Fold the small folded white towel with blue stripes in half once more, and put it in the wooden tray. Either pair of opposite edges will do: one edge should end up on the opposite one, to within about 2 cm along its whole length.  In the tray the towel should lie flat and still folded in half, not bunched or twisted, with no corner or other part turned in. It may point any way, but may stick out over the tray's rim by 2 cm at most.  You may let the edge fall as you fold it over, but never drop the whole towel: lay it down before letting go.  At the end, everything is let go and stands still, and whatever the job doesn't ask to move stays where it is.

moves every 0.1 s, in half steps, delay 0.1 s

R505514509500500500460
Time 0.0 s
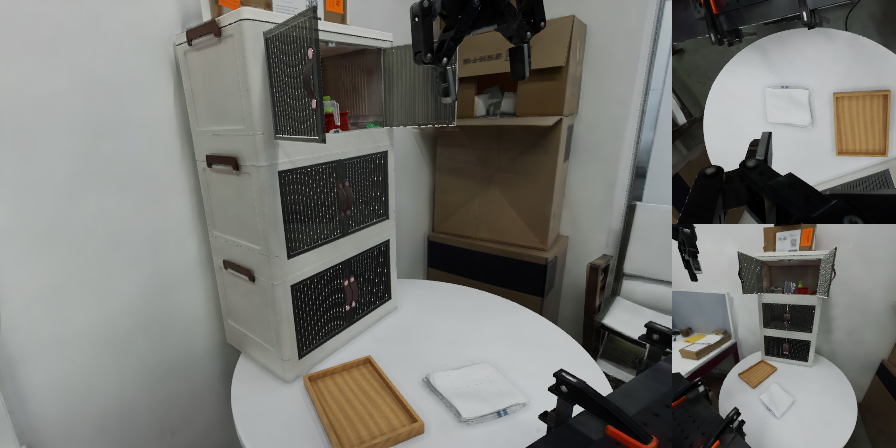C517 R545504360521597510406523474087e621426277

R511528515499500503460
R520550530499500505460
R527568542497500506466
R533574548497498506475
R536580553497498506485
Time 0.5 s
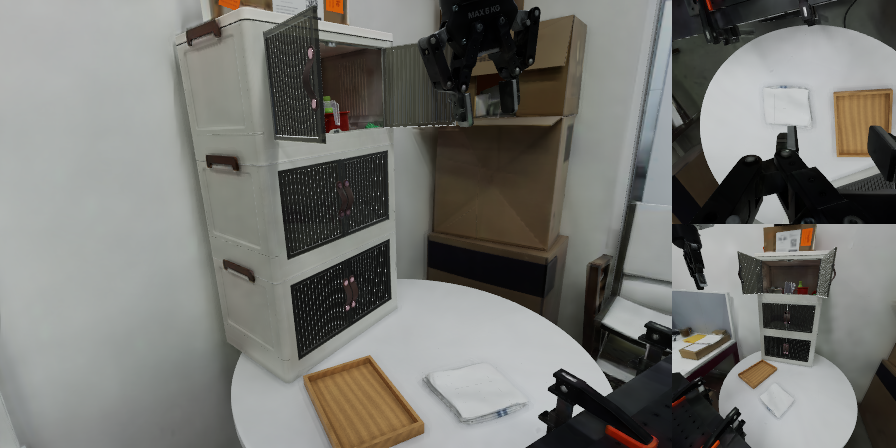C517 R547510363519598510406521474049e621426277

R537580555497498506495
R537582555497498506500
R529562546499498505500
R530562547499496505500
R531564549499496505500
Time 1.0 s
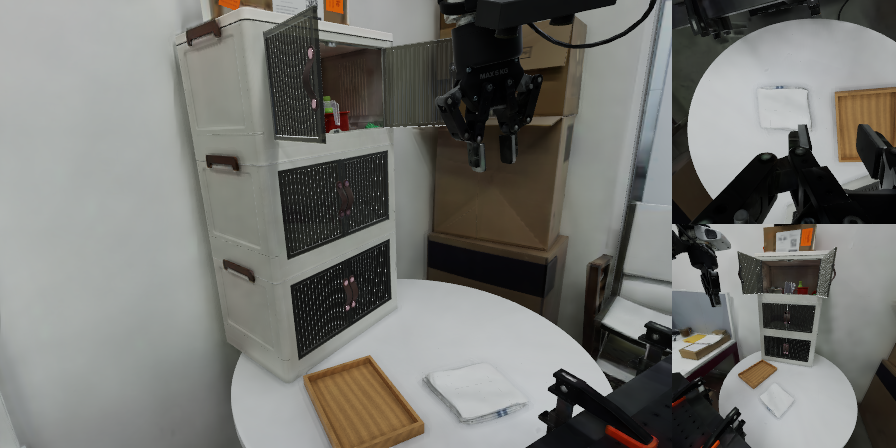C517 R552525371515599508405516474039e619424281

R537574555499496505500
R532562546
R532566546498496504500
R531568549
R534576554499496505500
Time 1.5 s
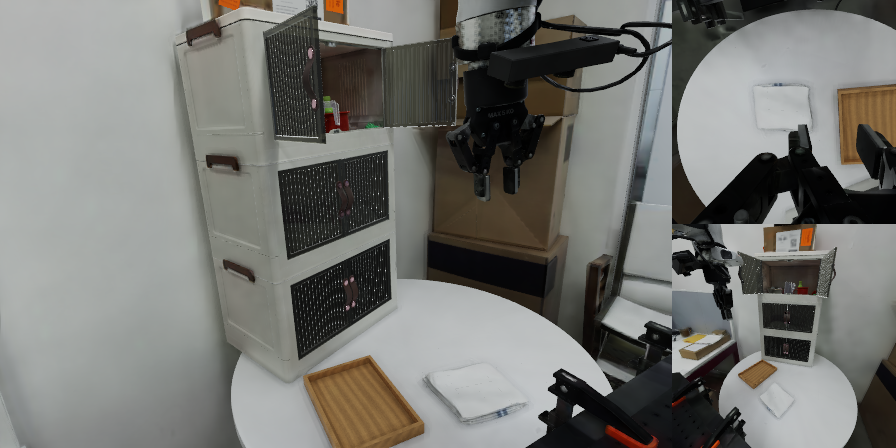C517 R557536378511599507404512474039e616422288

R532564546
R532566546496498505500
R534570550
R535576556498496504500
R530566547
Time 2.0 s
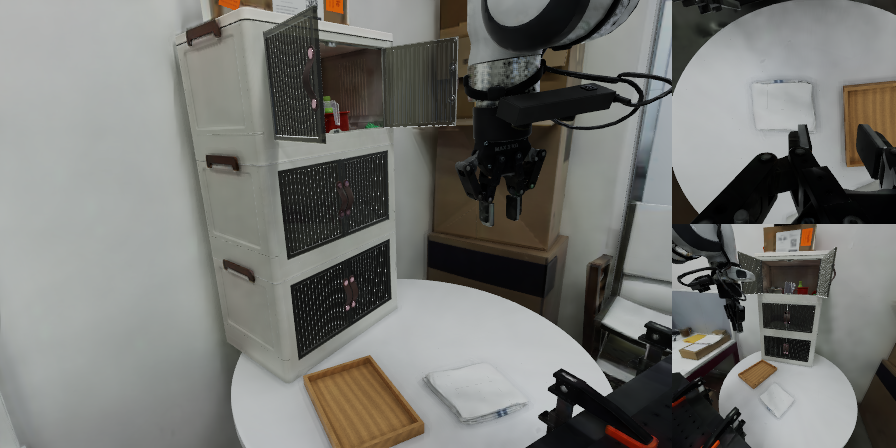C517 R561547384508600506404509474039e612420297

R532570546496496505500
R531574549497496506500
R534580554497496506500
R531566545
R532570546498498504500
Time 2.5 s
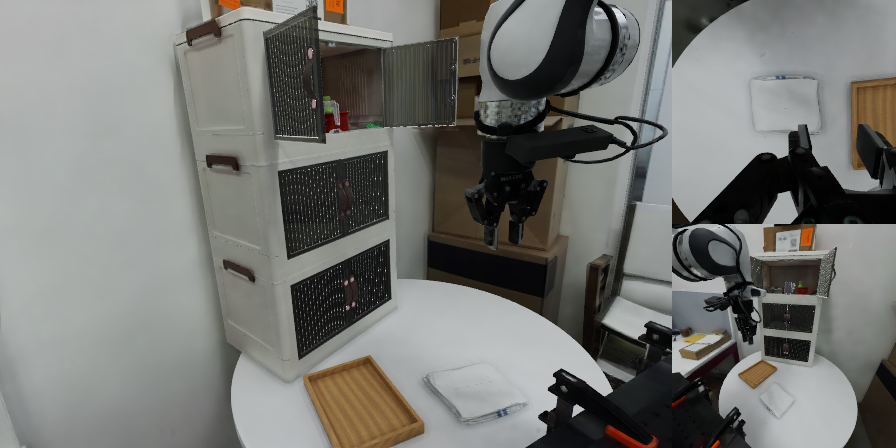C517 R567561392504600504404505473039e607419313

R530572552498498504500
R531578561499496505500
R527566554498496504500
R528572556498496504500
R527576558496496505500
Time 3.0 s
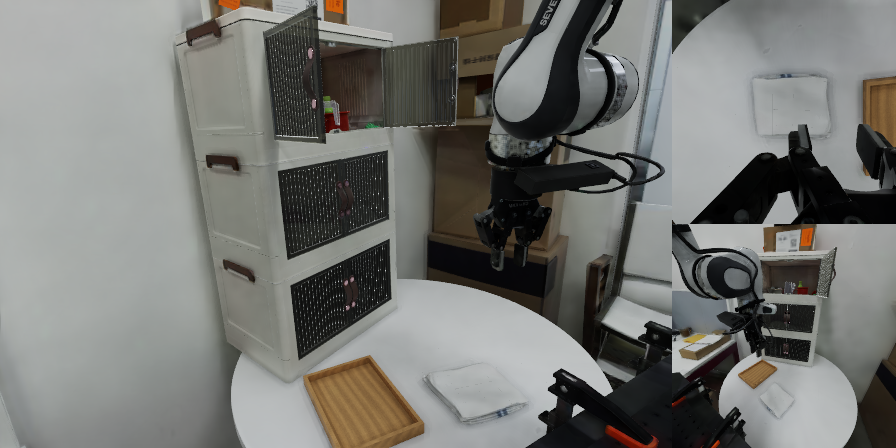C517 R572573398501600503404501473039e604421329

R530582563497496506500
R526570557499496505500
R527574558499498505500
R527578558497498506500
R529584562497498506500
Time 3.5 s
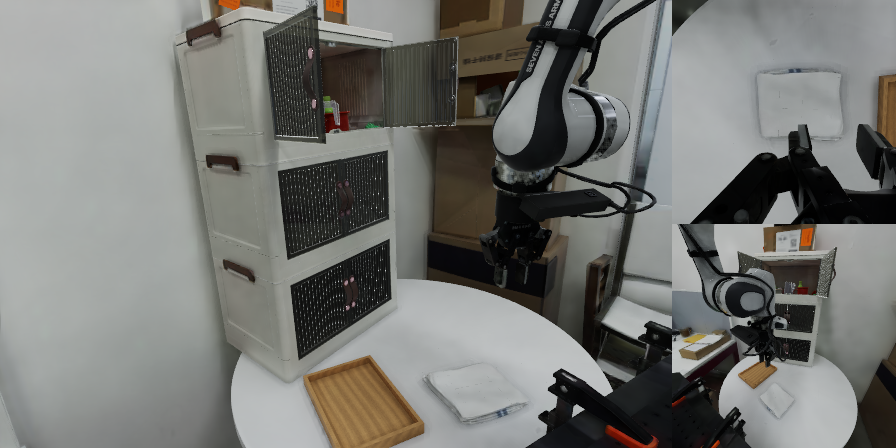C517 R577584404498600501404499472039e603426343

R524570553497500506500
R525574555498500508500
R523578556498500508500
R524584560499498510500
R517570553498500508500
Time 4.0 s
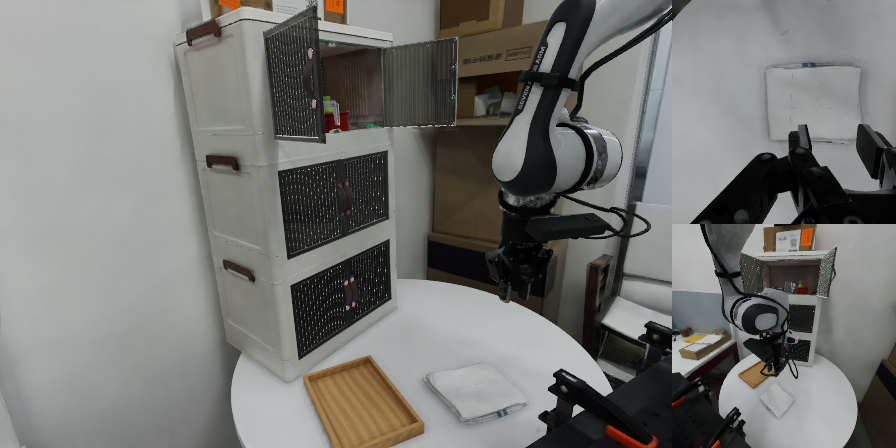C517 R582596411495600500404495472039e604435358

R517574553498500508500
R519578556499500510500
R519584561499498510500
R517572553501500509500
R517578553501500509500
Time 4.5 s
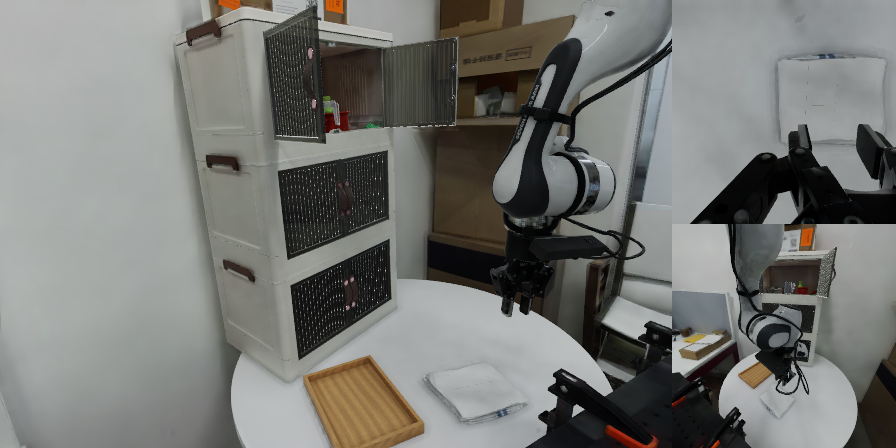C517 R587608418492600498405492471039e609445370

R516582551501498509500
R514586552501498509500
R510570545500498507500
R506568538501498506500
R501560530
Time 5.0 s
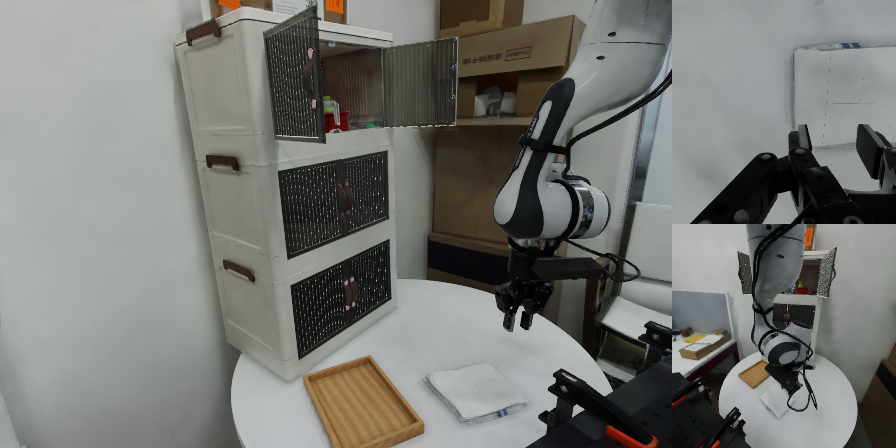C517 R592622425489599496405488472039e614458380

R499556526
R500550523
R501544522
R503536521
R505530520
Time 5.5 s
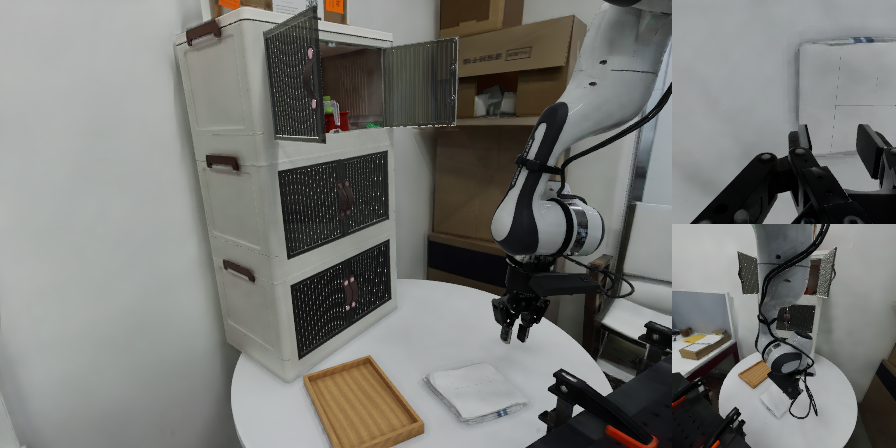C517 R591630426487599496405487472039e615466384

R506528518
R507526517
R508526514
R508524514
R508520514
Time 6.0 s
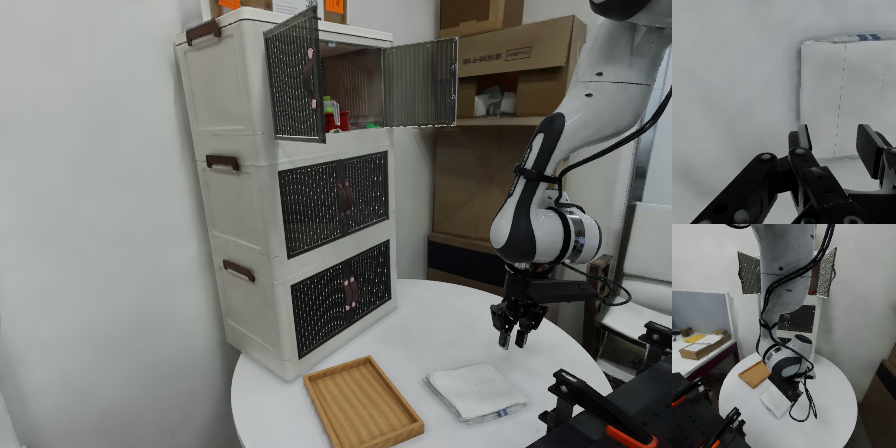C517 R591634427487599496405486472039e615470386

R509514516
R509510516
R511506515
R510506513
R510506513
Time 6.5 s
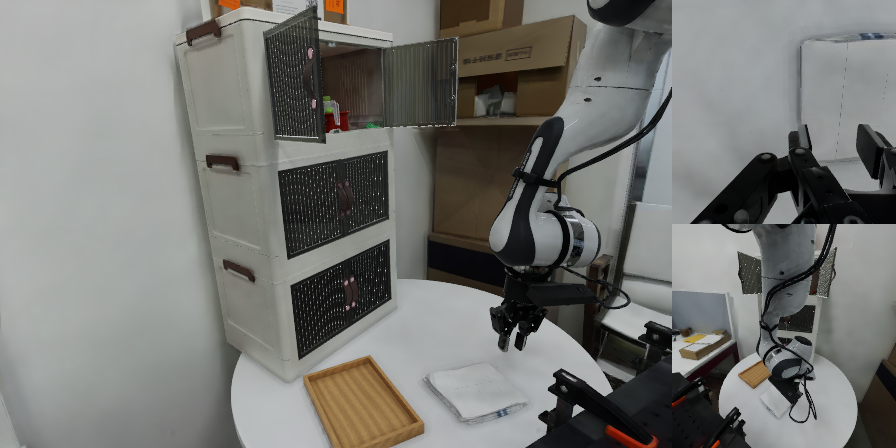C517 R591636427487599496405486472039e615471386

R509506511
R507506508
R505504504
hold
hold
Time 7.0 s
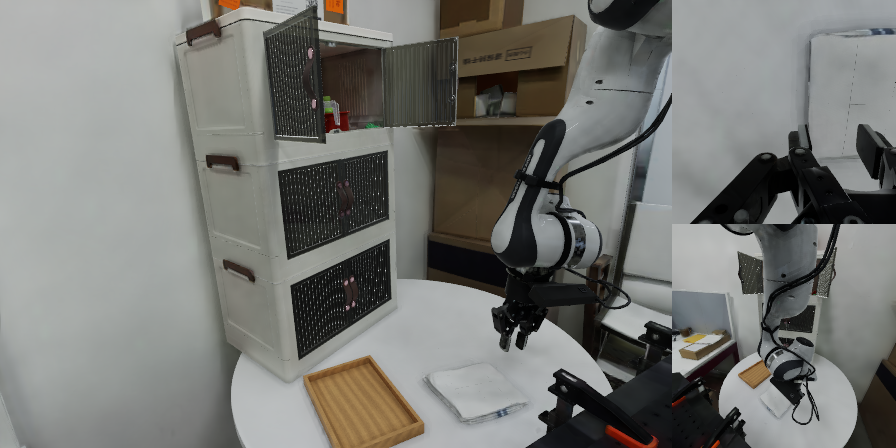C517 R592636429487599497405486471039e616472387

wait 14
R497508499
R498518501
R499538503
R499560505
R501578509
R502590511
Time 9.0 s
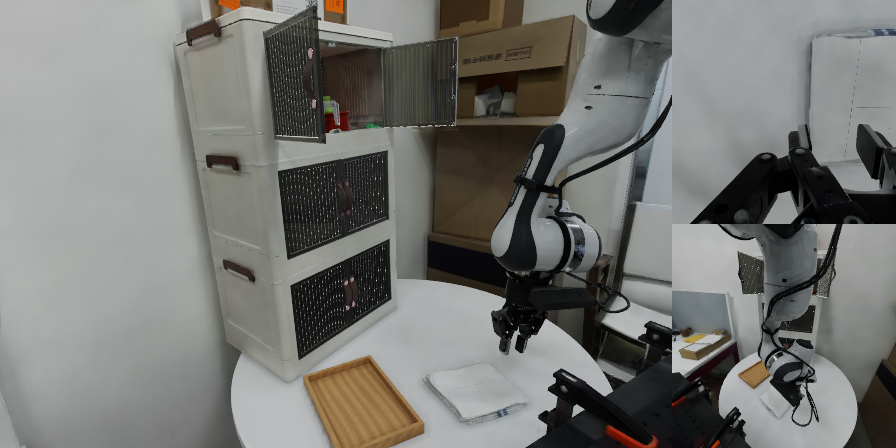C517 R592639428486599497405486471039e616475387

R503588512500498500500
R503584512
R503572512
R503562512
R502550511
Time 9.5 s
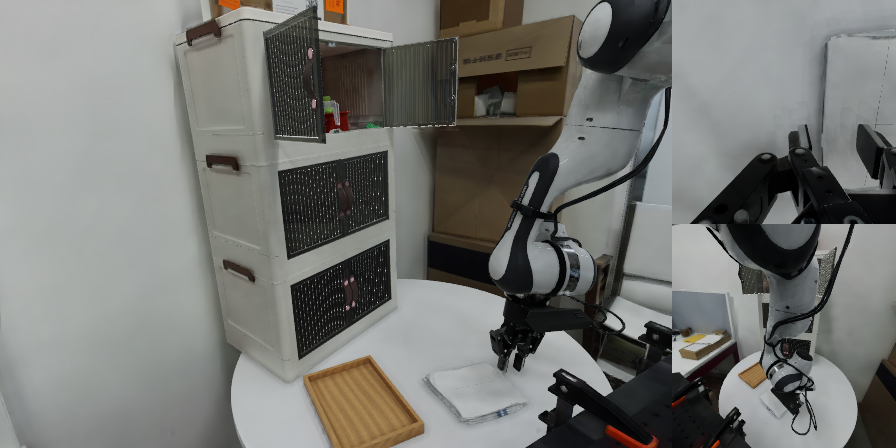C517 R592651429486599496405485471039e616486390

R502540511
R502530508
R502522508
R503516505502498499461
R503514505502498499461
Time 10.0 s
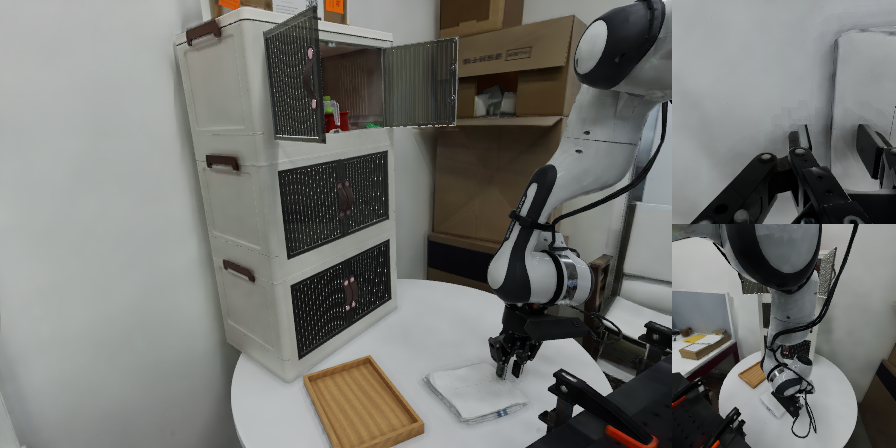C517 R592656429486599496405485471037e616491391

R503512505502498499464
R504512502502498499474
R504512502502498499484
R504512500502500499491
R503510501502500499491
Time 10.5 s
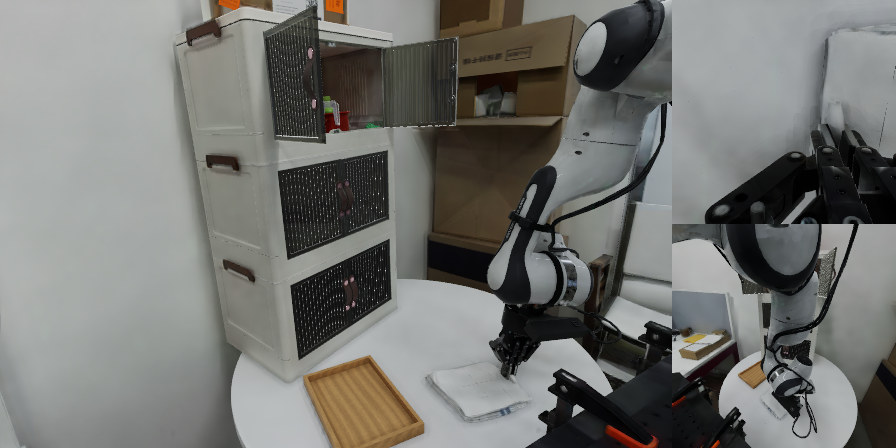C517 R592656430486599497406485470009e616491391

R503508501499500498491
R502506499
R502504499
hold
hold
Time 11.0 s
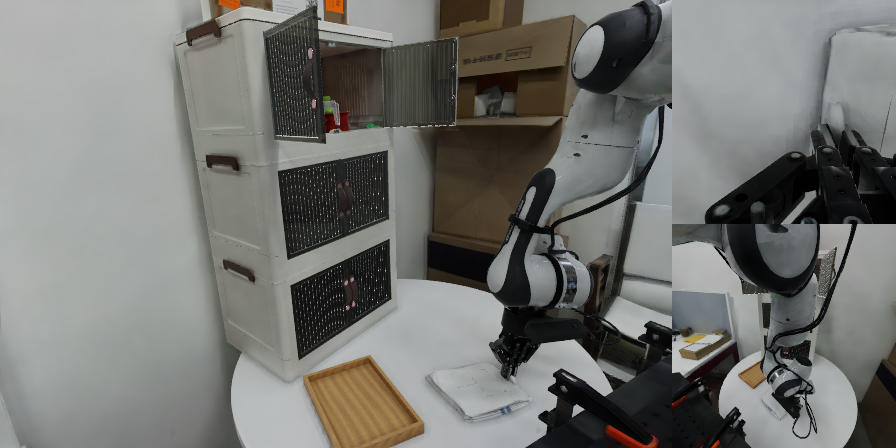C517 R592657430486599497406486469009e615492391

R499494498
R496486498501502497491
R490466494500502493491
R482446492503502489491
R477426488504504486491
R471410482503504485491
R476410479500506488491
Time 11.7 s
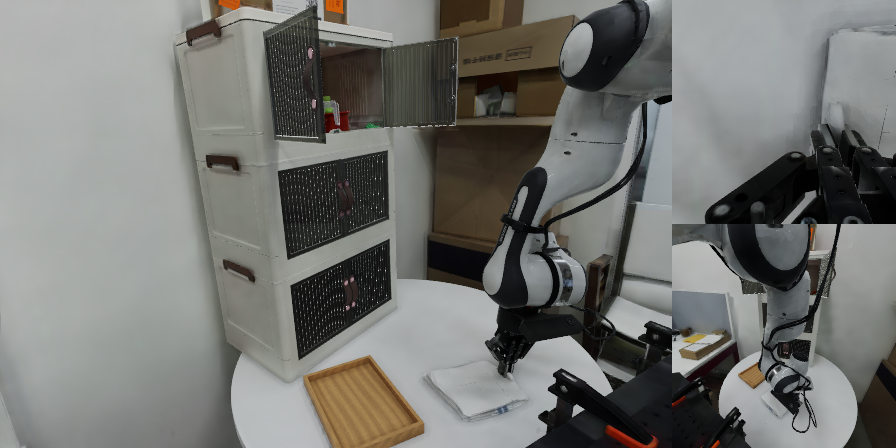C517 R590655431491600500406491467009e609489391

R484416477498508489491
R496434477499508494491
R505452476496510498491
R506464475496510500491
R507470477496510500491
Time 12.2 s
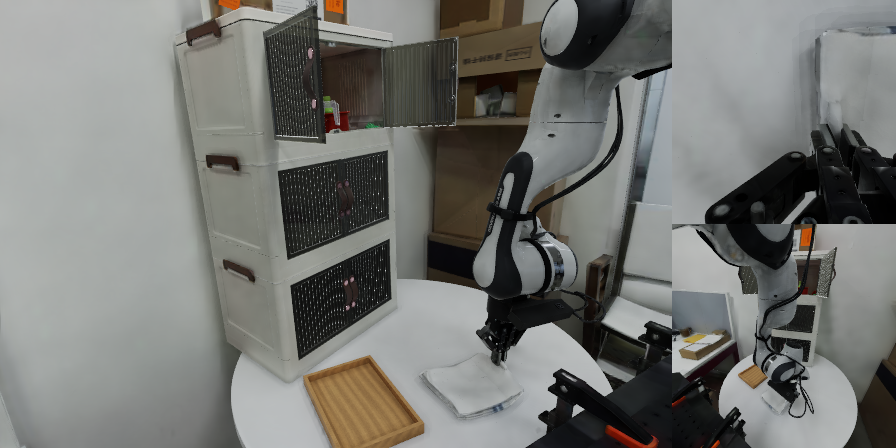C517 R586647431496600501406497466009e601482389

R506472478496510500491
R502470480496510500491
R502472483497508502491
R498476485
R496486489
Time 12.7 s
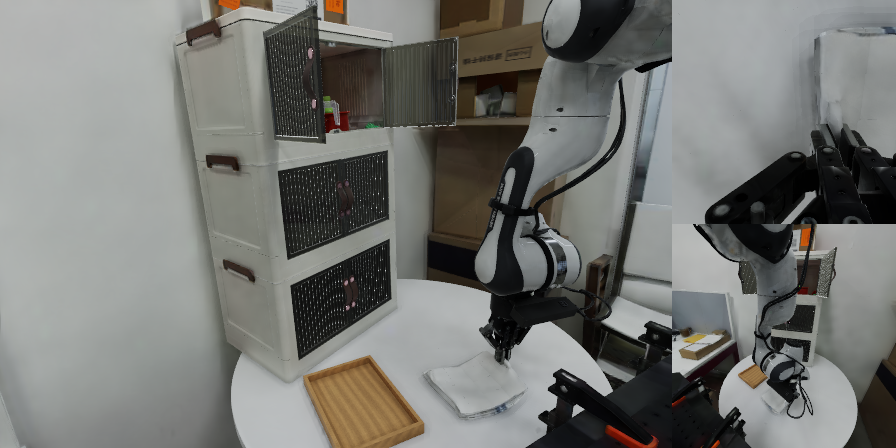C517 R588644430497600501405497469009e601479388

R495494491
R495502496
R496506500
R498508501
R499508503
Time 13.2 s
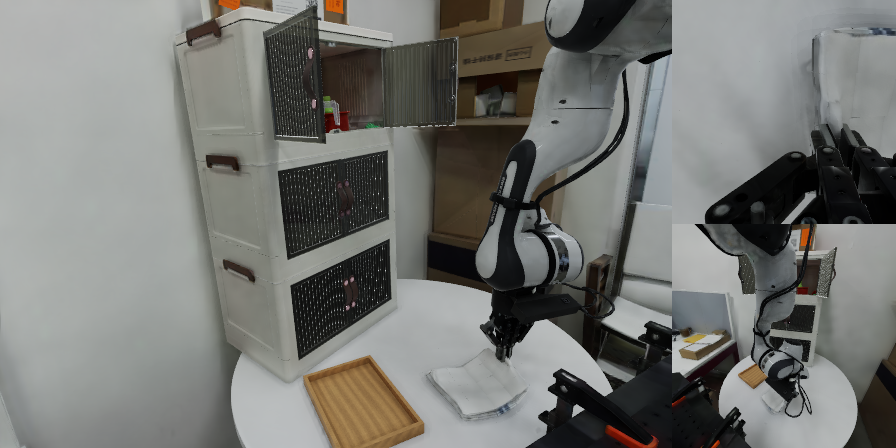C517 R587642428496600500405496470009e601477387

R499508503
R499506503
R499506505
R499506505
R499506505
R499506505
R500506504
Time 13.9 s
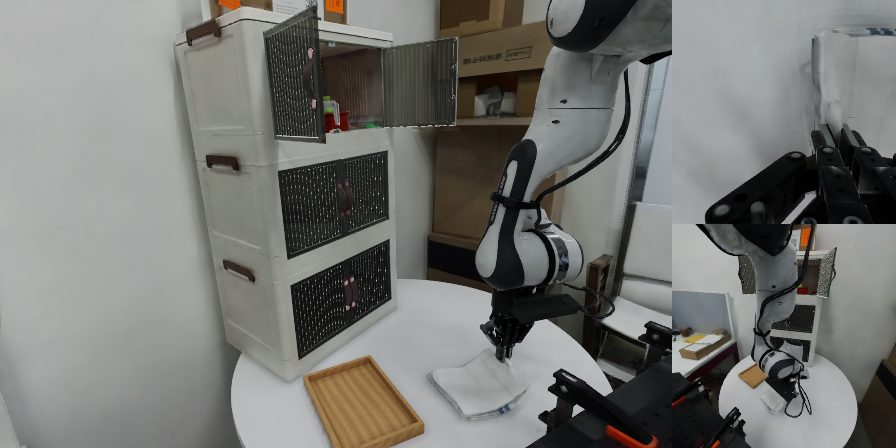C517 R587643428496600499404496471009e602477388

R499506503
R501504502
hold
hold
hold
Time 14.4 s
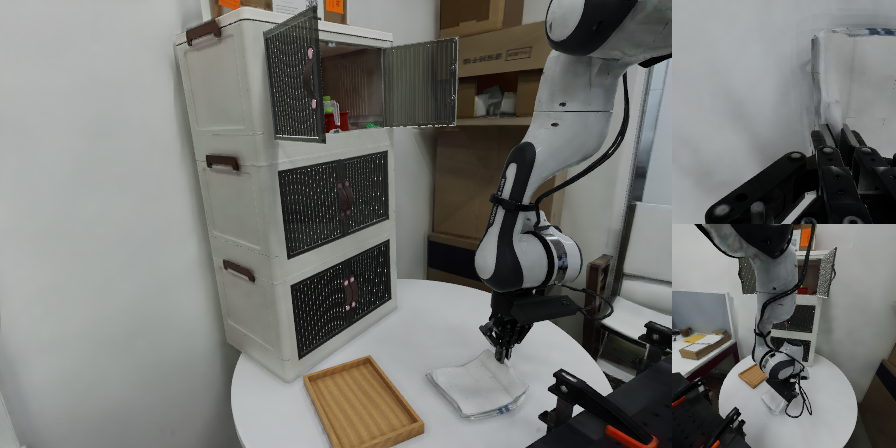C517 R587643428496600499405496470009e600478387

hold
R497494499503498494492
R495492499505498488492
R488484495510498473492
R483474494514500460492
R473464493517502450492
R466456490522502446492
R465454488522502443492
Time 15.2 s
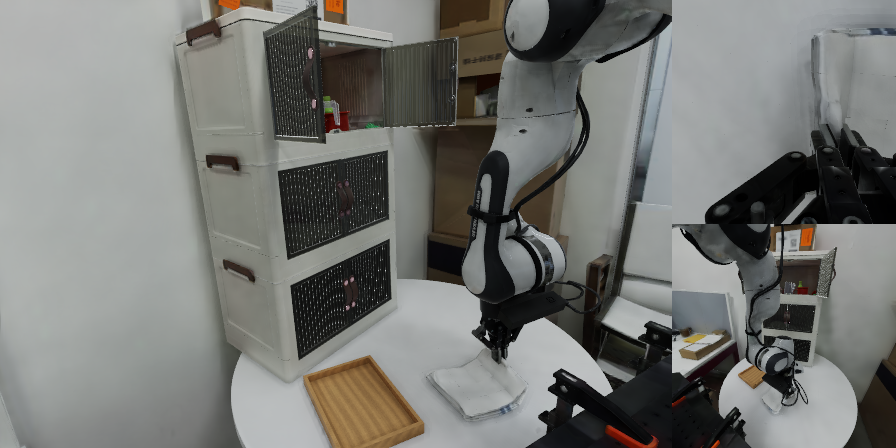C517 R585642428513599504407514467009e581478381

R473456490524502442492
R477462493525502444492
R479468496528502444492
R472474500528502444492
R466480506529502446492
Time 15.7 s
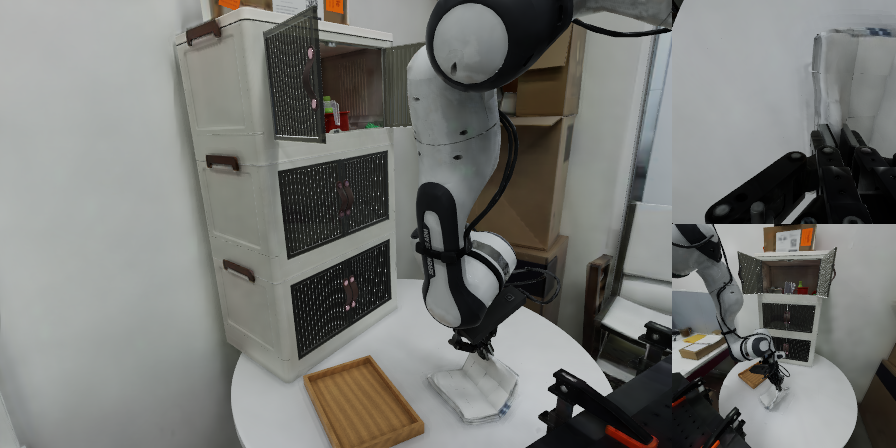C517 R576635423546588514418548468009e546482355

R453486507527500452492
R444492507526500457492
R433502504522498466492
R424508505520498475492
R444506512516498484492
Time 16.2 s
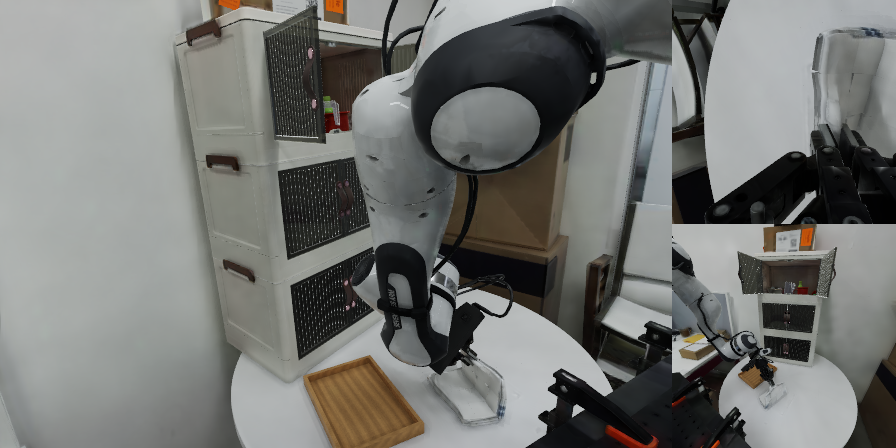C517 R565634418567571523435571472009e533495333

R443510513515498489492
R439514510511496491492
R451510512510498494492
R439516503510498497492
R432524495509498499492
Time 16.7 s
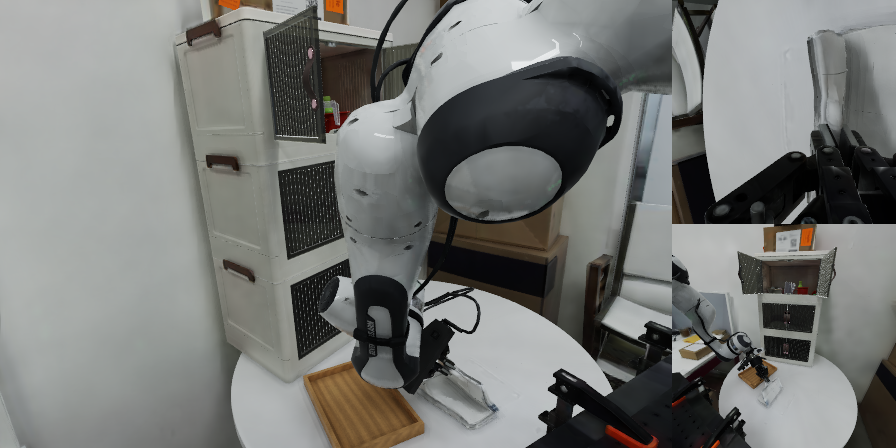C517 R554638416570566527440575472009e532502328

R424526489507500500492
R424524489506500503492
R441514495506502503492e505510516
R452512500504502507492e506498522
R462512502502504511492
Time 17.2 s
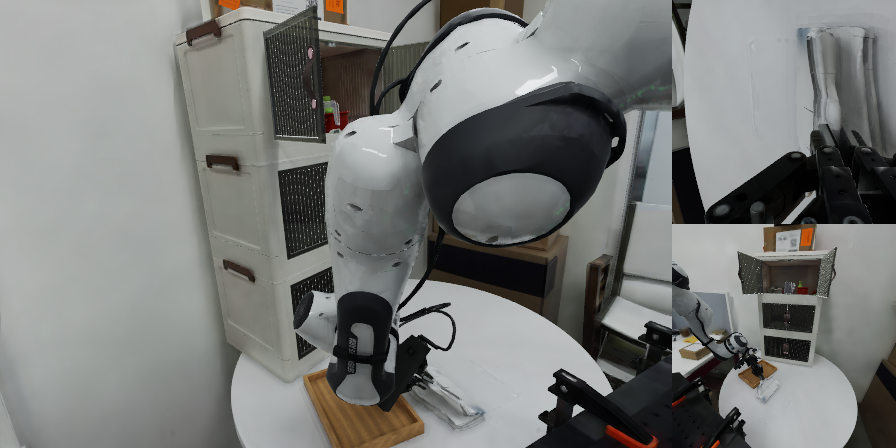C517 R542643413568567529439574471009e532506328

R465512504499504514492
R474508506501504513492
R474508506499504519492
R474508503497504523492
R475510501494504525492
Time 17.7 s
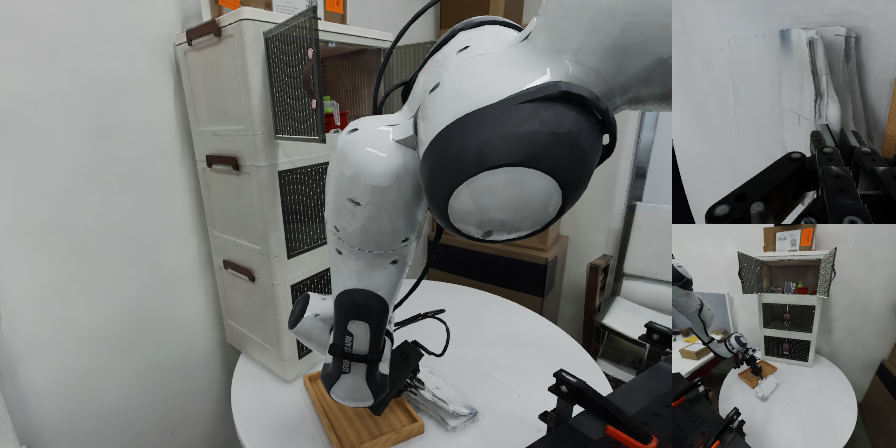C517 R537646412565571528435570470009e533507330

R478508499492504526492
R485500497494504522492
R485498495493504523492
R486500492493502523492
R487500489493502520518
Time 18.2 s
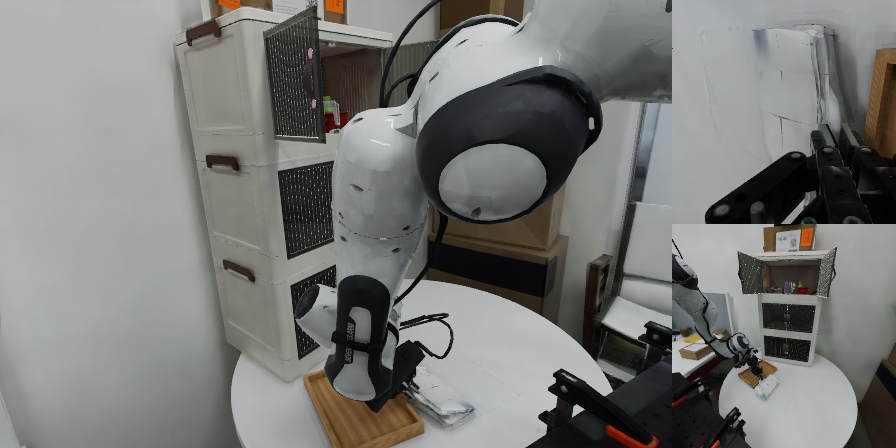C517 R535649413558578525429563469009e534505334

R489498490496504516518e506466522
R489496490496504514516
R493492492496504509507
R493492492498502508500
R494492494500502507500
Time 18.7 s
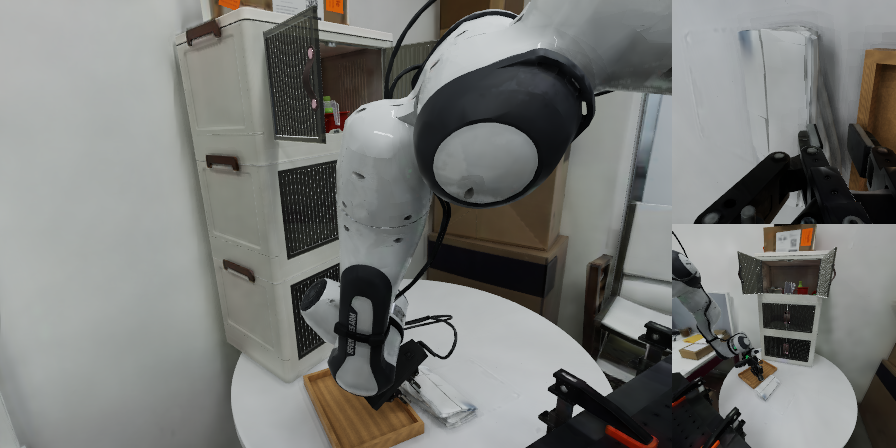C517 R534650412554581523425558468026e534502337

R497490495
R501490497
R503492501
R504494502
R504498502
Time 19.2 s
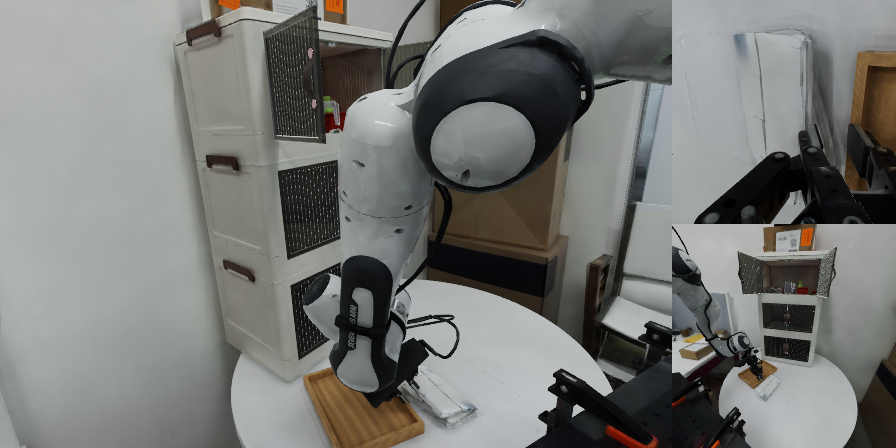C517 R533649411551583522423556468026e535500338

hold
hold
hold
hold
hold
hold
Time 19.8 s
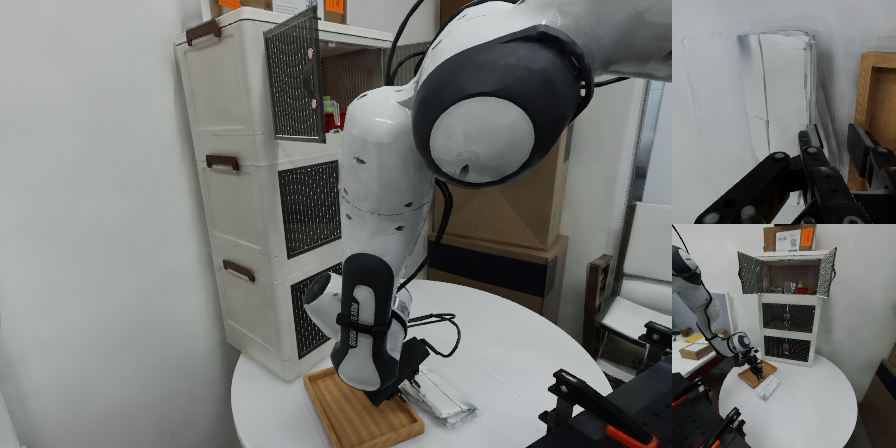C517 R534648411551583522423556468026e535499338

hold
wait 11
R497502502
hold
hold
hold
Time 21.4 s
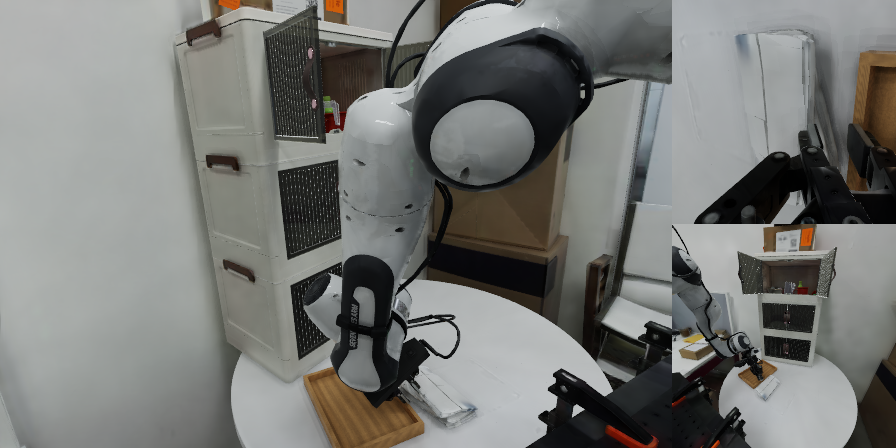C517 R533649411551583522423556468026e535500338

hold
hold
R501488502501504502500
R501476502502508503500
R502456499502518508500
R503436498504528514500
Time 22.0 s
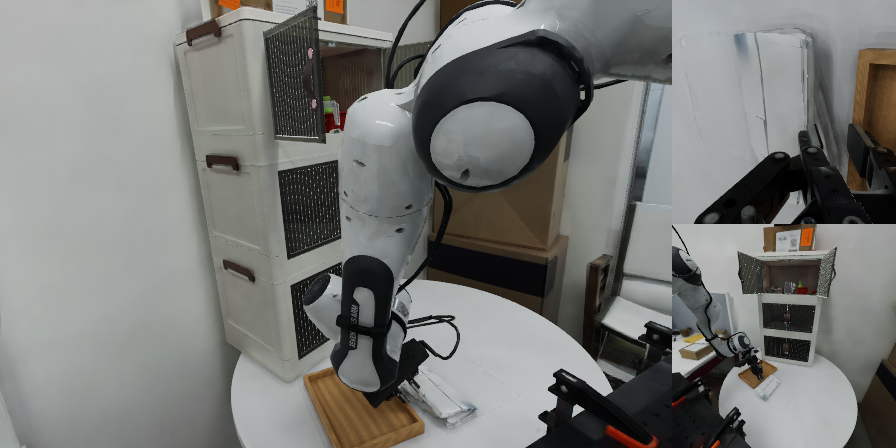C517 R533649412551583523423556470026e535499338

R511432491504540519518
R521436481502548524518
R530454476502552527514
R537470472503554529505
R539482468503556529500
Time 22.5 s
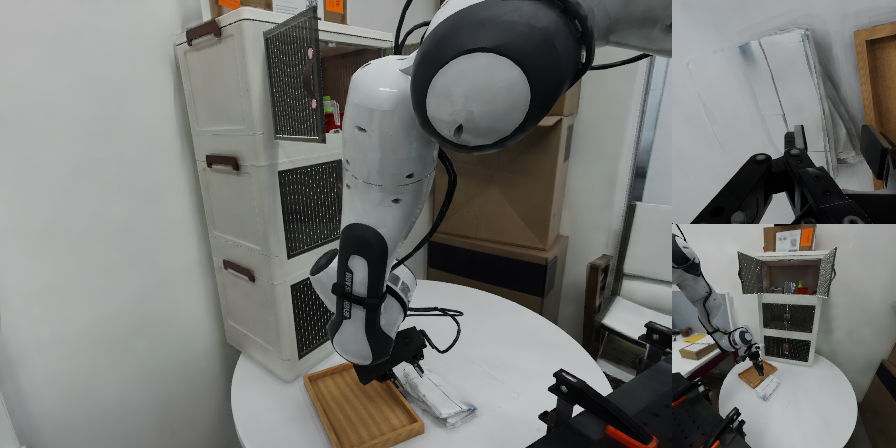C517 R534641414547587517413549492044e536492340

R537488464504556530500
R533490465504556530500
R530486464504556530500
R528484465504556530500
R528482465504554530500
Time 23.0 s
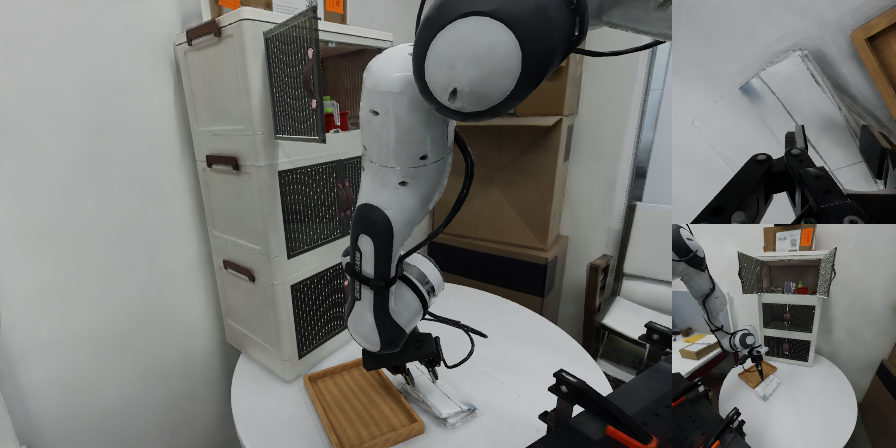C517 R540642412538592510409536520043e538488344

R529482467504554530500
R529482467504554530500
R530480468504556530500
R530478468504556530500
R529478469505556529500
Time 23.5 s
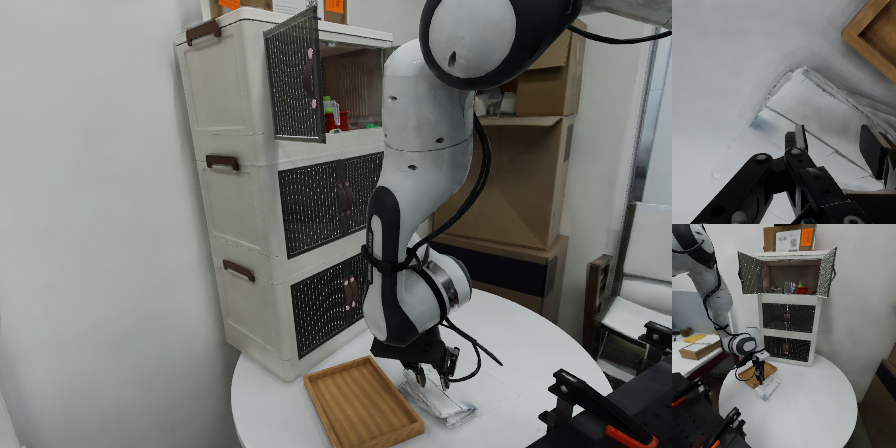C517 R545644410524597504417518553043e544483353

R530476471505554529500
R530476471505552529500e581452575
R529476474505548525500
R525474479503538521500
R523472480503532517500
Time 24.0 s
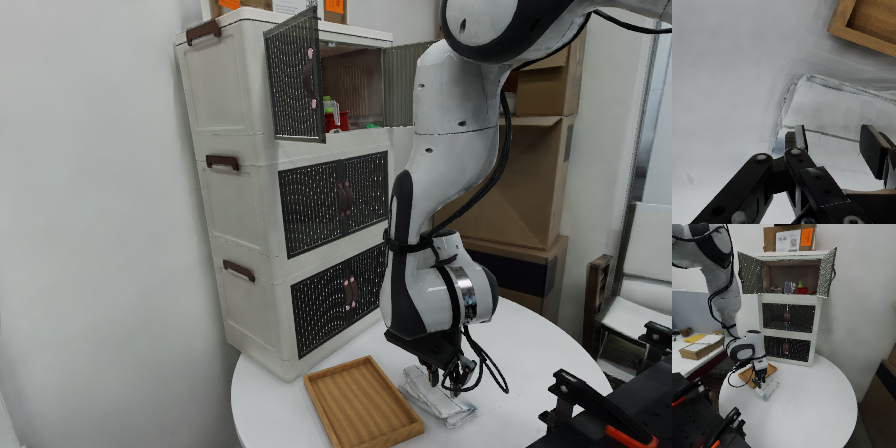C517 R549644407510599504435503576043e554479364

R521474481503530517500
R520474479505528516500
R520476479503524512500
R524476481502522511500
R520478483501514506500
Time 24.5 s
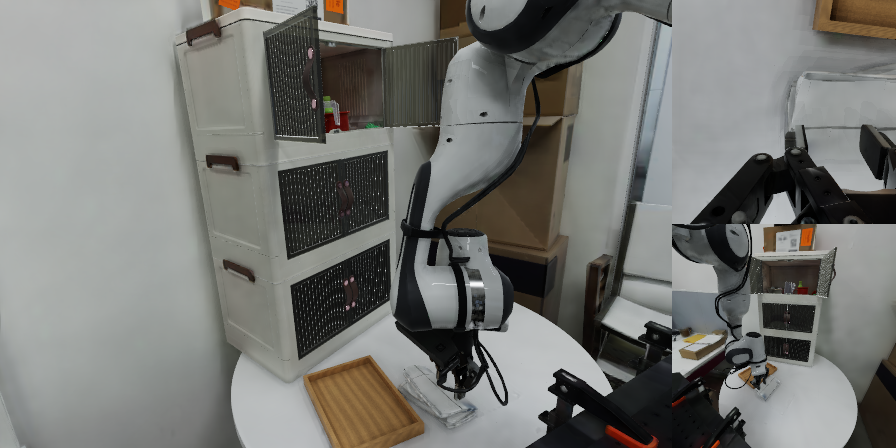C517 R551644407500600506453494588043e566479375

R514480485500506504500
R512482484
R509482483
R509482483
R510484485
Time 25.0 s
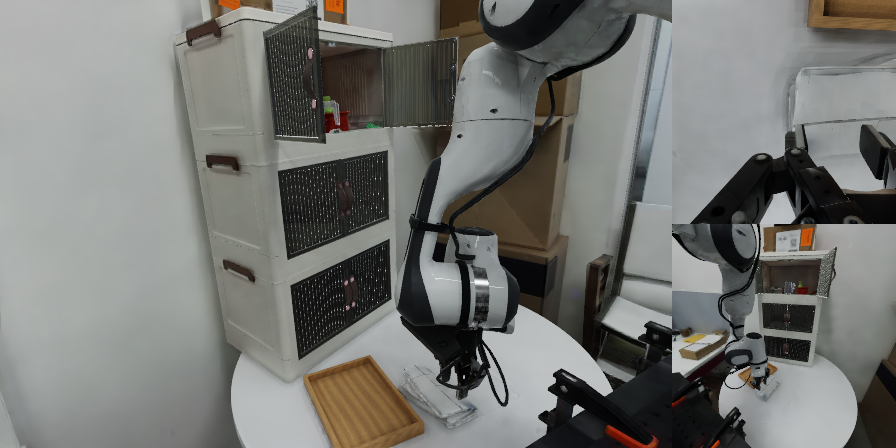C517 R552643406497600507458493590043e572478378

R509484488
R508484493
R505488497
R502492499
hold
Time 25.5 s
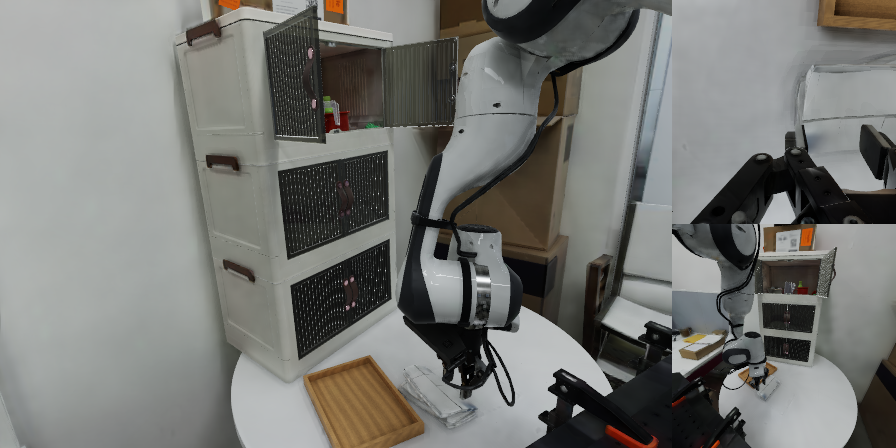C517 R554641405498600507457493590043e572477378

hold
R497504499
R498504501
R498504501
R498504501
R498504501
R498504501
R498504501
R498504501
R498504501
R498504501
R498504501
R498504501
R498504501
R503516501
R506526499
R515548498499498498500
R521560497
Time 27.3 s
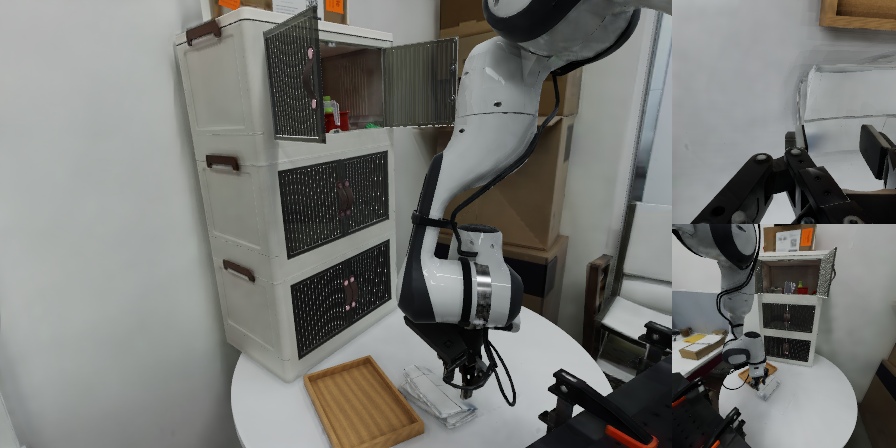C517 R554642404498600506457494590043e573478378

R520554502
R521554508503494501500
R519548512505494501500
R514544513505494501500
R509532511505494501500
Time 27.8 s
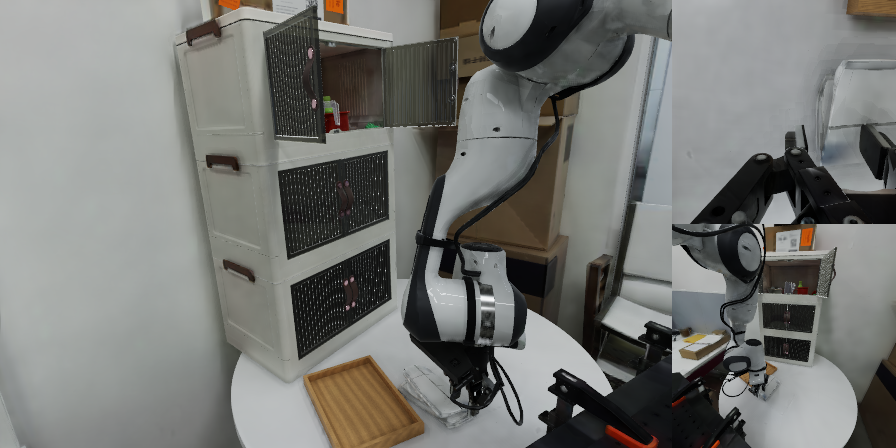C517 R557651402499600504456496590043e573485381

R500528512506494503500
R496524509506496503500
R496524509504496502500
R498526508504496502500
R498528508504496502500
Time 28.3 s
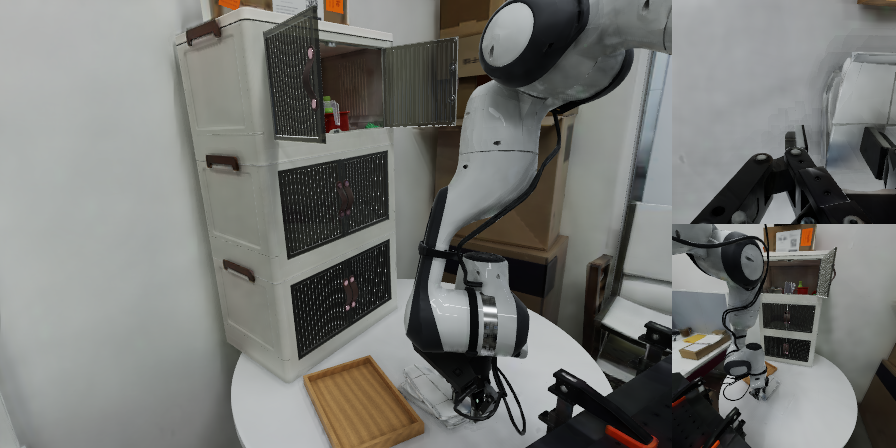C517 R558654403499600505456495590043e574489382

R498530508504496502500
R498528508504496502500
R500526507504496502500
R500524507504496502460
R500522507504496502460
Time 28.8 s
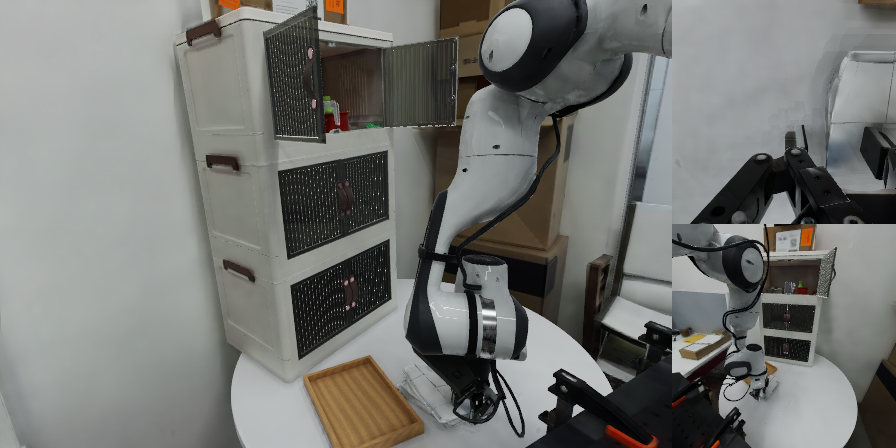C517 R558656403499600505456495590042e574491382

R500522504502496503460
R503524498501496502471
R507526492499496503480
R503526494501496502489
R503524494501496502490
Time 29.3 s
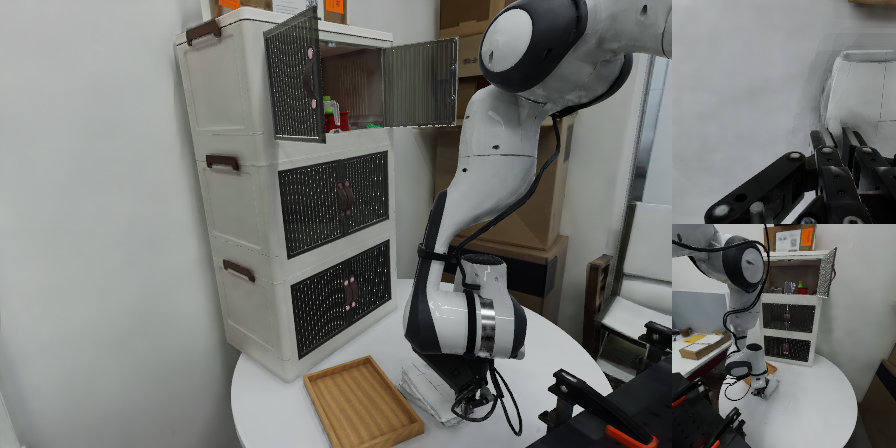C517 R557655404499600506456494590010e574490382

R504524495501496502491
R504524495501496502491
R504524495
R504524495
R504524495
R504524495
R504524495
R504524495
R504524495
R504524495
R504524495
R504524495
R504524495
R504524495
R504512495
R503502494
R503478494
R503452494
R503430494
R504408495
R503408494
R504414491
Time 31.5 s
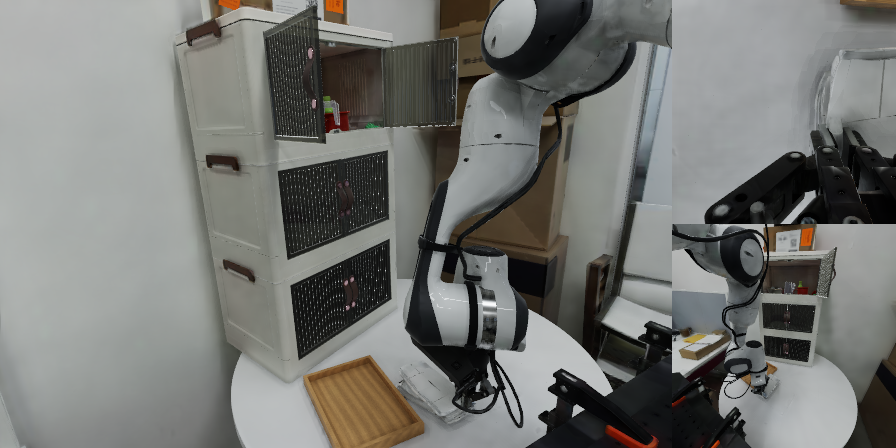C517 R557650405499600507455493589010e575486382

R506436487
R507456484
R507472484
R505480485
R504482486
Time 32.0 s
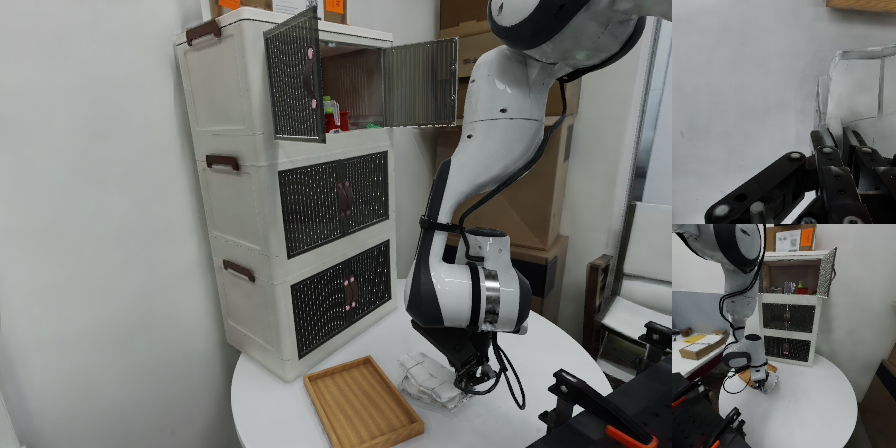C517 R557643405498600508455492589010e576479380

R501482490
R501484495
R499490498
R500496500
hold
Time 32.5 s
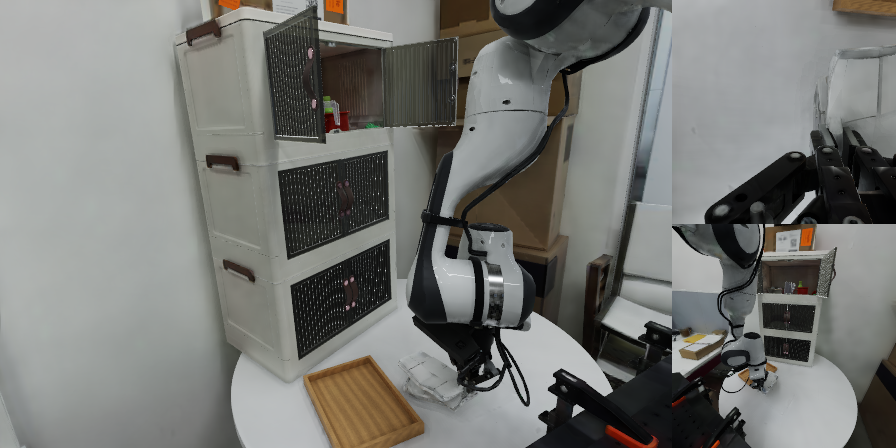C517 R558640403498600507454493588009e576476379

R501504502
R501506502
R499504503
R498504501
R498504501
R498504501
R498504501
R499504503
R499504503
R499504503
R499504503
R499504503
R499504503
R499504503
R499504503
R499504503
hold
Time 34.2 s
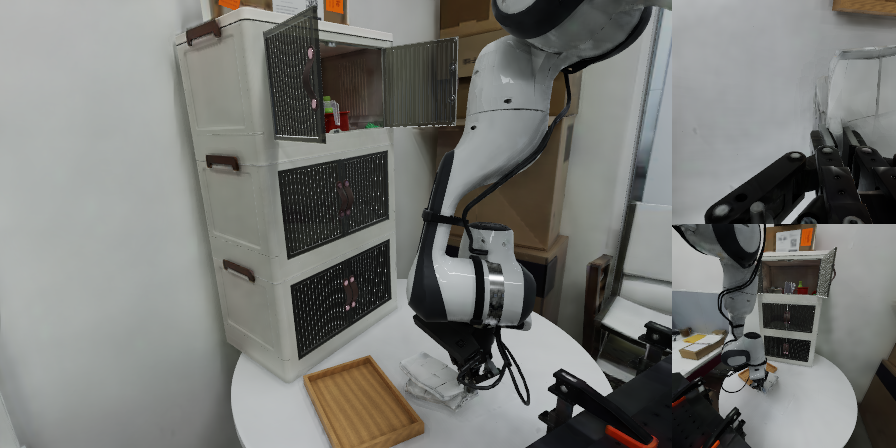C517 R558640403498600506455493589009e577476380

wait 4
R500490500
R500482500
R500462500
R500442500
R485426497
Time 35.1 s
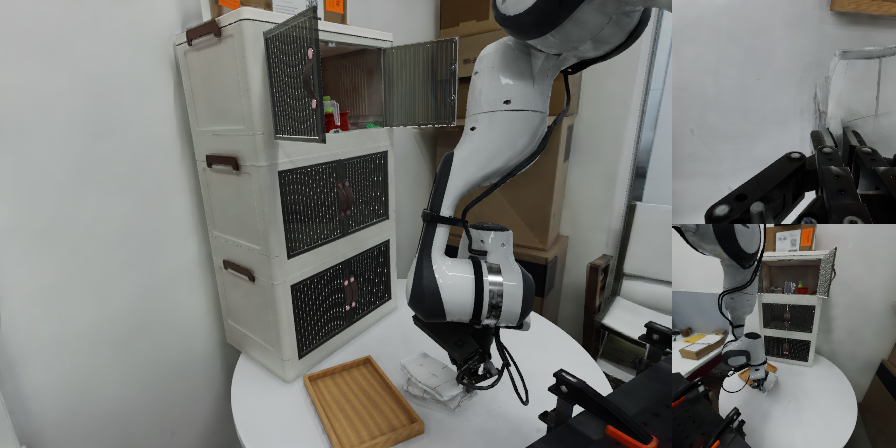C517 R557640404498600507455493589009e576475379

R472416488
R448424479496504498491
R429436474496506498491
R441452474498506497491
R433468477499508498491
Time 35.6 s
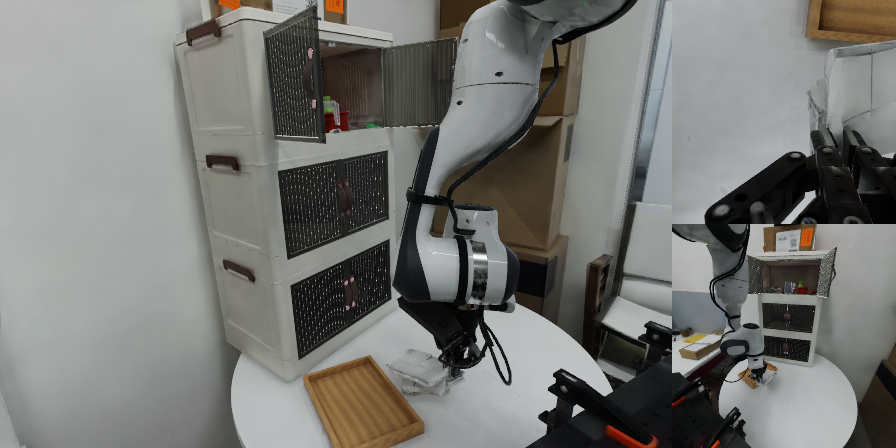C517 R549631404497600507454492589009e570468372

R429480481499510498491
R433488488497510499491
R421490491497510499491
R413492490499510498491
R416494491500510500491
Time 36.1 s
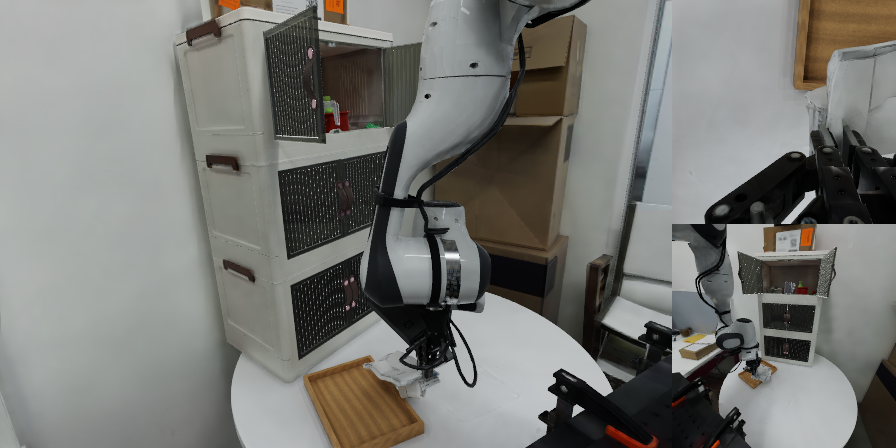C517 R537629401498600507456493589009e559466362

R412504489500510500491
R411516487500510500491
R429540493499510498491
R443558498499510498491
R470582504499508498491
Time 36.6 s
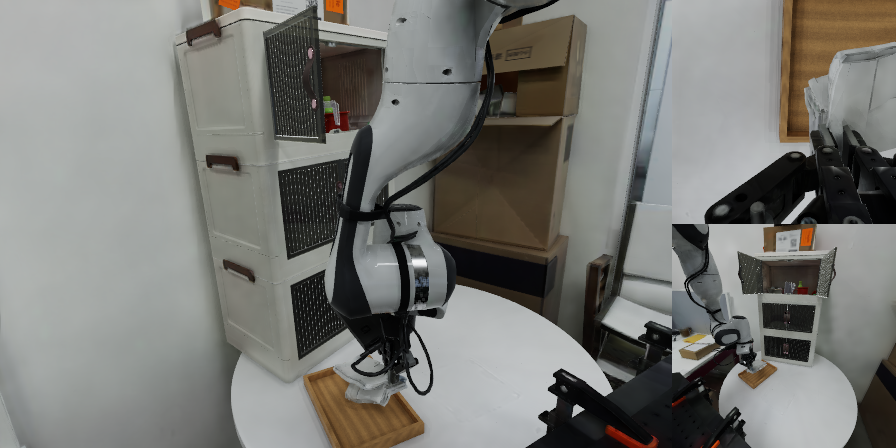C517 R519630398498600507459493591009e548469350

R489590509499508498491
R498576513500508500491
R497568511500508500491
R494556510501506502491
R491548508502506503491
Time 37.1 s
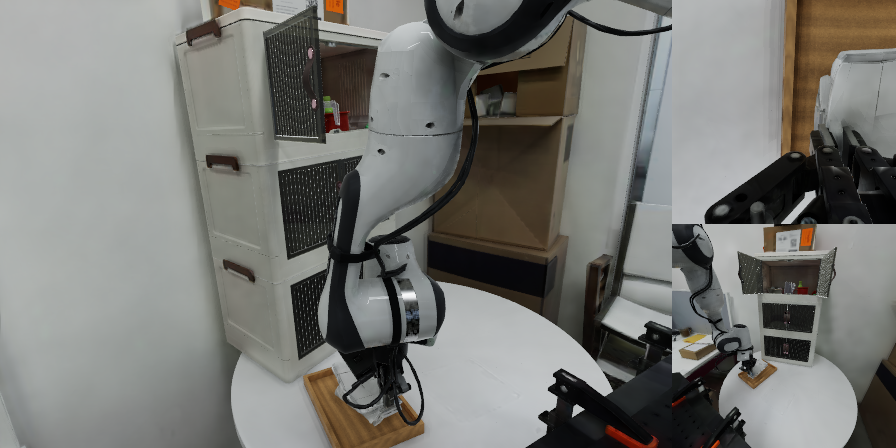C517 R518643398500600506459494591009e543481350

R490538506502506503491
R490534506502506503491
R492528507502506503491
R492524507502506503491
R494524506502506503491
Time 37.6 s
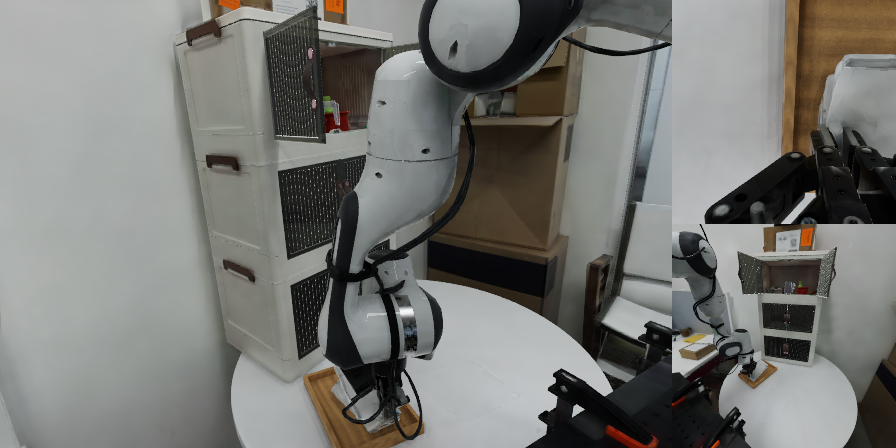C517 R517649398500600506459495591009e542487351

R494520506502506503491
R494518506502506503491
R494518506502506503491
R494514506502506503520
R496510505502506503520
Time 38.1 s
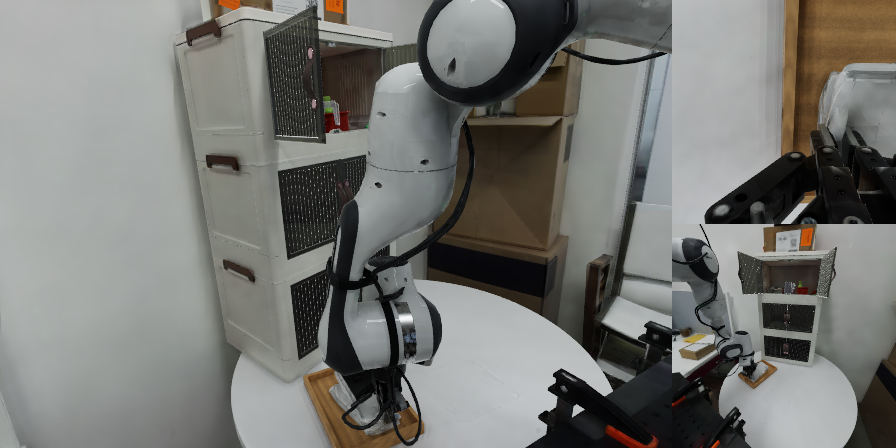C517 R517652398500600505459495591010e542490352

R495506503504506502520
R495504503504506502510
R495504503504504502500
R497504502502506503500
R497504502
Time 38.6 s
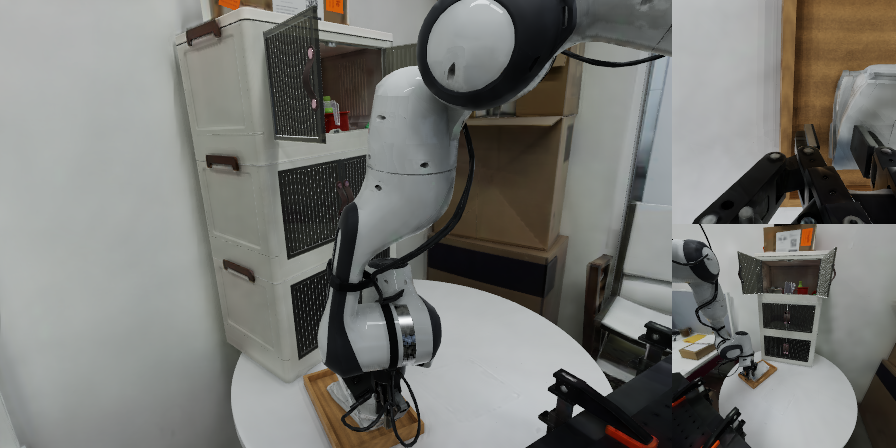C517 R517653399500600506460494591030e542491352

hold
hold
hold
hold
hold
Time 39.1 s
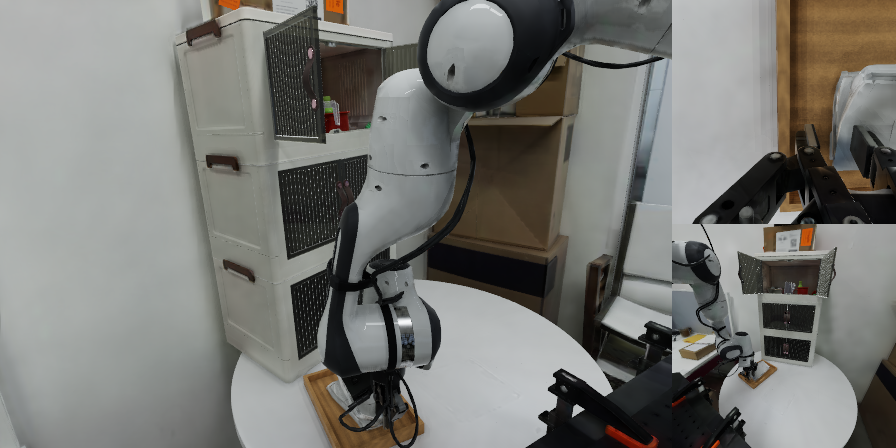C517 R516653399498600506462493592029e543491353

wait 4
R502490499
R502478499
R502450499
R502422499
R504384495
R509352492
R514334485
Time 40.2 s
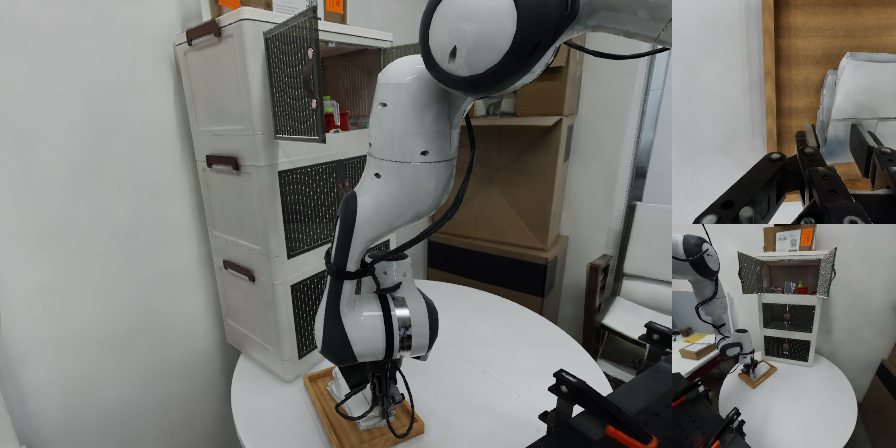C517 R514647401497600508463491592029e543486352

R518324476495498496500
R521364469493500495500
R525390464493500495500
R531412466492500493500
R531440470492500493500
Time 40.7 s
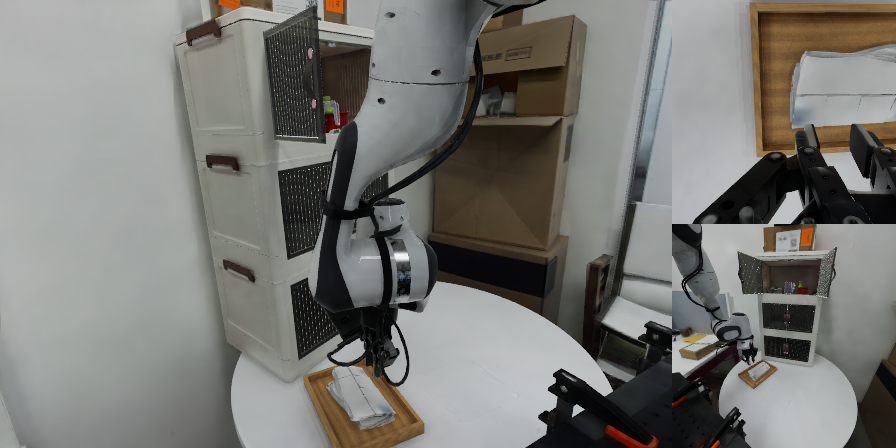C517 R512626403496599510462489592029e545468345

R529456474493500495500
R525470476493500495500
R524476477493498495500
R520478479493498495500
R518478480493498495500
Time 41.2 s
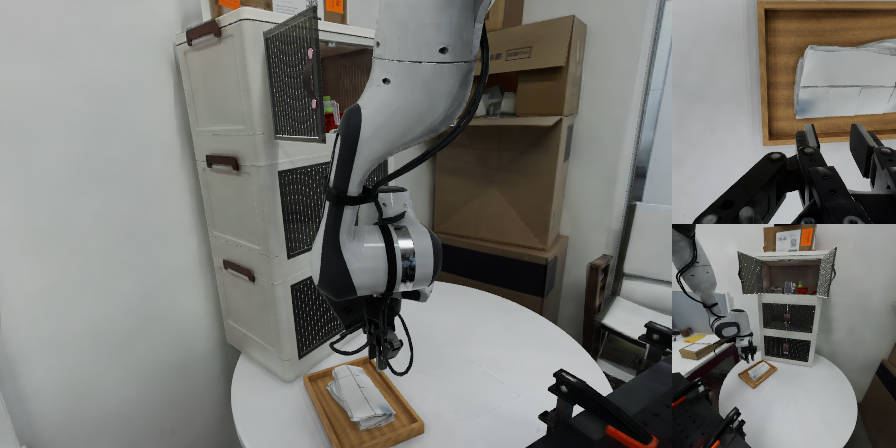C517 R514621401497600509462490592029e546464343

R514478485495498496500
R509482488
R504490491
R502498496
R500502500
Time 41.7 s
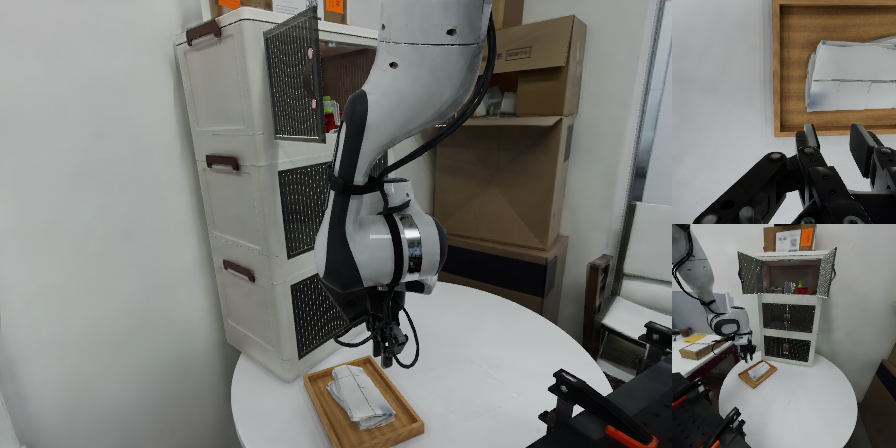C517 R516618399499600507461493592029e547460341

R500506504
R499506505
R499506505
R498506504
R498506504
R498506504
R498506504
R498506504
R498506504
R496504505
R496504505
R496502505
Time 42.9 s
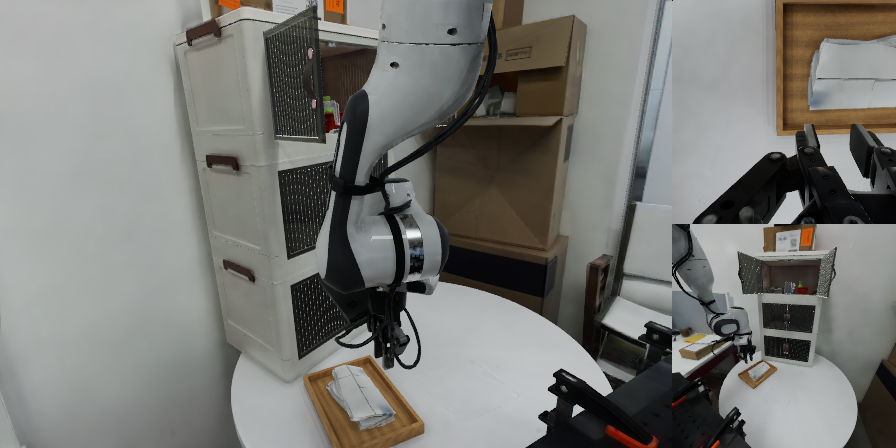C517 R517618398499600507461494592029e547460341

R498500504
hold
hold
hold
hold
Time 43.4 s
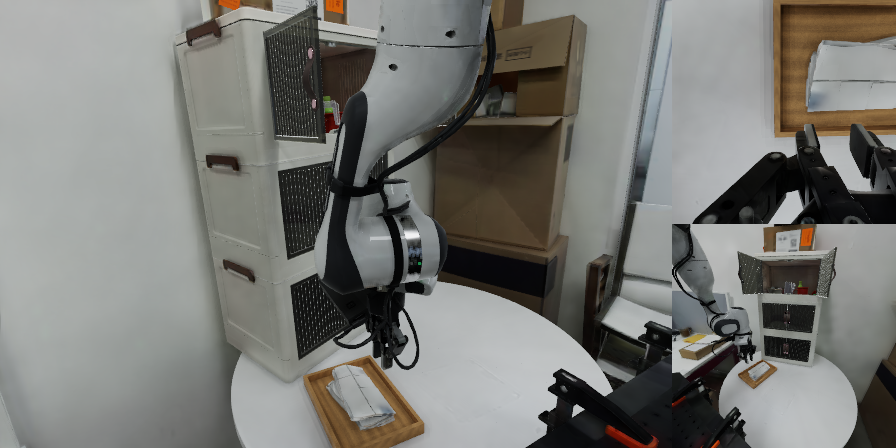C517 R516618399499600507461493592029e547461341

hold
hold
hold
hold
hold
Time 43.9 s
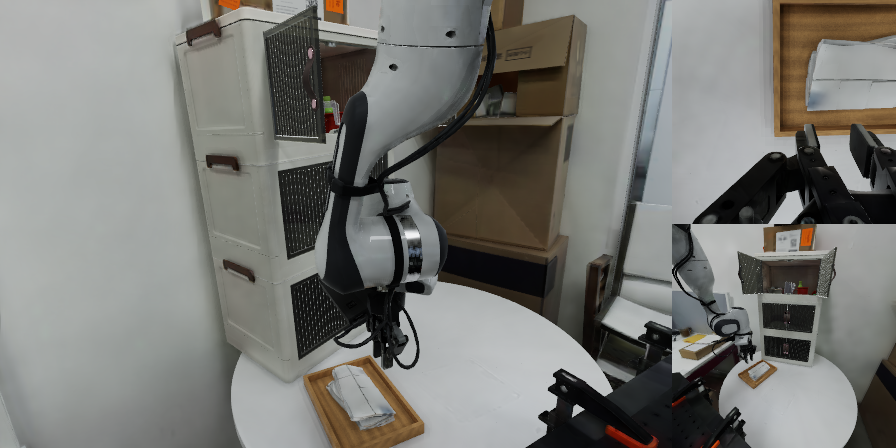C517 R516618399499600507461493592029e547461341

hold
hold
hold
hold
hold
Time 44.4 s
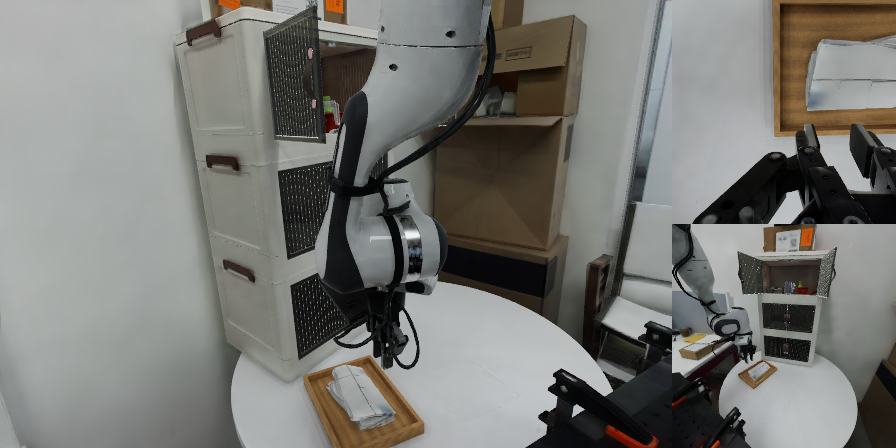C517 R516618399499600507461493592029e547461341

done
